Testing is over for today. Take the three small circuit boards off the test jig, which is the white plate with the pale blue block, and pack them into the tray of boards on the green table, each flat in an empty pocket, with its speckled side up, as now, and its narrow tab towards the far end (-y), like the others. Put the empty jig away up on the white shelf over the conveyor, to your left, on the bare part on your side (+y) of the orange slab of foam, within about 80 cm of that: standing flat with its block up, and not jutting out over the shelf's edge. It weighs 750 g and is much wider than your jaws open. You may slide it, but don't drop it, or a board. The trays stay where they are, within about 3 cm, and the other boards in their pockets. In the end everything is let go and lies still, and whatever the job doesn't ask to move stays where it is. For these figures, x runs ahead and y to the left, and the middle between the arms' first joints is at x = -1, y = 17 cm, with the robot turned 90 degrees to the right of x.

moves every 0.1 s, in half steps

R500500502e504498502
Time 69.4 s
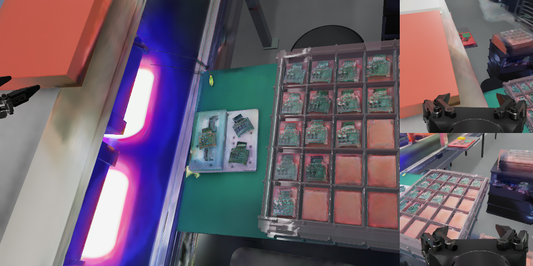C556 R559671275486559579599500517090e525637136 L373594344534560573589504455089e350543201

R503500508500498498500e515496506
R506502517498494498500e530490515
R511502527496490496500e549484523
R510504537495486494500e562478533
R509504547495482492500e571474543
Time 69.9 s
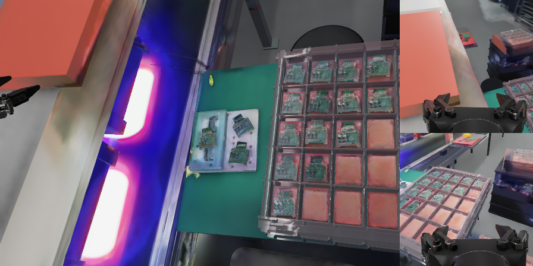C556 R561672281482561577597498524090e534633141 L373594344534560573589504455089e350543201

R508506557495480492500e580470556
R506506570493478493500e588468569
R499510581493476491500e591466583
R488512594493472491500e593466598
R479516603493470491500e591466613
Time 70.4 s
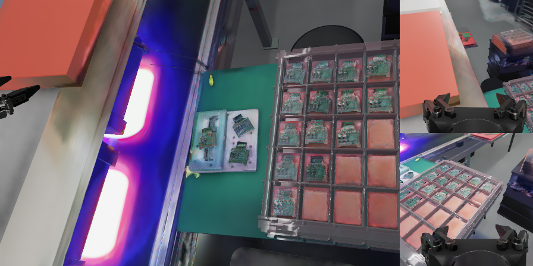C556 R562674300472567569590493543090e555626160 L373594344534560573589504455089e350543201

R466520612493468491500e585468630
R450526618493466493500e576474643
R435532624493464493500e565478656
R419538625491464495500e552484665
R397542626493464495500e535492675
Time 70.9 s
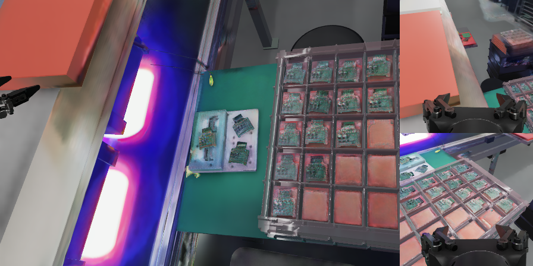C556 R548681329459572555573490567090e570621196 L373594344534560573589504455089e350543201

R379548626494462497500e519500679
R362554618494462497500e502506683
R345558609494462499500e483514681
R330562597494462501500e465522675
R318562586494462501500e448528669
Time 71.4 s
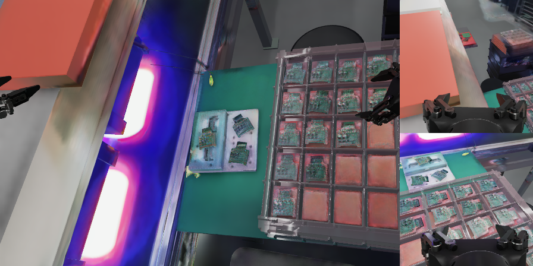C556 R514694356445575537549493587090e568623238 L373594344534560573589504455089e350543201

R307560571496462502500e433532658
R299558556496464504500e421536645
R299558540496466504500e412538632
R300552526496468504500e404540617
R304546511496470504500e401538603
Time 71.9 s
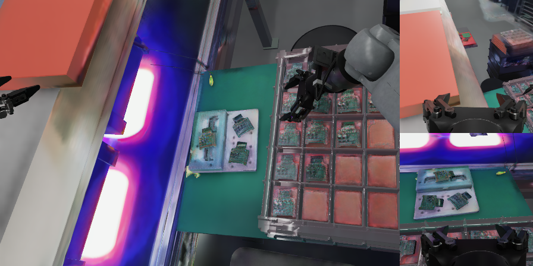C556 R467707368435574518522496597090e549632270 L373594344534560573589504455089e350543201

R311540498497470506500e399538587
R324536489497474506500e401534573
R339530483497478506500e408532560
R359524479498480504500e417528547
R381520479498482504500e427524536
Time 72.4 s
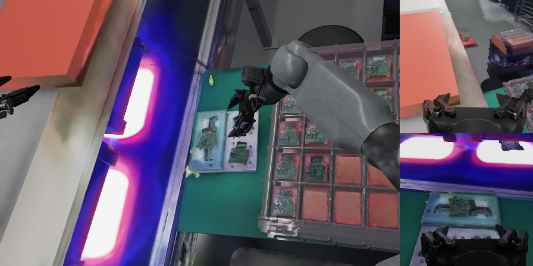C556 R429715365430571503502499600090e528639285 L373594344534560573589504455089e350543201

R403512480498486504500e441518527
R430510484498492502500e456512519
R457506489e475508509
R481504496e488504503
R496502500
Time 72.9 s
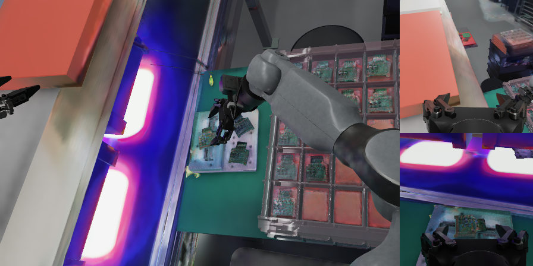C556 R417716362429570498497499600090e520641289 L373594344534560573589504455089e350543201

hold
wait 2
R492510499500498500491
R486520498500498500491
R483528494500498500493
R483530494
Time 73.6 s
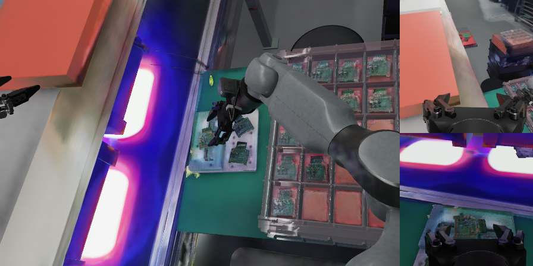C556 R414719362429570498496499600081e518643289 L373594344534560573589504455089e350543201

R485530496
R487522495
R492514497
R494508499
R498506498500500500472
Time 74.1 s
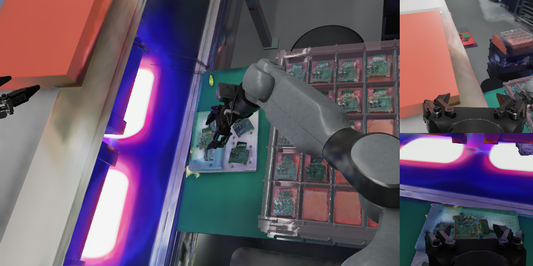C556 R412723362428570498496499600077e515645290 L373594344534560573589504455089e350543201

R500504498500500500472
R500504498500500500480
R500502498500500500487
R500502500500500500487
R500502500500500500487
R500490498
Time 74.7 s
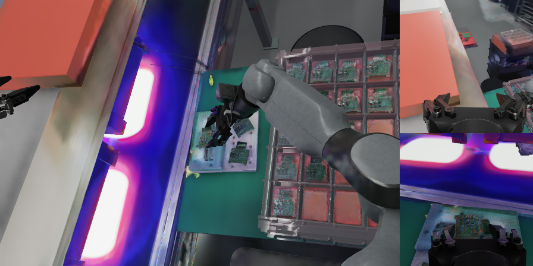C556 R412723362428570498496499600067e515645290 L373594344534560573589504455089e350543201

R500478498
R500468500
R500462504
R500462504
R500462502
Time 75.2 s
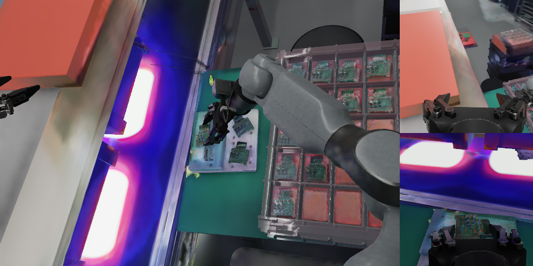C556 R412717361429570498496499600067e517642290 L373594344534560573589504455089e350543201

R500470502
R500468502
R502466502
R500462502
R500462502
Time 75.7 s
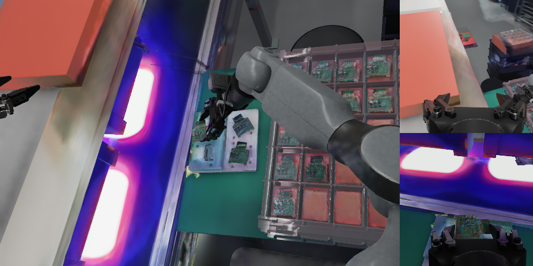C556 R412710362429570498496499600067e519639290 L373594344534560573589504455089e350543201

R500462502
R500462502
R500470502
R500470500
R500466500
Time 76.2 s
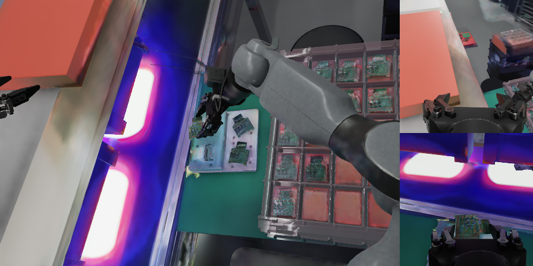C556 R412704361429570498496500600067e520636290 L373594344534560573589504455089e350543201

R500462502
R500462502
R500462502
R500460502
R500468502
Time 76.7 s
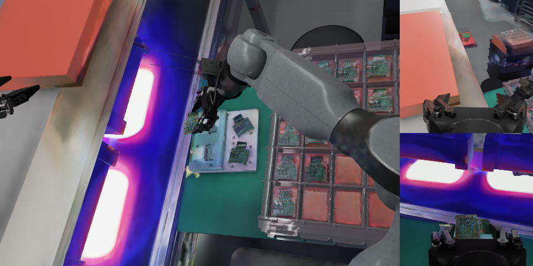C556 R412696362429570498496499600067e521633290 L373594344534560573589504455089e350543201

R500482500
R500492500
R500494500
R500494500
R500494500
R500494500
R500494500
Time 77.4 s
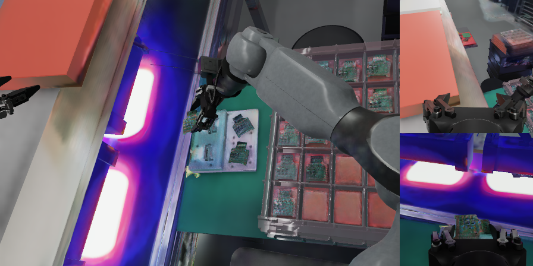C556 R412695362429570498496499600067e521632290 L373594344534560573589504455089e350543201

R500496500
hold
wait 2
R510502499e508500497
R538512496500502500490e531502485
R575524488502506498490e559504467
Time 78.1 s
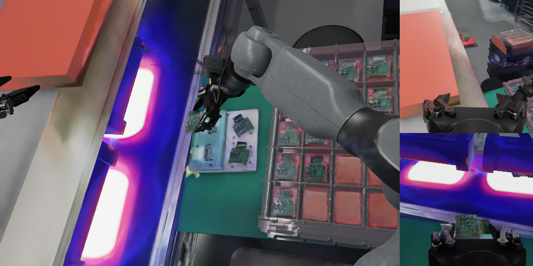C556 R416695361428570499497499600067e526632288 L373594344534560573589504455089e350543201

R612538478502508496490e587506448
R641548463502510496490e607506428
R657554447502512496490e619504407
R665554424500512496490e622500384
R663550404500514498490e618494366
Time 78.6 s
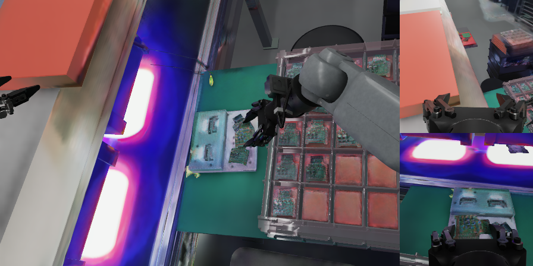C556 R449705348430571506505497600067e550632267 L373594344534560573589504455089e350543201

R653544389498516498490e609488351
R637538374496514498490e592484343
R615526373498514500490e573480343
R591518375498514502490e556478347
R570510384498512502490e537476361
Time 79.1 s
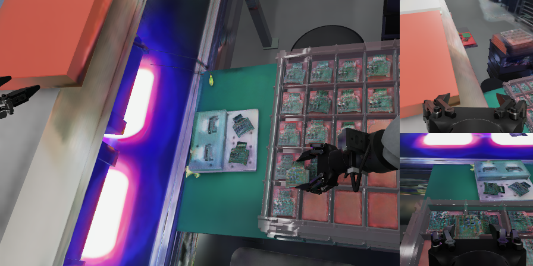C556 R476711318430570512516498599067e570628233 L373594344534560573589504455089e350543201

R550504404498512502490e524478385
R532500428498510502490e513482412
R519502454e506490447
R510504481e502496478
R504504496
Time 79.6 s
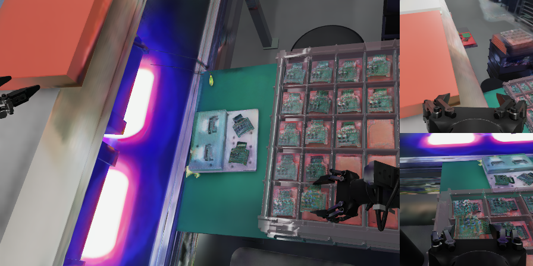C556 R482711305430570515521500598067e572625216 L373594344534560573589504455089e350543201

hold
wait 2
R500514498
R500526498
R502532496
R502534498
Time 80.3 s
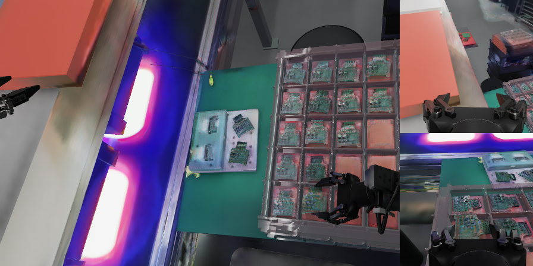C556 R482715305430570516521499598067e572626217 L373594344534560573589504455089e350543201

R502534498
R500524498
R500514498
R500506500500500500514
R500504500500500500507
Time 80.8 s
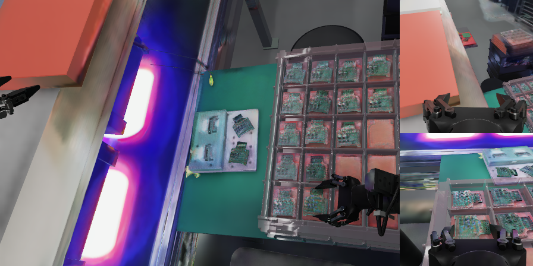C556 R483719305430570516521499598069e572626218 L373594344534560573589504455089e350543201

hold
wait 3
R500492498
R500480498
R498468500
R498462504
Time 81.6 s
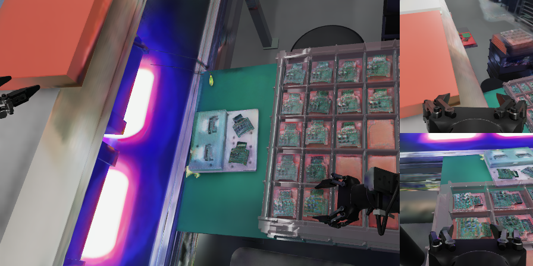C556 R482716304430570515520500598072e572626217 L373594344534560573589504455089e350543201

R501472506
R503472506502500500509
R500468504500500500509
R501462506502502500506
R501462506
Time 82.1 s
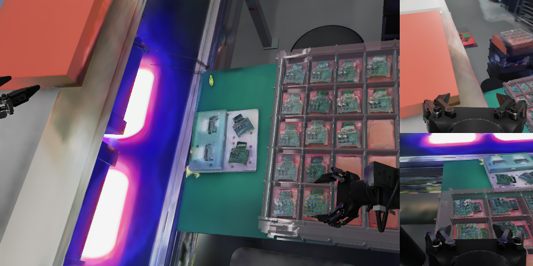C556 R482710304430570515521500598080e572625215 L373594344534560573589504455089e350543201

R500468504
R500480504
R500490504
R500494504
R500494502
R500494502
R500494504
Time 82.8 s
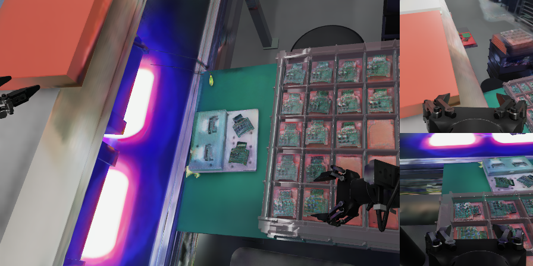C556 R482707305430570515521499598080e573624214 L373594344534560573589504455089e350543201

R500496504
hold
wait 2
R492500505500500502500e499502508
R474500521498500504500e498504534
R446504540495500507500e494506571
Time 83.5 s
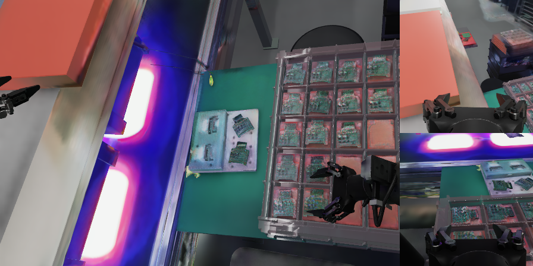C556 R479706308429569516522501598080e572624219 L373594344534560573589504455089e350543201

R420508557493498507500e487504606
R401512567492496505500e474498632
R389518572492496499500e460488649
R387524571491496493500e443474659
R391530570493496487500e425458659
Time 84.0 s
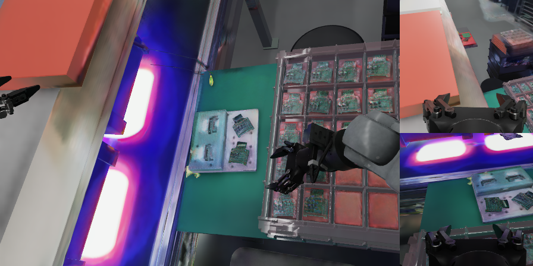C556 R456710326429569511523509597080e563621250 L373594344534560573589504455089e350543201

R403536569496496480500e408446653
R419538567497498474500e396436638
R437536565501498470500e390432617
R454530561505498469500e392434594
R470522554507500473500e403442571
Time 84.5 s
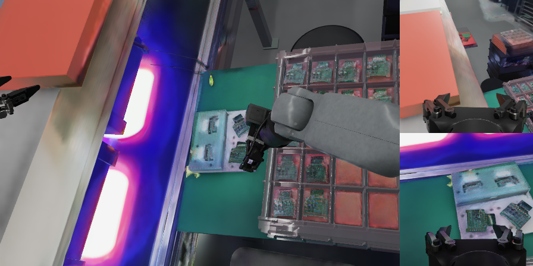C556 R440718342445583512527504596080e540607279 L373594344534560573589504455089e350543201

R482514542508500477500e423454547
R491510527504498485500e451472527
R495504513503498494500e477488513
R500504504
hold
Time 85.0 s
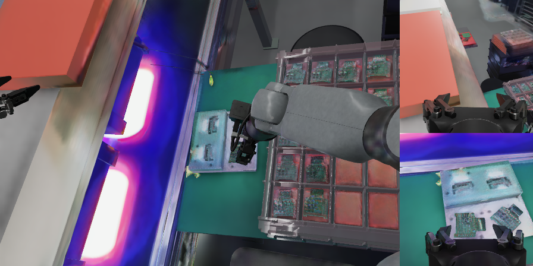C556 R439719347452587514527499596080e531602284 L373594344534560573589504455089e350543201

R498502498
R498502498
hold
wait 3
R496512500
R492524501
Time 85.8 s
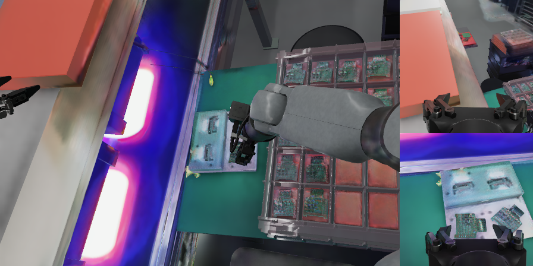C556 R438721347452587514527499596080e530602285 L373594344534560573589504455089e350543201

R492530501
R492532503
R492532505
R492530503
R494520503
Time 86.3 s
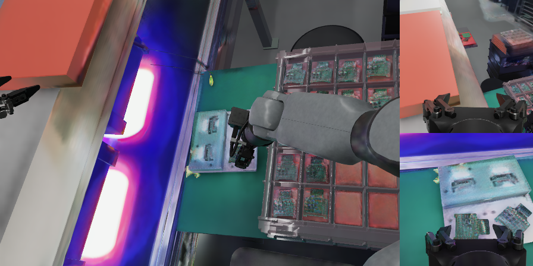C556 R435727348452587514527499596080e528607287 L373594344534560573589504455089e350543201

R496512502
R500506502500502500472
R500502502500502500472
R500502500500500500481
R502500502500500500487
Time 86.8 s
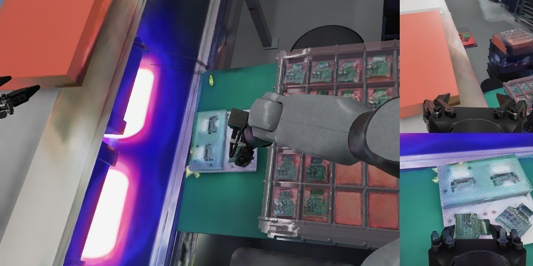C556 R435728348452587514527499596067e527607288 L373594344534560573589504455089e350543201

R502500502500500500487
R502500502500500500487
R500488502
R500476502
R500466502
R500466500
R500466500
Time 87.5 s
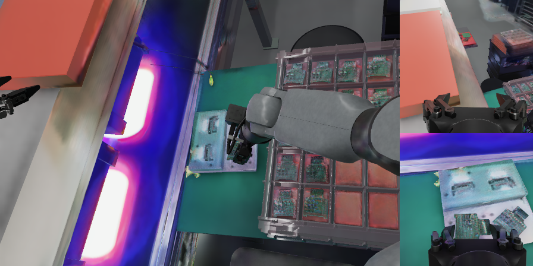C556 R435723348453587514527499596067e528604287 L373594344534560573589504455089e350543201

R500468500
R498468500
R498468500
R498466500e495468494
R500466500e495466494
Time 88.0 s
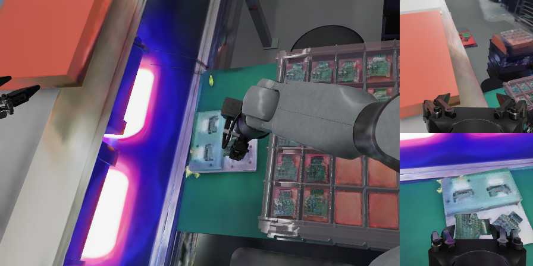C556 R435715348452587515528499596067e529599285 L373594344534560573589504455089e350543201

R502468500
R500472498
R500484498
R500492498
hold
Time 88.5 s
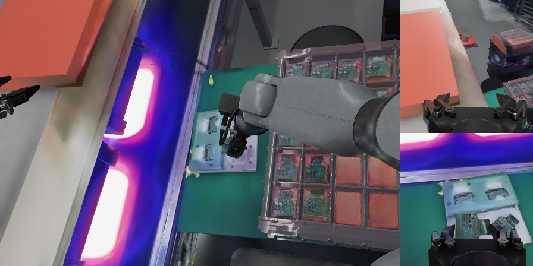C556 R435711348453587515527499596067e530595283 L373594344534560573589504455089e350543201

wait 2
R526498499500500498490e511490491
R596496496503500492490e538470464
R685494484508500485490e574448426
R746490453508500485490e604436384
R758490408503502490490e615442351
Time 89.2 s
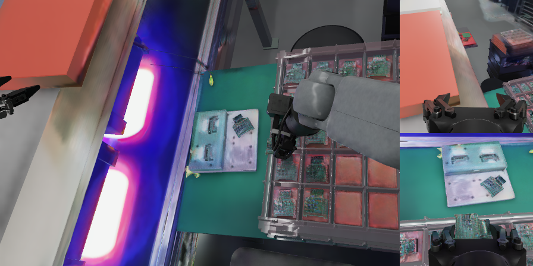C556 R472710340460590517524493597067e543586268 L373594344534560573589504455089e350543201

R724494363498502496490e610460331
R659498336493498507490e598486328
R589502337492494515490e579510342
R536504365496494517490e557524375
R505502415498498514490e534520420
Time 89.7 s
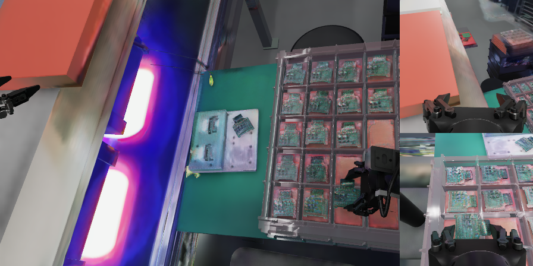C556 R500711304453588510519499598067e563584233 L373594344534560573589504455089e350543201

R496498466499500508490e514510464
R501498494
hold
hold
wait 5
R500514500
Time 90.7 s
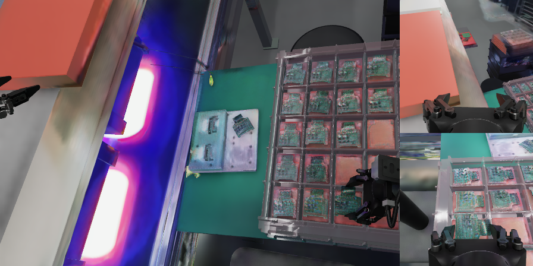C556 R500711302451587510519499598067e564585230 L373594344534560573589504455089e350543201

R500524500
R502530500
R502528502
R502526502
R502522502
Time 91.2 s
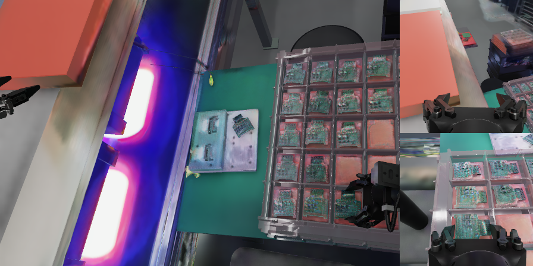C556 R500718301451587510519500598067e564588233 L373594344534560573589504455089e350543201

R502516502
R502510504
R502504504502500498514
R502502504502500498507
hold
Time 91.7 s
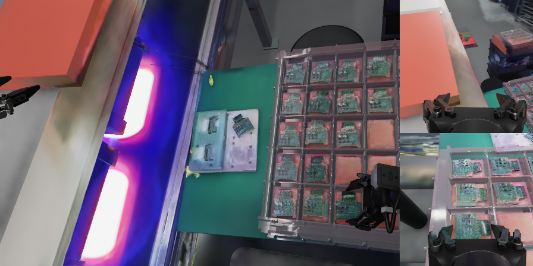C556 R500719301451587510519499598074e564588234 L373594344534560573589504455089e350543201

hold
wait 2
R502488502
R502476502
R498468502
R498468500
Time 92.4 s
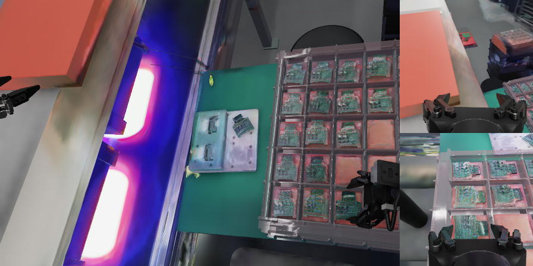C556 R500715302452587510518499598073e564586232 L373594344534560573589504455089e350543201

R498478500
R498482500500500502477
R498480498498500502477
R498486500500502502484
R498494502
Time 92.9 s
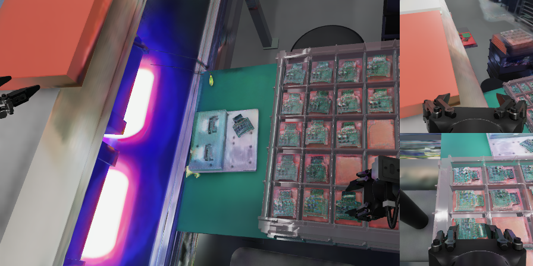C556 R500711302452587510518499598051e564585230 L373594344534560573589504455089e350543201

hold
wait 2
R499498510e499498506
R494494537504508500500e494494519
R490490576510514499500e486490536
R481484607514520500500e480488555
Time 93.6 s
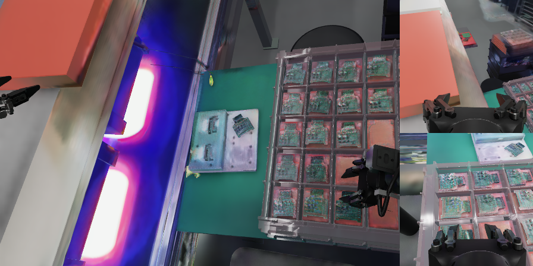C556 R498709312452586519527494596050e562584234 L373594344534560573589504455089e350543201

R473482636516526500500e472488571
R460480653518530500500e463492586
R443480663518532502500e455500600
R427486661517532504500e447510608
R408494653515534506500e440524613
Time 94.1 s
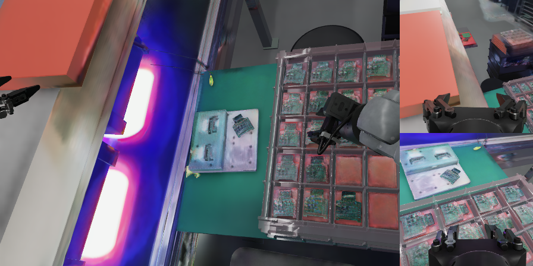C556 R487703353460579547557481580050e552585256 L373594344534560573589504455089e350543201

R392504634511536509500e434536612
R377516610503534512500e428546610
R370530583497534512500e423556603
R367540555493532511500e422564593
R366550523487528511500e424568579
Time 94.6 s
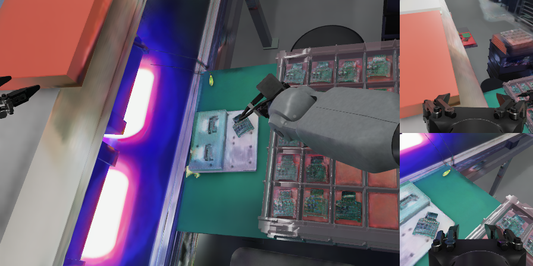C556 R461709377473576559582487555050e535597280 L373594344534560573589504455089e350543201

R373552500483526512500e429568566
R385550482483522510500e435564553
R401544475483516508500e444554540
R423534474487510505500e457542529
R452520483492506503500e474526517
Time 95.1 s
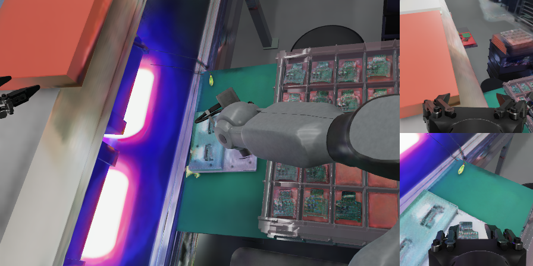C556 R439719373478582553591498541050e522609290 L373594344534560573589504455089e350543201

R477510490e487512507
R492502499
R496498502
R496500502
hold
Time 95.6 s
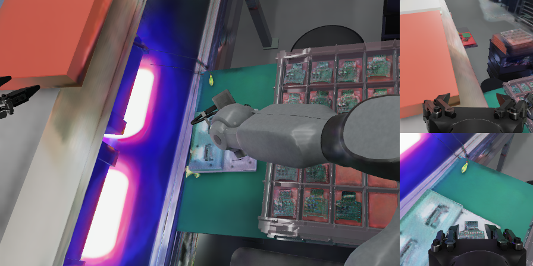C556 R437720372478582552591499541050e521611291 L373594344534560573589504455089e350543201

hold
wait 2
R498510504
R497522508
R495528511
R495530511
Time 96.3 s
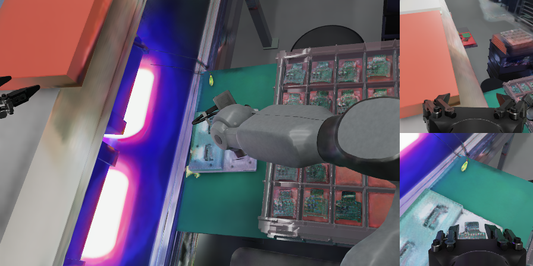C556 R436723374477582552591499540050e519613292 L373594344534560573589504455089e350543201

R495530511e496538502
R497530510e500542502
R499522506
R501512506
R498504502500500500465
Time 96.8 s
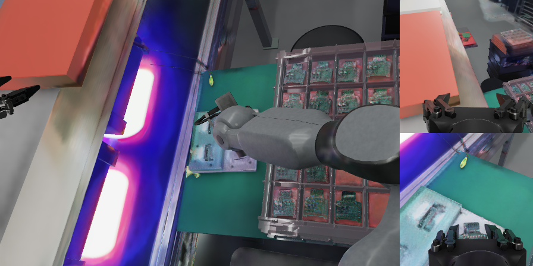C556 R436728376478582552592499540045e518619293 L373594344534560573589504455089e350543201

R498502500500500500465
R500500500500500500475
R500500500500500500487
R500500500500500500487
R500500500500500500487
R500488500
R500476500
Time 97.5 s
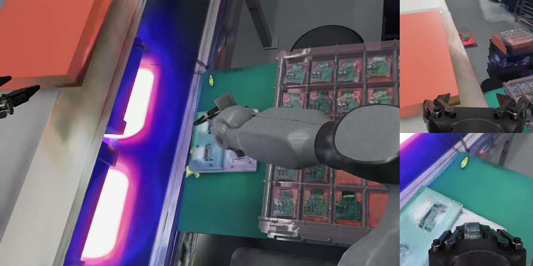C556 R435727376478582552591499540029e518619293 L373594344534560573589504455089e350543201

R500466502e515496494
R502466502e517498492
R502468502
R502472500
R502468502
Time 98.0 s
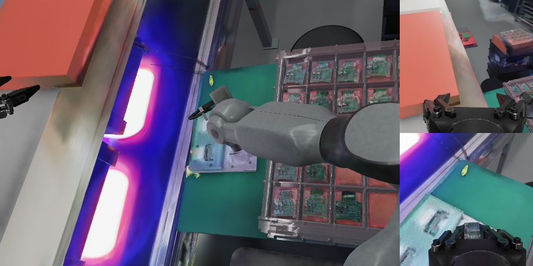C556 R435720376478582552591499540029e521617292 L373594344534560573589504455089e350543201

R502468500
R500466500
R500466500
R502466502
R502470502
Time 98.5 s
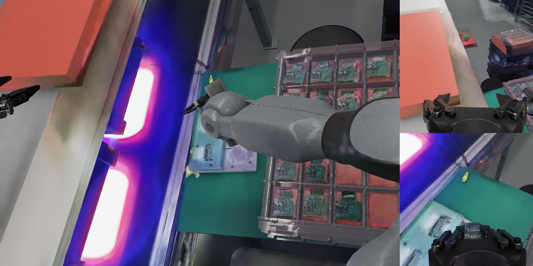C556 R435713376478582552591499540029e522613291 L373594344534560573589504455089e350543201

R502482502
R500492500
hold
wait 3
R516500498502502500490e511498495
R559500492504508498490e534490482
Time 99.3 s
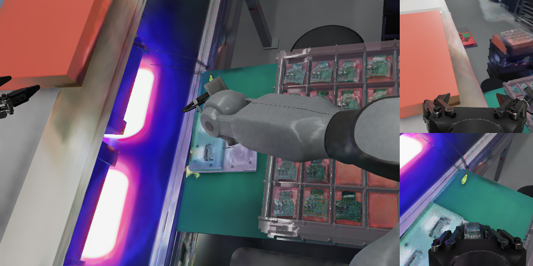C556 R437711376478582553592499539029e525611289 L373594344534560573589504455089e350543201

R617502481504518496490e566480463
R667502464503528494490e592474440
R694502439503534494490e608472420
R699502410502538496490e614474399
R691502385500542500490e612480385
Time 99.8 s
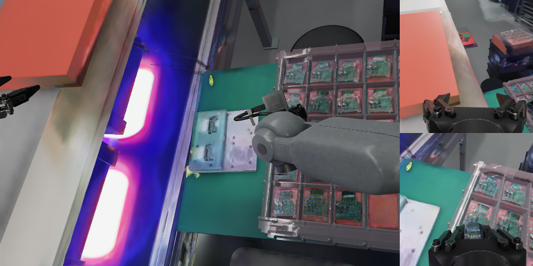C556 R479710361497580560599494513029e546606272 L373594344534560573589504455089e350543201

R667502369498542504490e601486376
R636504362497538506490e585494378
R599502373497534508490e567500390
R565502394497528508490e547504412
R535502434496516504490e526504445
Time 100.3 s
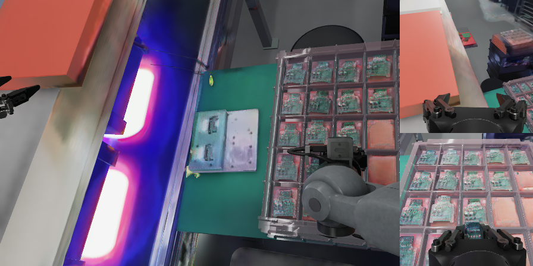C556 R505711332510582557599499484029e564605248 L373594344534560573589504455089e350543201

R513500472498506502490e512502477
R503500494
hold
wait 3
R500512500
R502524500
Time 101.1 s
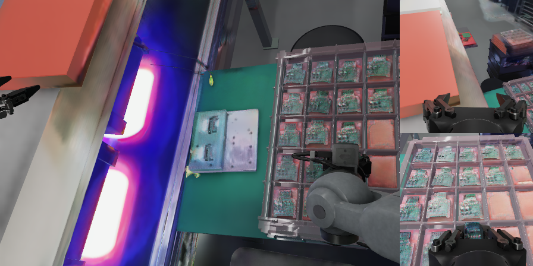C556 R506712330510582557598500482029e565605245 L373594344534560573589504455089e350543201

R502532498
R502530498
R500528498
R502524498
R500518500
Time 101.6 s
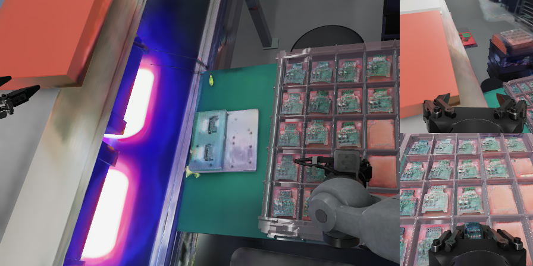C556 R506718330511582556598500482029e564607248 L373594344534560573589504455089e350543201

R500512502
R500506502500500500514
R500504500500500500511
R502502502500500500508
hold
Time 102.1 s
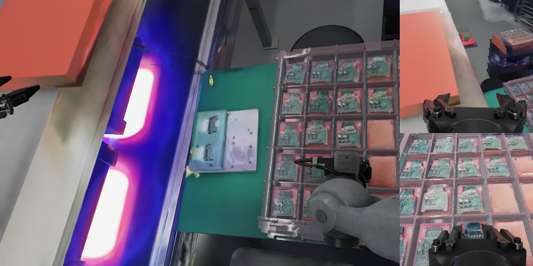C556 R506719330510582556598500482039e564608248 L373594344534560573589504455089e350543201

hold
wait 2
R500488500
R500476500
R498468500
R498466502
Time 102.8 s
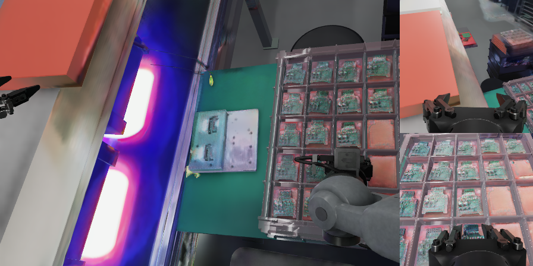C556 R507715330511582556598499482039e565606246 L373594344534560573589504455089e350543201

R498476502
R498478502500500500540
R498478498500500500540
R498482502502500500539
R498492500500500500521
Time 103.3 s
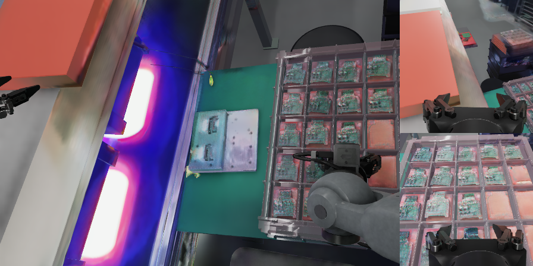C556 R507711330511582556598499482083e565605245 L373594344534560573589504455089e350543201

R498496500500500500509
R498496500
hold
R498496500
R498498502
hold
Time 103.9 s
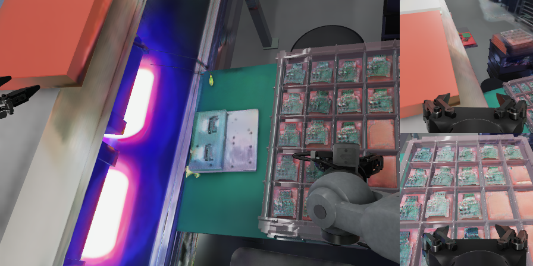C556 R507711330511582556598499482089e565605245 L373594344534560573589504455089e350543201

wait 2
R497500508e498500504
R487498530504494502500e495502513
R472496559508486503500e491504525
R457494585512480503500e482506538
R439492607515474504500e476510553
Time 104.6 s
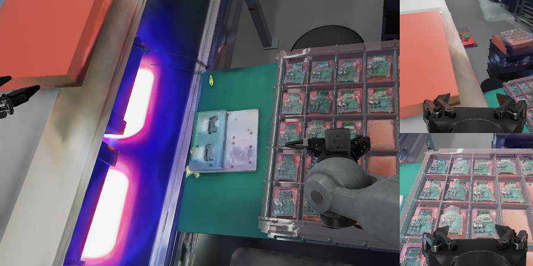C556 R499709344502578563600503493089e562606251 L373594344534560573589504455089e350543201

R418492620517468506500e469516562
R403490627517464506500e463524568
R386494621515460506500e456530573
R372496615515456508500e448536576
R358502600511454509500e442544577
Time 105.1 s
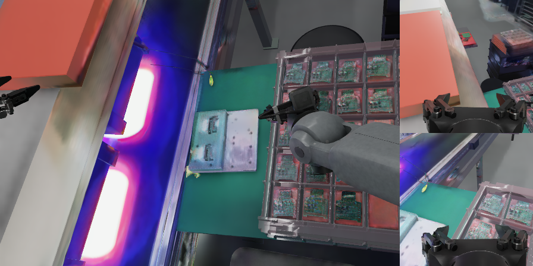C556 R471706374472567568595509531089e552613267 L373594344534560573589504455089e350543201

R352506584509456509500e436552575
R348510567505458510500e429558570
R352520546501458510500e427560564
R357524532499460510500e424564557
R371532516495466511500e425564548
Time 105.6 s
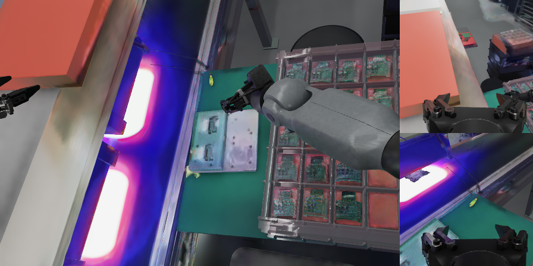C556 R435709387442561554575515564089e536626282 L373594344534560573589504455089e350543201

R382534503491470511500e426562540
R394536491491472509500e429558532
R408532486489476509500e434554525
R426532482489482509500e442548518
R442526484491486507500e453538511
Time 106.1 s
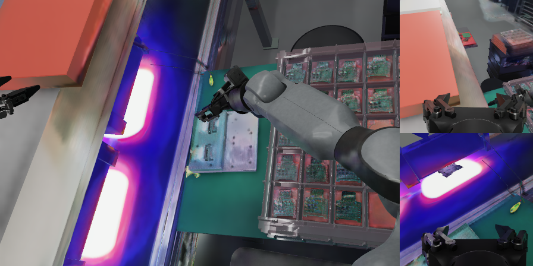C556 R412716384427560534558526577089e521639289 L373594344534560573589504455089e350543201

R458522482492490505500e465528508
R475512491494494503500e478518504
R489508495e488508501
hold
hold
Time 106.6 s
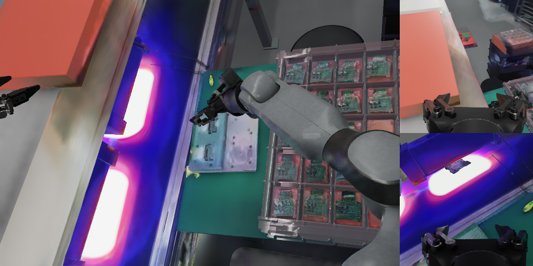C556 R407718382425560529554530579089e516643290 L373594344534560573589504455089e350543201

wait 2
R500514500
R500526500500502500500
R500532500
R500534498
R498534500500502500500
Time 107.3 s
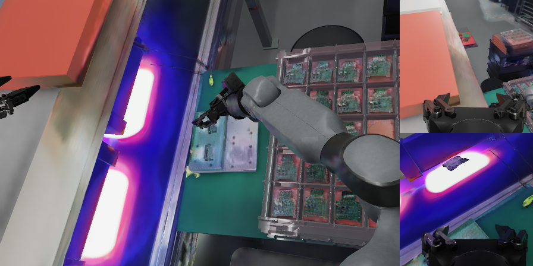C556 R407724383425559530555530578089e515645290 L373594344534560573589504455089e350543201

R498522498
R498512486
R500502478
R503500470
R505500471500498500500
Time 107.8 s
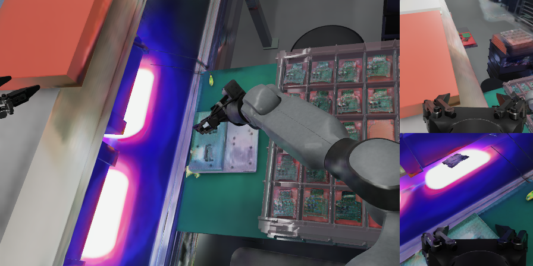C556 R407726379426559531556529578089e517646288 L373594344534560573589504455089e350543201

R502502466498494500500
R500502460498494500500
R499504456498494500500
R498506462
R498506464
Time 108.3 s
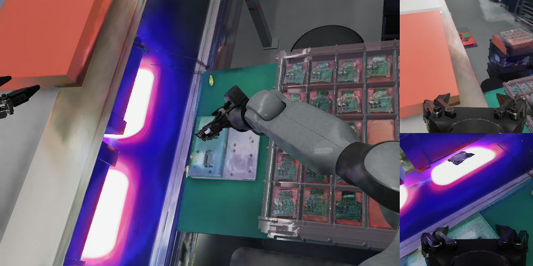C556 R408725374425559530554529579090e522646286 L373594344534560573589504455089e350543201

R497506458498494500500
R497506454498492500500
R497506454498492500500
R497506452496494500500
R497508452496494500500
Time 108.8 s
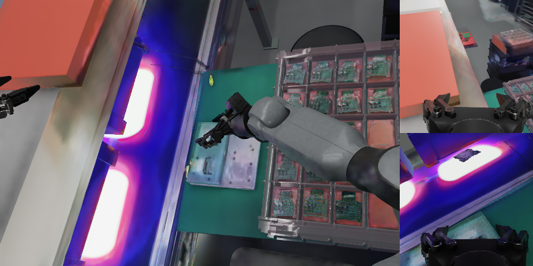C556 R409725367424559528552528581090e526645284 L373594344534560573589504455089e350543201

R497508450496494500500
R497508450496492500500
R497510450496492500500
R496510448496492498500
R496510446496492498500
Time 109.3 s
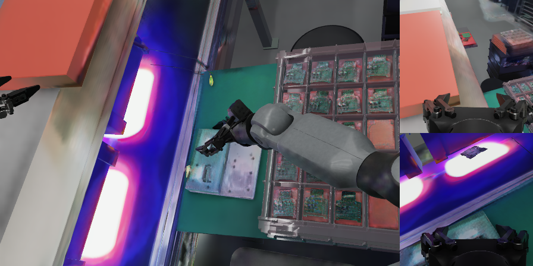C556 R410724360423559526549529582090e530645282 L373594344534560573589504455089e350543201

R496510448498492500500
R496510448498494500500
R496510446496494500500
R494512444494494501500
R494512446496494498500
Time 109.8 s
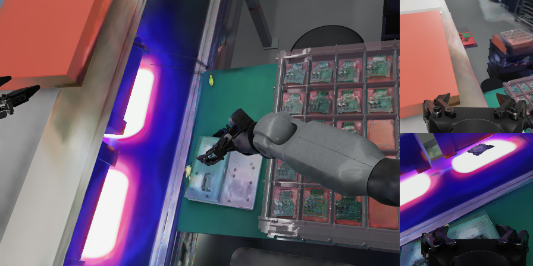C556 R410724354423559525548528583091e534645280 L373594344534560573589504455089e350543201

R494512446496494498500
R492512443496494500500
R492510443496494500500
R490510443494494501500
R488510443494494501500
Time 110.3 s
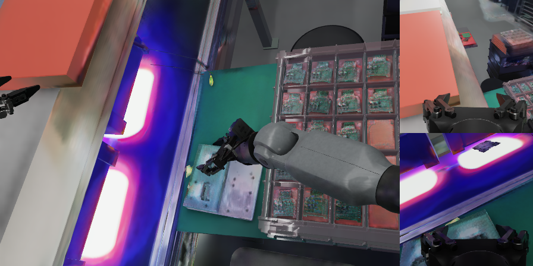C556 R410724346423559523547528584091e537645277 L373594344534560573589504455089e350543201

R488512443496494500500
R488512441496494500500
R488512441494496501500
R488512441494496501500
R485512437494494501500
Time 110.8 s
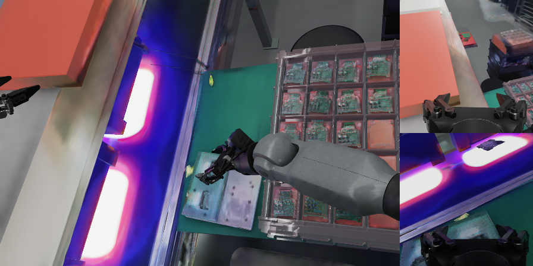C556 R409724340423559524547527584091e539645275 L373594344534560573589504455089e350543201

R485512435494494501500
R485512437494494501500
R485512437494494501500
R485512439494496499500
R485512435494496499500
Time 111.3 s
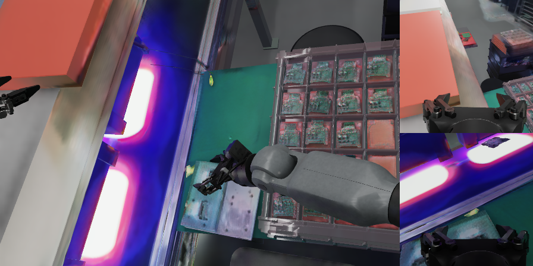C556 R407724333423559524547527584091e541646273 L373594344534560573589504455089e350543201

R485510433494494501500
R485510433494494501500
R485512437494494501500
R485510437494494501500
R487510439494496501500
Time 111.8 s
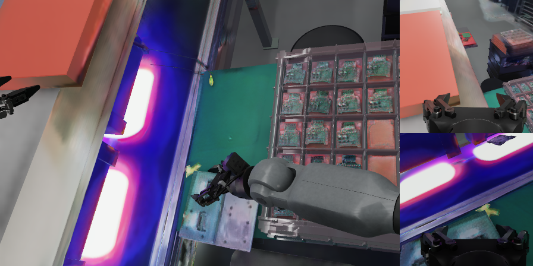C556 R406724326423559524547527584091e543647272 L373594344534560573589504455089e350543201

R487510435494496501500
R487510437494494501500
R485510439492494501500
R488510447494496501500
R488510449494496501500
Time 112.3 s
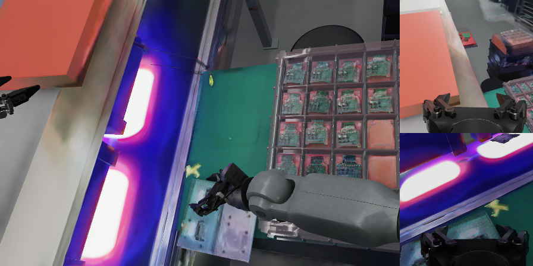C556 R404724320423559524547527584091e544648270 L373594344534560573589504455089e350543201

R492506463494494501500
R496502478494494501500
R496490480494494501500
R496480482
R494470485
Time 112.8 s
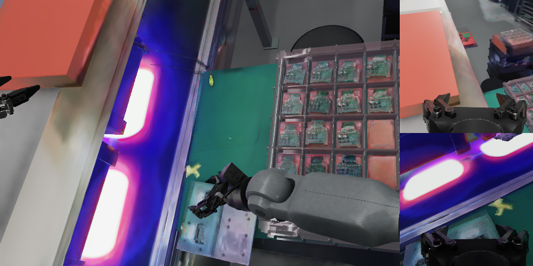C556 R404722318423560521545529584091e544646270 L373594344534560573589504455089e350543201

R495466487
R495464489
R495464490500500502460
R495464494500500502460
R495464492498498502460
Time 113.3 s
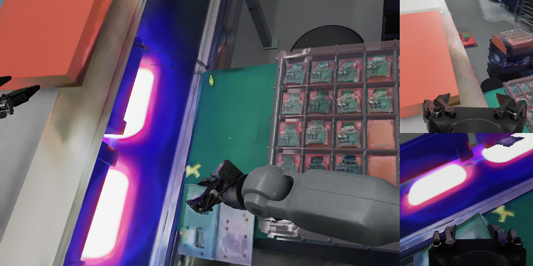C556 R404715318423560521545529584056e546643270 L373594344534560573589504455089e350543201

R495464492498498502479
R495476492500498500490
R497490494e501486506
hold
hold
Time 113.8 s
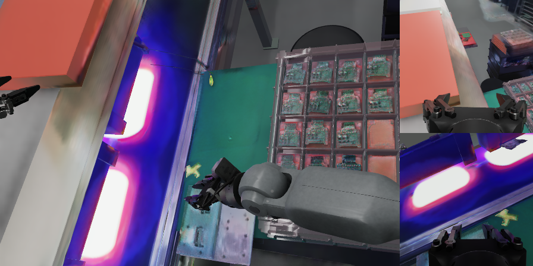C556 R404711317422560520544529585041e546641270 L373594344534560573589504455089e350543201

hold
hold
R498504486494500505500e504500496
R499514456483500512500e511504487
R505530415466502520500e521508474
R514536384451506529500e532510460
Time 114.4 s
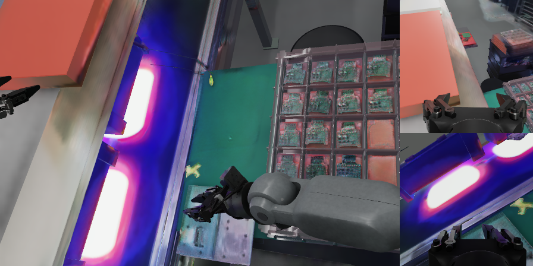C556 R402713305415552511540549578040e549642267 L373594344534560573589504455089e350543201

R522530371440512537500e539510450
R537520379434520541500e542510439
R551510400437532545500e545508433
R570508426438544543500e544506427
R589514446444550538500e542502425
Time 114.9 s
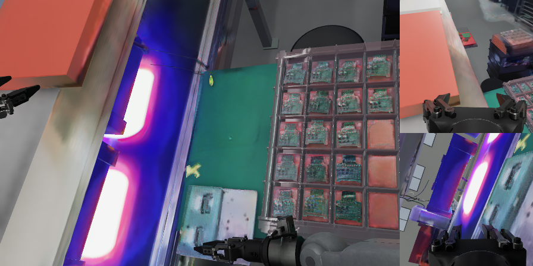C556 R412713281403518517522593530040e558644253 L373594344534560573589504455089e350543201

R605520466453556531500e538498425
R618532475460558522500e535494430
R618538475469552511500e529492436
R608538476476544505500e522490445
R586530479484534502500e516492458
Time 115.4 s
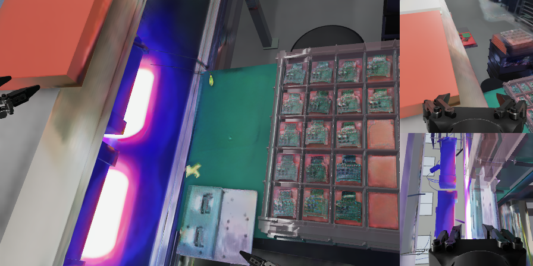C556 R439719277417512555512599496040e565643238 L373594344534560573589504455089e350543201

R552520482490520499500e509494475
R523510489494508499500e505496487
R506502497
hold
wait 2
R502510500502500502500
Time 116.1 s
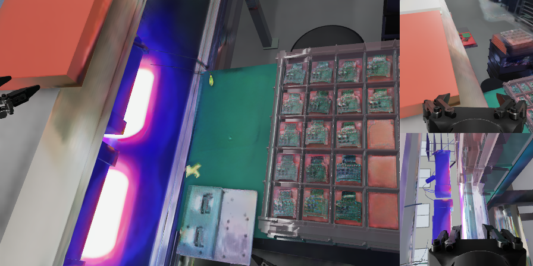C556 R444721275421514560511599491040e566643236 L373594344534560573589504455089e350543201

R500522500505500506500
R498534500505500506500
R496534500505500506500
R496522498
R494520501505500506500
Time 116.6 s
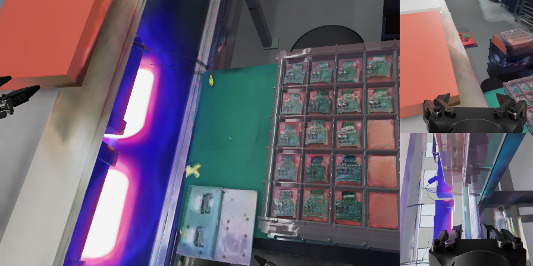C556 R443726275421508560506600495040e562650238 L373594344534560573589504455089e350543201

R491520507507500509500e482542500
R485524508507498507500e480544502
R483518510507498507500
R477510513503500506500
R476506517
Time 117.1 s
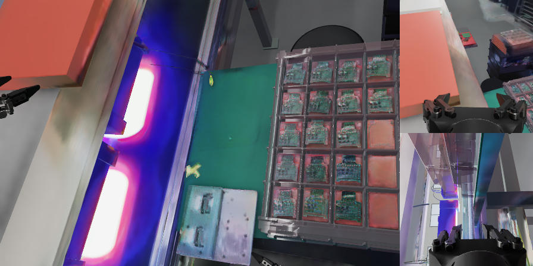C556 R440730278421501561501600499040e558658240 L373594344534560573589504455089e350543201

R474500517
R474500519
R474500519
R480500516
R482500516
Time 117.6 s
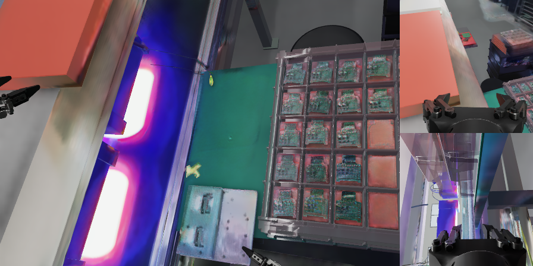C556 R434730282421501561500600499040e555661243 L373594344534560573589504455089e350543201

R478500519
R474500521e492512503
R474498521e492512501
R476500519
R481500512
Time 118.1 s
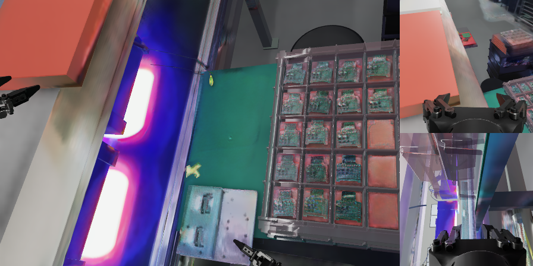C556 R429730287421501561500600499040e553663244 L373594344534560573589504455089e350543201

R487500509
R493502507
R496502504502500500460
R498502504502500500460
R500500502500500500472
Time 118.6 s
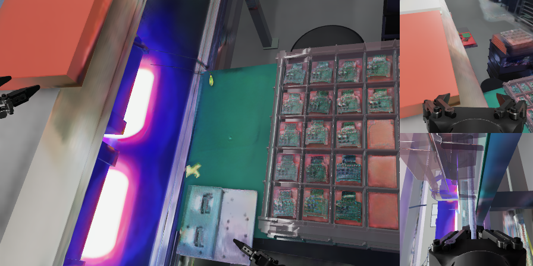C556 R427730288420500561500600500009e552664245 L373594344534560573589504455089e350543201

R500500500500500498492
R500502500500500498492
R500500500500498500492
R500488502
R500476502
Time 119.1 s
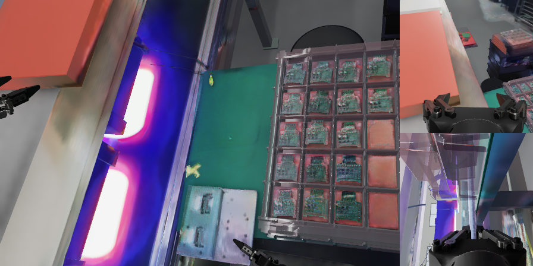C556 R427730288420502560501600499009e553663245 L373594344534560573589504455089e350543201

R500466502
R500460502e517484486
R498452502e516484484
R496446504505500506492
R494444505505500506492
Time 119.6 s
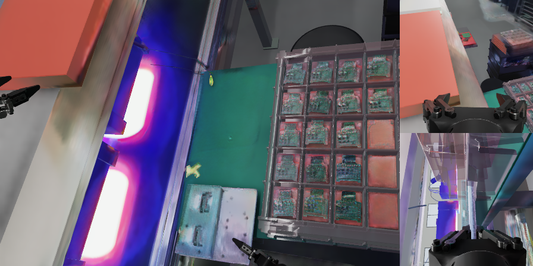C556 R428725288420504560503600497009e556659243 L373594344534560573589504455089e350543201

R495448507504500504492
R494448505504500504492
R494446503504500504492
R494446501505498506492
R494444501505498506492e514484484
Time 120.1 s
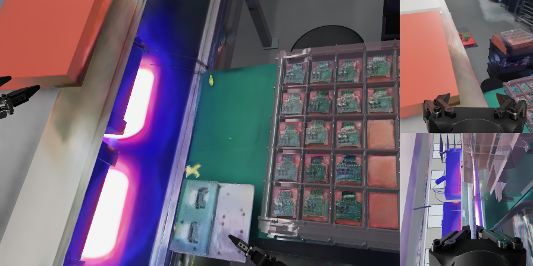C556 R428718288421504561503600497009e559655242 L373594344534560573589504455089e350543201

R494446501504498504492e514484480
R496444504504500504492
R496444504507500505492
R494446505507500505492
R494446505504500504492
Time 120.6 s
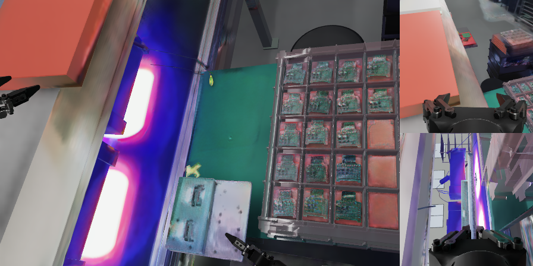C556 R428711288421504561503600497009e562651239 L373594344534560573589504455089e350543201

R494444505504500504492
R496442504507498505492
R496446504507498505492
R496448504504500504492
R494446505e512484481
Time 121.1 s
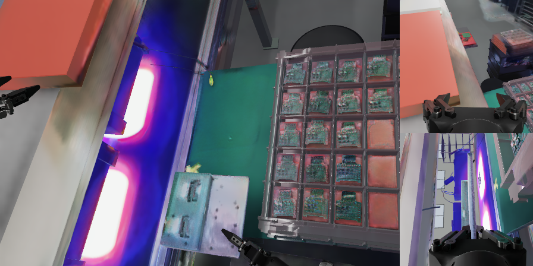C556 R428703290421504561503600497009e564647238 L373594344534560573589504455089e350543201

R494442505504498504492e512484481
R496448504507498505492
R496462502507500505492
R496472502506500503492
R494472501505500506492
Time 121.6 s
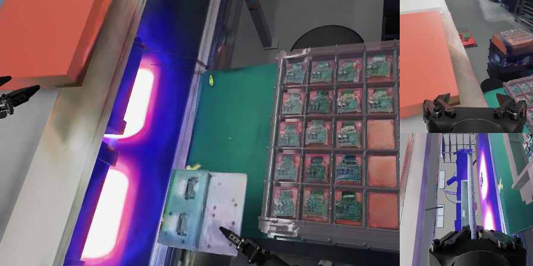C556 R429700290421504561503600497009e565645235 L373594344534560573589504455089e350543201

R494472501505498506492
R494472501505498506492
R494472503506500503492
R496480500
R496490498
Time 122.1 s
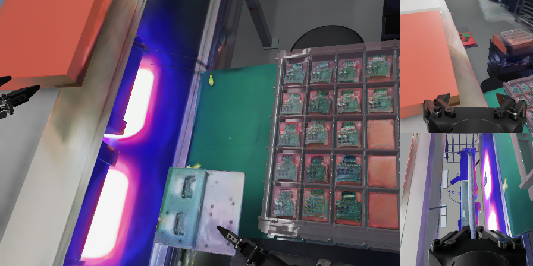C556 R428697290421502561501600499009e565645235 L373594344534560573589504455089e350543201

R498494500
R498496500
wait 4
R498496504e500500500
R498490514498500502492e500502498
R495482529498502502492e499504494
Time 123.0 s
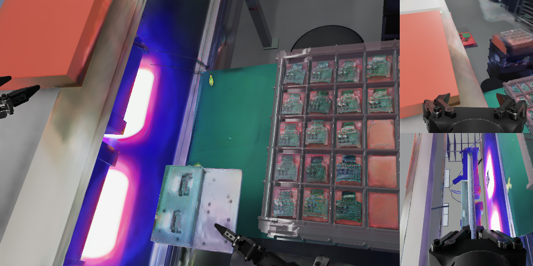C556 R427695292420500560500600500009e565645235 L373594344534560573589504455089e350543201

R495476545496506502492e499508492
R494466555494508503492e501510488
R493452561496506502492e500510486
R495438565496506504492e500510486
R499428568497506506492e500512484
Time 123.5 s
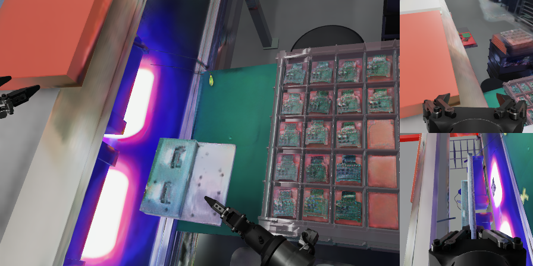C556 R425683307423501564497600496009e565648232 L373594344534560573589504455089e350543201

R501420564497506506492e500512482
R505414560498504504492e500514482
R506408552498502504492e500512480
R511404545e500512480
R514404535e500512480
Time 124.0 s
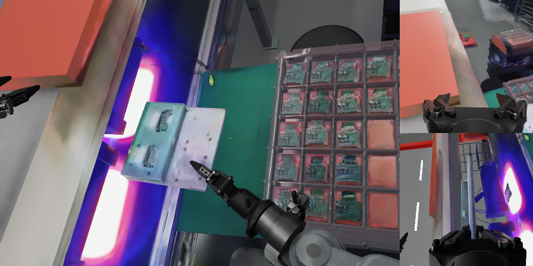C556 R426661320425500566495600494009e565651228 L373594344534560573589504455089e350543201

R515406525502500502492e500512480
R518410514504498500492e500510480
R519418508e500508480
R521428504504498498492e500508482
R518438498e500506484
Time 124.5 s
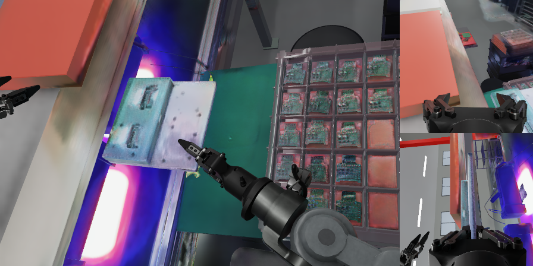C556 R429640322423498564496600498009e565653224 L373594344534560573589504455089e350543201

R518450496502500496492e500506486
R515464494502500496492e501504488
R511474495502498498492e501502490
R508488499e501500494
R506500503e500500496
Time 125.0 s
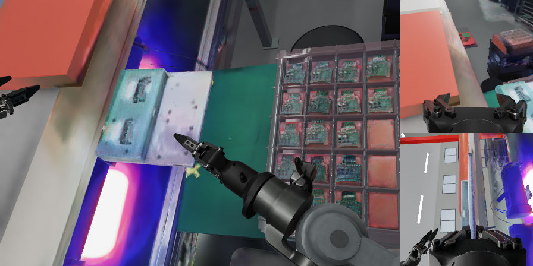C556 R431632320422498563498600500009e565654222 L373594344534560573589504455089e350543201

R504506504
R502508502
R502506502
R502506502
R502504502
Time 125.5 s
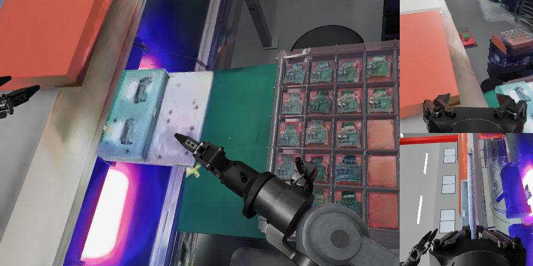C556 R432632320422499563498600499009e564655223 L373594344534560573589504455089e350543201

R502504502
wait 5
R488494501e496506515
R458480499501496506492e481522550
R408460486501490510492e461536601
R361448463501482510492e437536646
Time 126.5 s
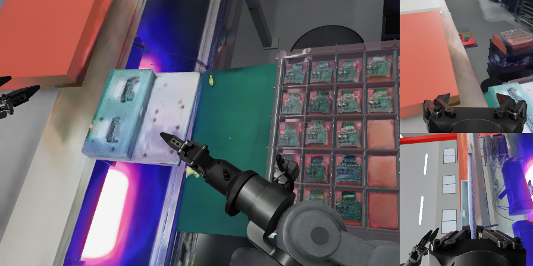C556 R421629320421498562495600497009e559657234 L373594344534560573589504455089e350543201

R326444432503474506492e417516676
R312452402506470499492e403488684
R327472386507468491492e400462668
R361488390509472487492e412452632
R413496425507482491492e439462583
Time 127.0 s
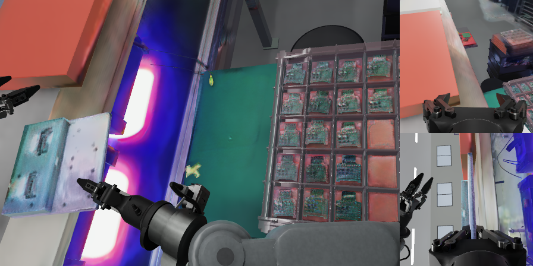C556 R385624300410501544500600498009e540654270 L373594344534560573589504455089e350543201

R462496464506492495492e470480537
R489496491
R498496500
R498496500
hold
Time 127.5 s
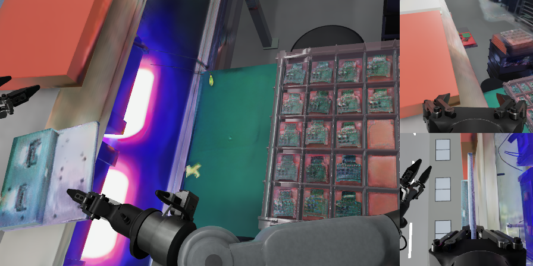C556 R382624297409502542501600499009e537652274 L373594344534560573589504455089e350543201

hold
hold
hold
hold
R500506500
R500510500
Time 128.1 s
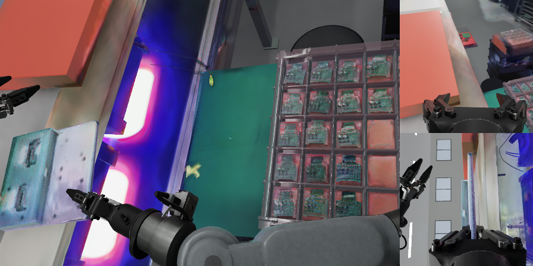C556 R381624297409501542502600500009e536653274 L373594344534560573589504455089e350543201

R500512500e492546481
R502512502e487556475
R502510502
R500508500
R500508500e494530483
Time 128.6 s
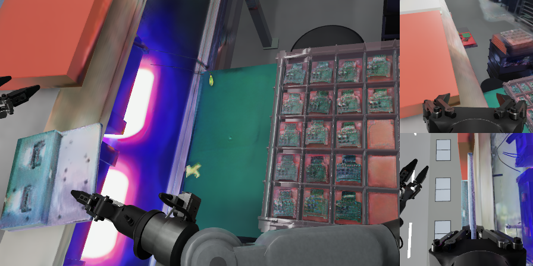C556 R381627297409502542502600500009e535660271 L373594344534560573589504455089e350543201

R502508500e492536481
R500508498
R500506498
R500508498
R500510498
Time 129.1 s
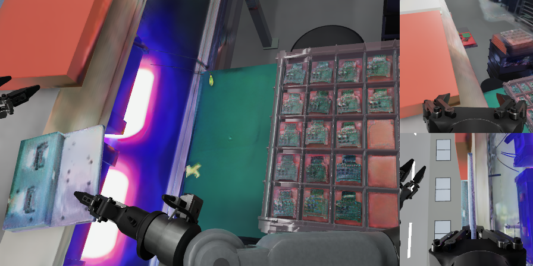C556 R381629297409501542501600500009e534665268 L373594344534560573589504455089e350543201

R502510500e498520484
R502510498e496522484
R500504498498500502534
R500502498498500502534
R500506498498500500527
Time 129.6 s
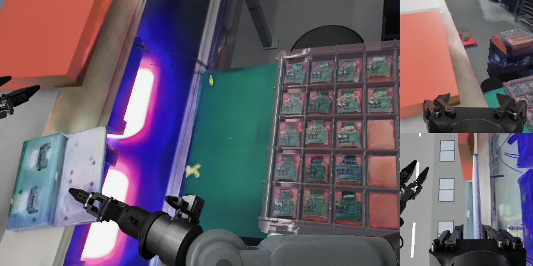C556 R382628298410498543499600502037e534667266 L373594344534560573589504455089e350543201

R500516496496498496509
R498516496
R498518496
R500514498
R500510500
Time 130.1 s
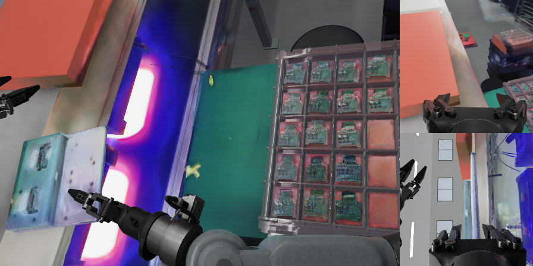C556 R382630297409500542500600500042e534667266 L373594344534560573589504455089e350543201

R500508500
R500504500
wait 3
R509502507498502496500e506496499
R532500519493502489500e520484496
R561486526492502483500e537472490
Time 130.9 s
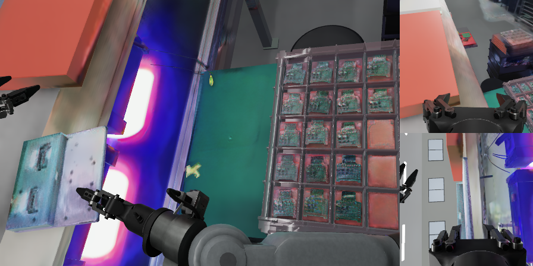C556 R385632299410509542507600495042e536666265 L373594344534560573589504455089e350543201

R579474524494502481500e547464485
R578470514496502482500e544466483
R555474508501502490500e531476487
R526482503e515488492
R508494499
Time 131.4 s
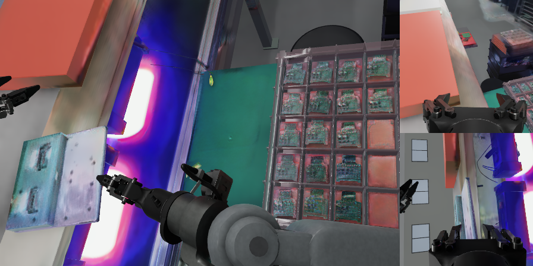C556 R398629301411520542518598491042e543660262 L373594344534560573589504455089e350543201

R500496498
R500496498
R500496498
R500496498
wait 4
R498488500
R494478501
R484482504e454528525
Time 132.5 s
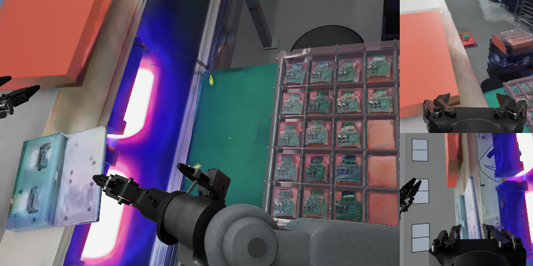C556 R398626301412520542518598492042e542660264 L373594344534560573589504455089e350543201

R476494505500498500500e442544522
R466496500498494502500
R466496504
R480500502e455536509
R478500500500496500500e446544506
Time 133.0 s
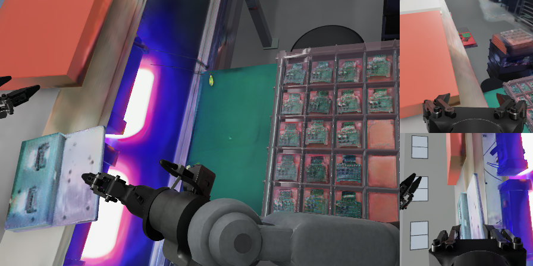C556 R392625302411520540519598493042e531666269 L373594344534560573589504455089e350543201

R470500501496494502500
R466500502498494502500
R500500500500500500500
R500500500500500500500
R510498501
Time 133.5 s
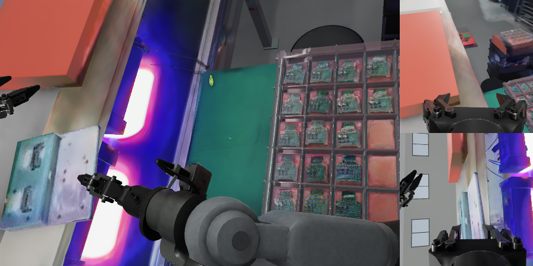C556 R391625301410519539519598494042e529668269 L373594344534560573589504455089e350543201

R504502504
R504502504e504502496
hold
hold
R490502501
R478502502500498500500
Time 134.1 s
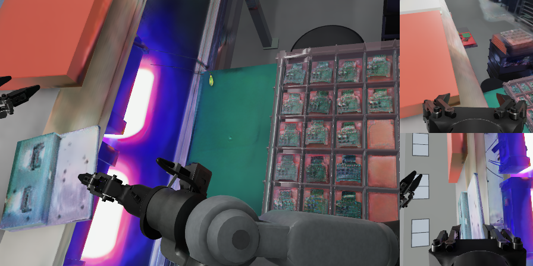C556 R390625301410519539518598494042e528669269 L373594344534560573589504455089e350543201

R470500503498496500500e455522513
R468500505498496500500e449526512
R476500503
R500500500500500500500
R500500500
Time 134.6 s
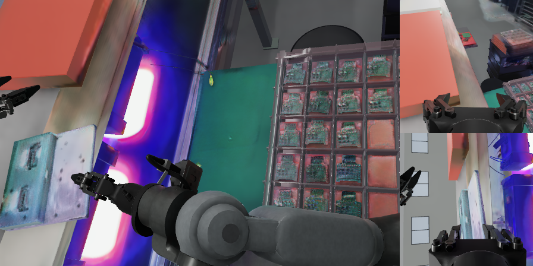C556 R388625301409520537519598494042e524670271 L373594344534560573589504455089e350543201

hold
hold
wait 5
R488500501500498500500
R478500502
R472500503500496502500
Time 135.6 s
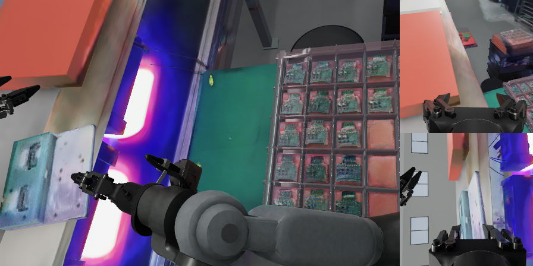C556 R387624302409520537519598494042e523670272 L373594344534560573589504455089e350543201

R500500500500500500500
R500500500
R502496502
R496498500
hold
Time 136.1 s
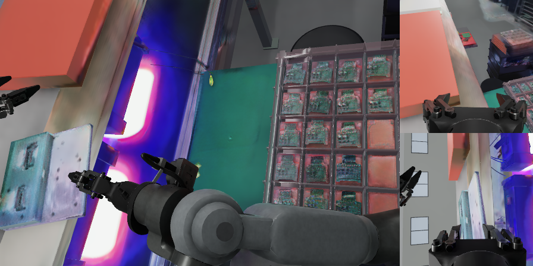C556 R386624302409520538519598494042e522669273 L373594344534560573589504455089e350543201

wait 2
R488502501500498502500
R478502500500496502500
R472502499500494500500
R470504499498494500500
R480502500e476510505
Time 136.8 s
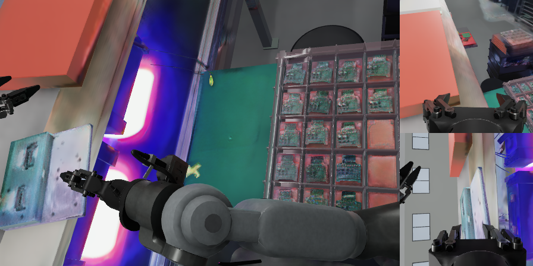C556 R381624303408519535518598495042e518670275 L373594344534560573589504455089e350543201

R482504498e476510505
R480504498498496500500
R478506498
R478506498498496498500
R477508496
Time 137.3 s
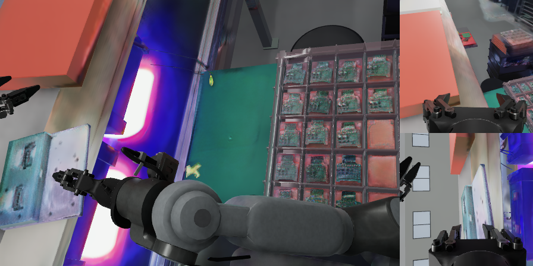C556 R377623303408519533518598495042e514670276 L373594344534560573589504455089e350543201

R484508498498496500500
R500500500500500500500
R500500500
hold
hold
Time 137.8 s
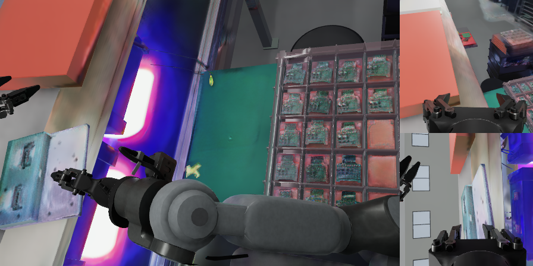C556 R376623303408519533518598495042e514670276 L373594344534560573589504455089e350543201

hold
R509500491500494500500
R516500482500492500500
R523500485498494500500
R523500485500494500500
R521498490500494500500
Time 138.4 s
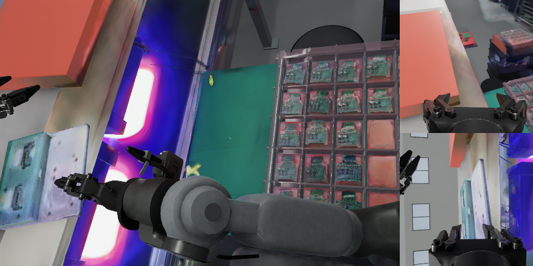C556 R380623299406519527519598496042e517671274 L373594344534560573589504455089e350543201

R513500495e496516486
R511500495e491520487
R511496489498496502500
R513494487
R513498493500496500500
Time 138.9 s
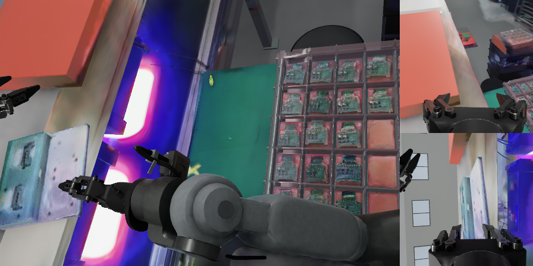C556 R382623297405519524519598496042e517674272 L373594344534560573589504455089e350543201

R513500491e493516489
R512500497500498500500e489520487
R507494493
R507496491498496502500
R509498491
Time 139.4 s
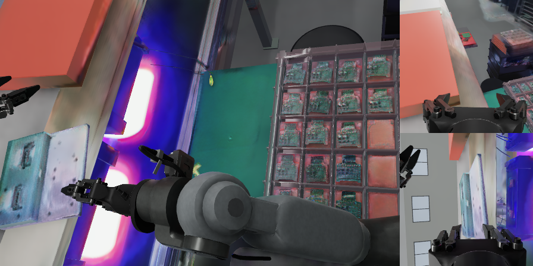C556 R384623295404519521519598496042e516676270 L373594344534560573589504455089e350543201

R511500495500498500500
R510500495e487514491
R504502498e481518490
R498502498
R498506498
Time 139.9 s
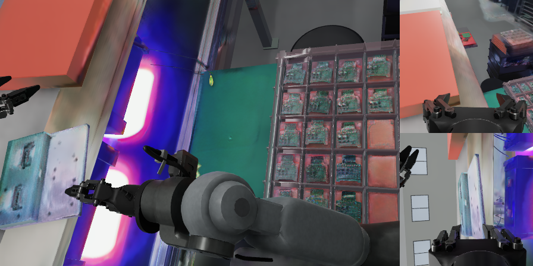C556 R386624295404520521519598496042e515679268 L373594344534560573589504455089e350543201

R498508498
R498508498
R498506498
hold
hold
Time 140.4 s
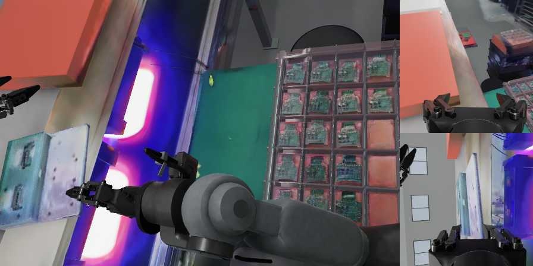C556 R385626295404520521519598496042e516678268 L373594344534560573589504455089e350543201

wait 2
R500500498510500497500e523478512
R501498494529500489500e568428531
R507502493544502481500e599386540
R512506497538502484500e585396527
R510508501519502490500e545446509
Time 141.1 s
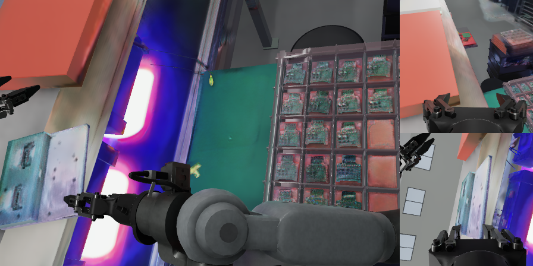C556 R385625293406521526527594520042e529663273 L373594344534560573589504455089e350543201

R506506503506502495500
hold
hold
hold
R494502501
R490502499
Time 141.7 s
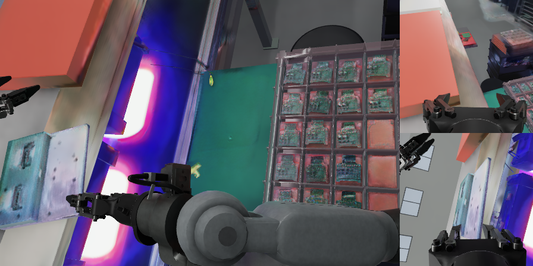C556 R385626294406522527528594521042e530662273 L373594344534560573589504455089e350543201

R488500497
R488498499e470522505
R488498501e466526504
R488494497
R488496499
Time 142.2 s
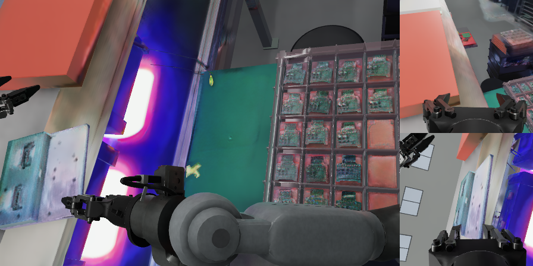C556 R383626293406522527528594521042e525665274 L373594344534560573589504455089e350543201

R488498501
R486500500
R484500500e477510507
R482500500e475508509
R480500498
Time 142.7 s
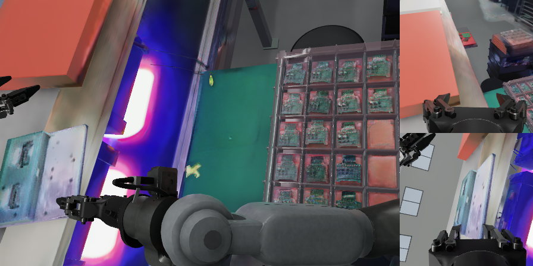C556 R380626293406522527529593521042e522665276 L373594344534560573589504455089e350543201

R500500500
R500500500
R512500503
R508498501
R504498502e504500498
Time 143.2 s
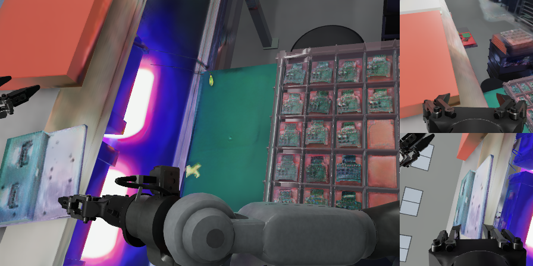C556 R381626293406523527529593521042e523666275 L373594344534560573589504455089e350543201

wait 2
R498498500
R494498499
R492498499
R490498499
R488498501
R488498501
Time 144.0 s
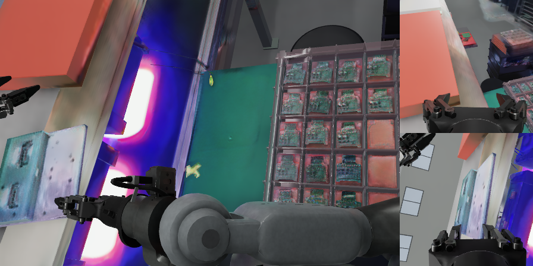C556 R380625293406522527528594521042e521665276 L373594344534560573589504455089e350543201

R488498501
R486500502
R486500502
R486498502
R486498502
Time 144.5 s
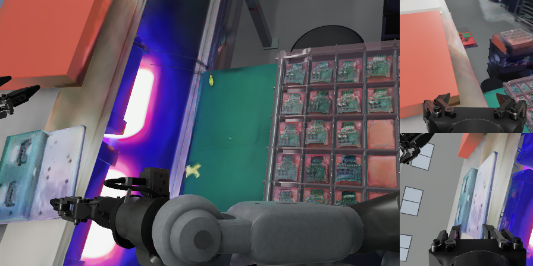C556 R377625293406522527528594521042e519665278 L373594344534560573589504455089e350543201

R488498501e497484512
R488498503e499482512
R489500505
R492500505
R490498505
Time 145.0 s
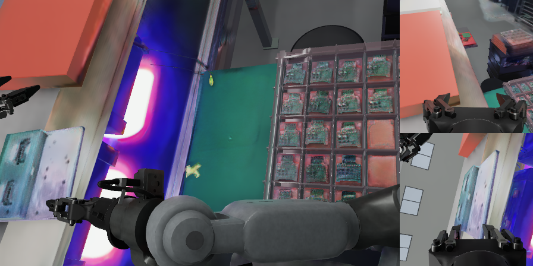C556 R375625292406522526528594521042e518662280 L373594344534560573589504455089e350543201

R488498503
R492498503e501484510
R492498503e503482510
R490500505
R492500505
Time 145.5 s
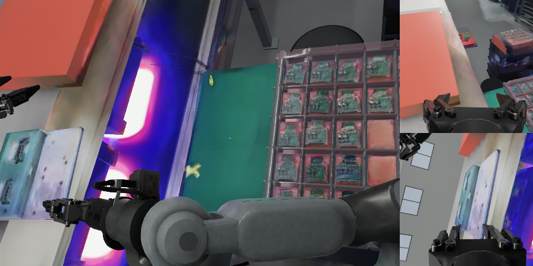C556 R373625292406523526528594521042e518660281 L373594344534560573589504455089e350543201

R492498505
R490498505
R490498505e499484510
R499500506e507484505
R507502505
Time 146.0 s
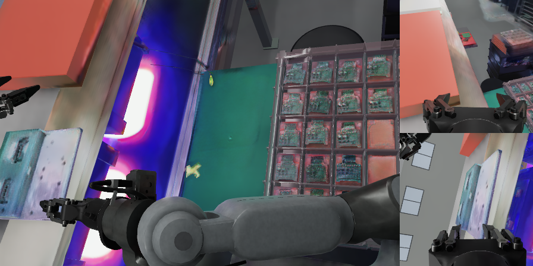C556 R372625293406522527528594521042e518658282 L373594344534560573589504455089e350543201

R509504505
R504502500
hold
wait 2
R516488498e504504496
R544470497e513512487
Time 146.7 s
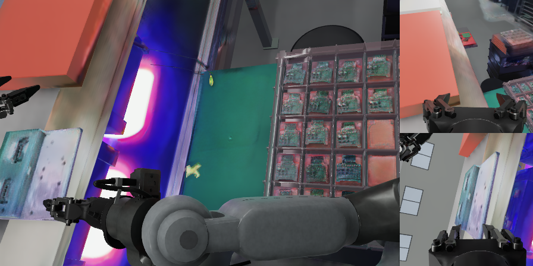C556 R375624292406523526529594521042e520659281 L373594344534560573589504455089e350543201

R554466498e516514482
R532478503e509508489
R508494503
hold
hold
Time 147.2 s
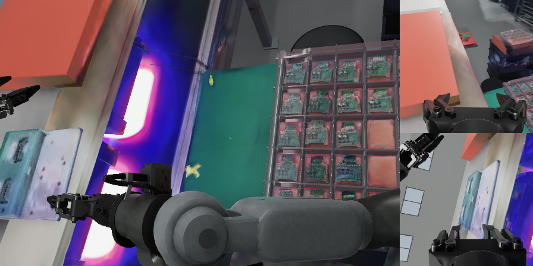C556 R381620292406522527528594521042e522661279 L373594344534560573589504455089e350543201

hold
hold
hold
hold
hold
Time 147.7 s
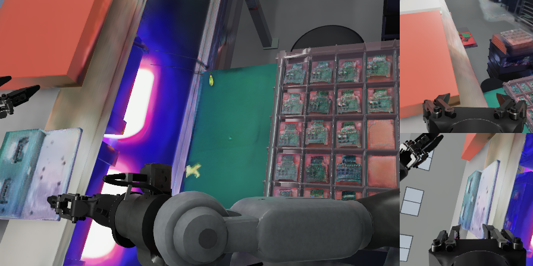C556 R381620292406522527528594521042e522661279 L373594344534560573589504455089e350543201

hold
hold
hold
hold
hold
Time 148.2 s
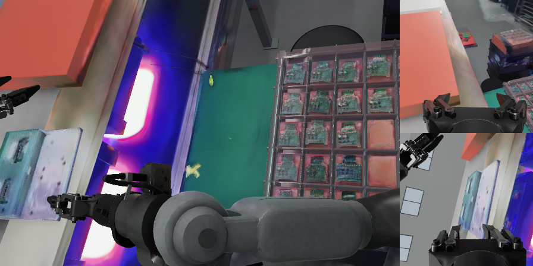C556 R381620292406522527528594521042e522661279 L373594344534560573589504455089e350543201

done
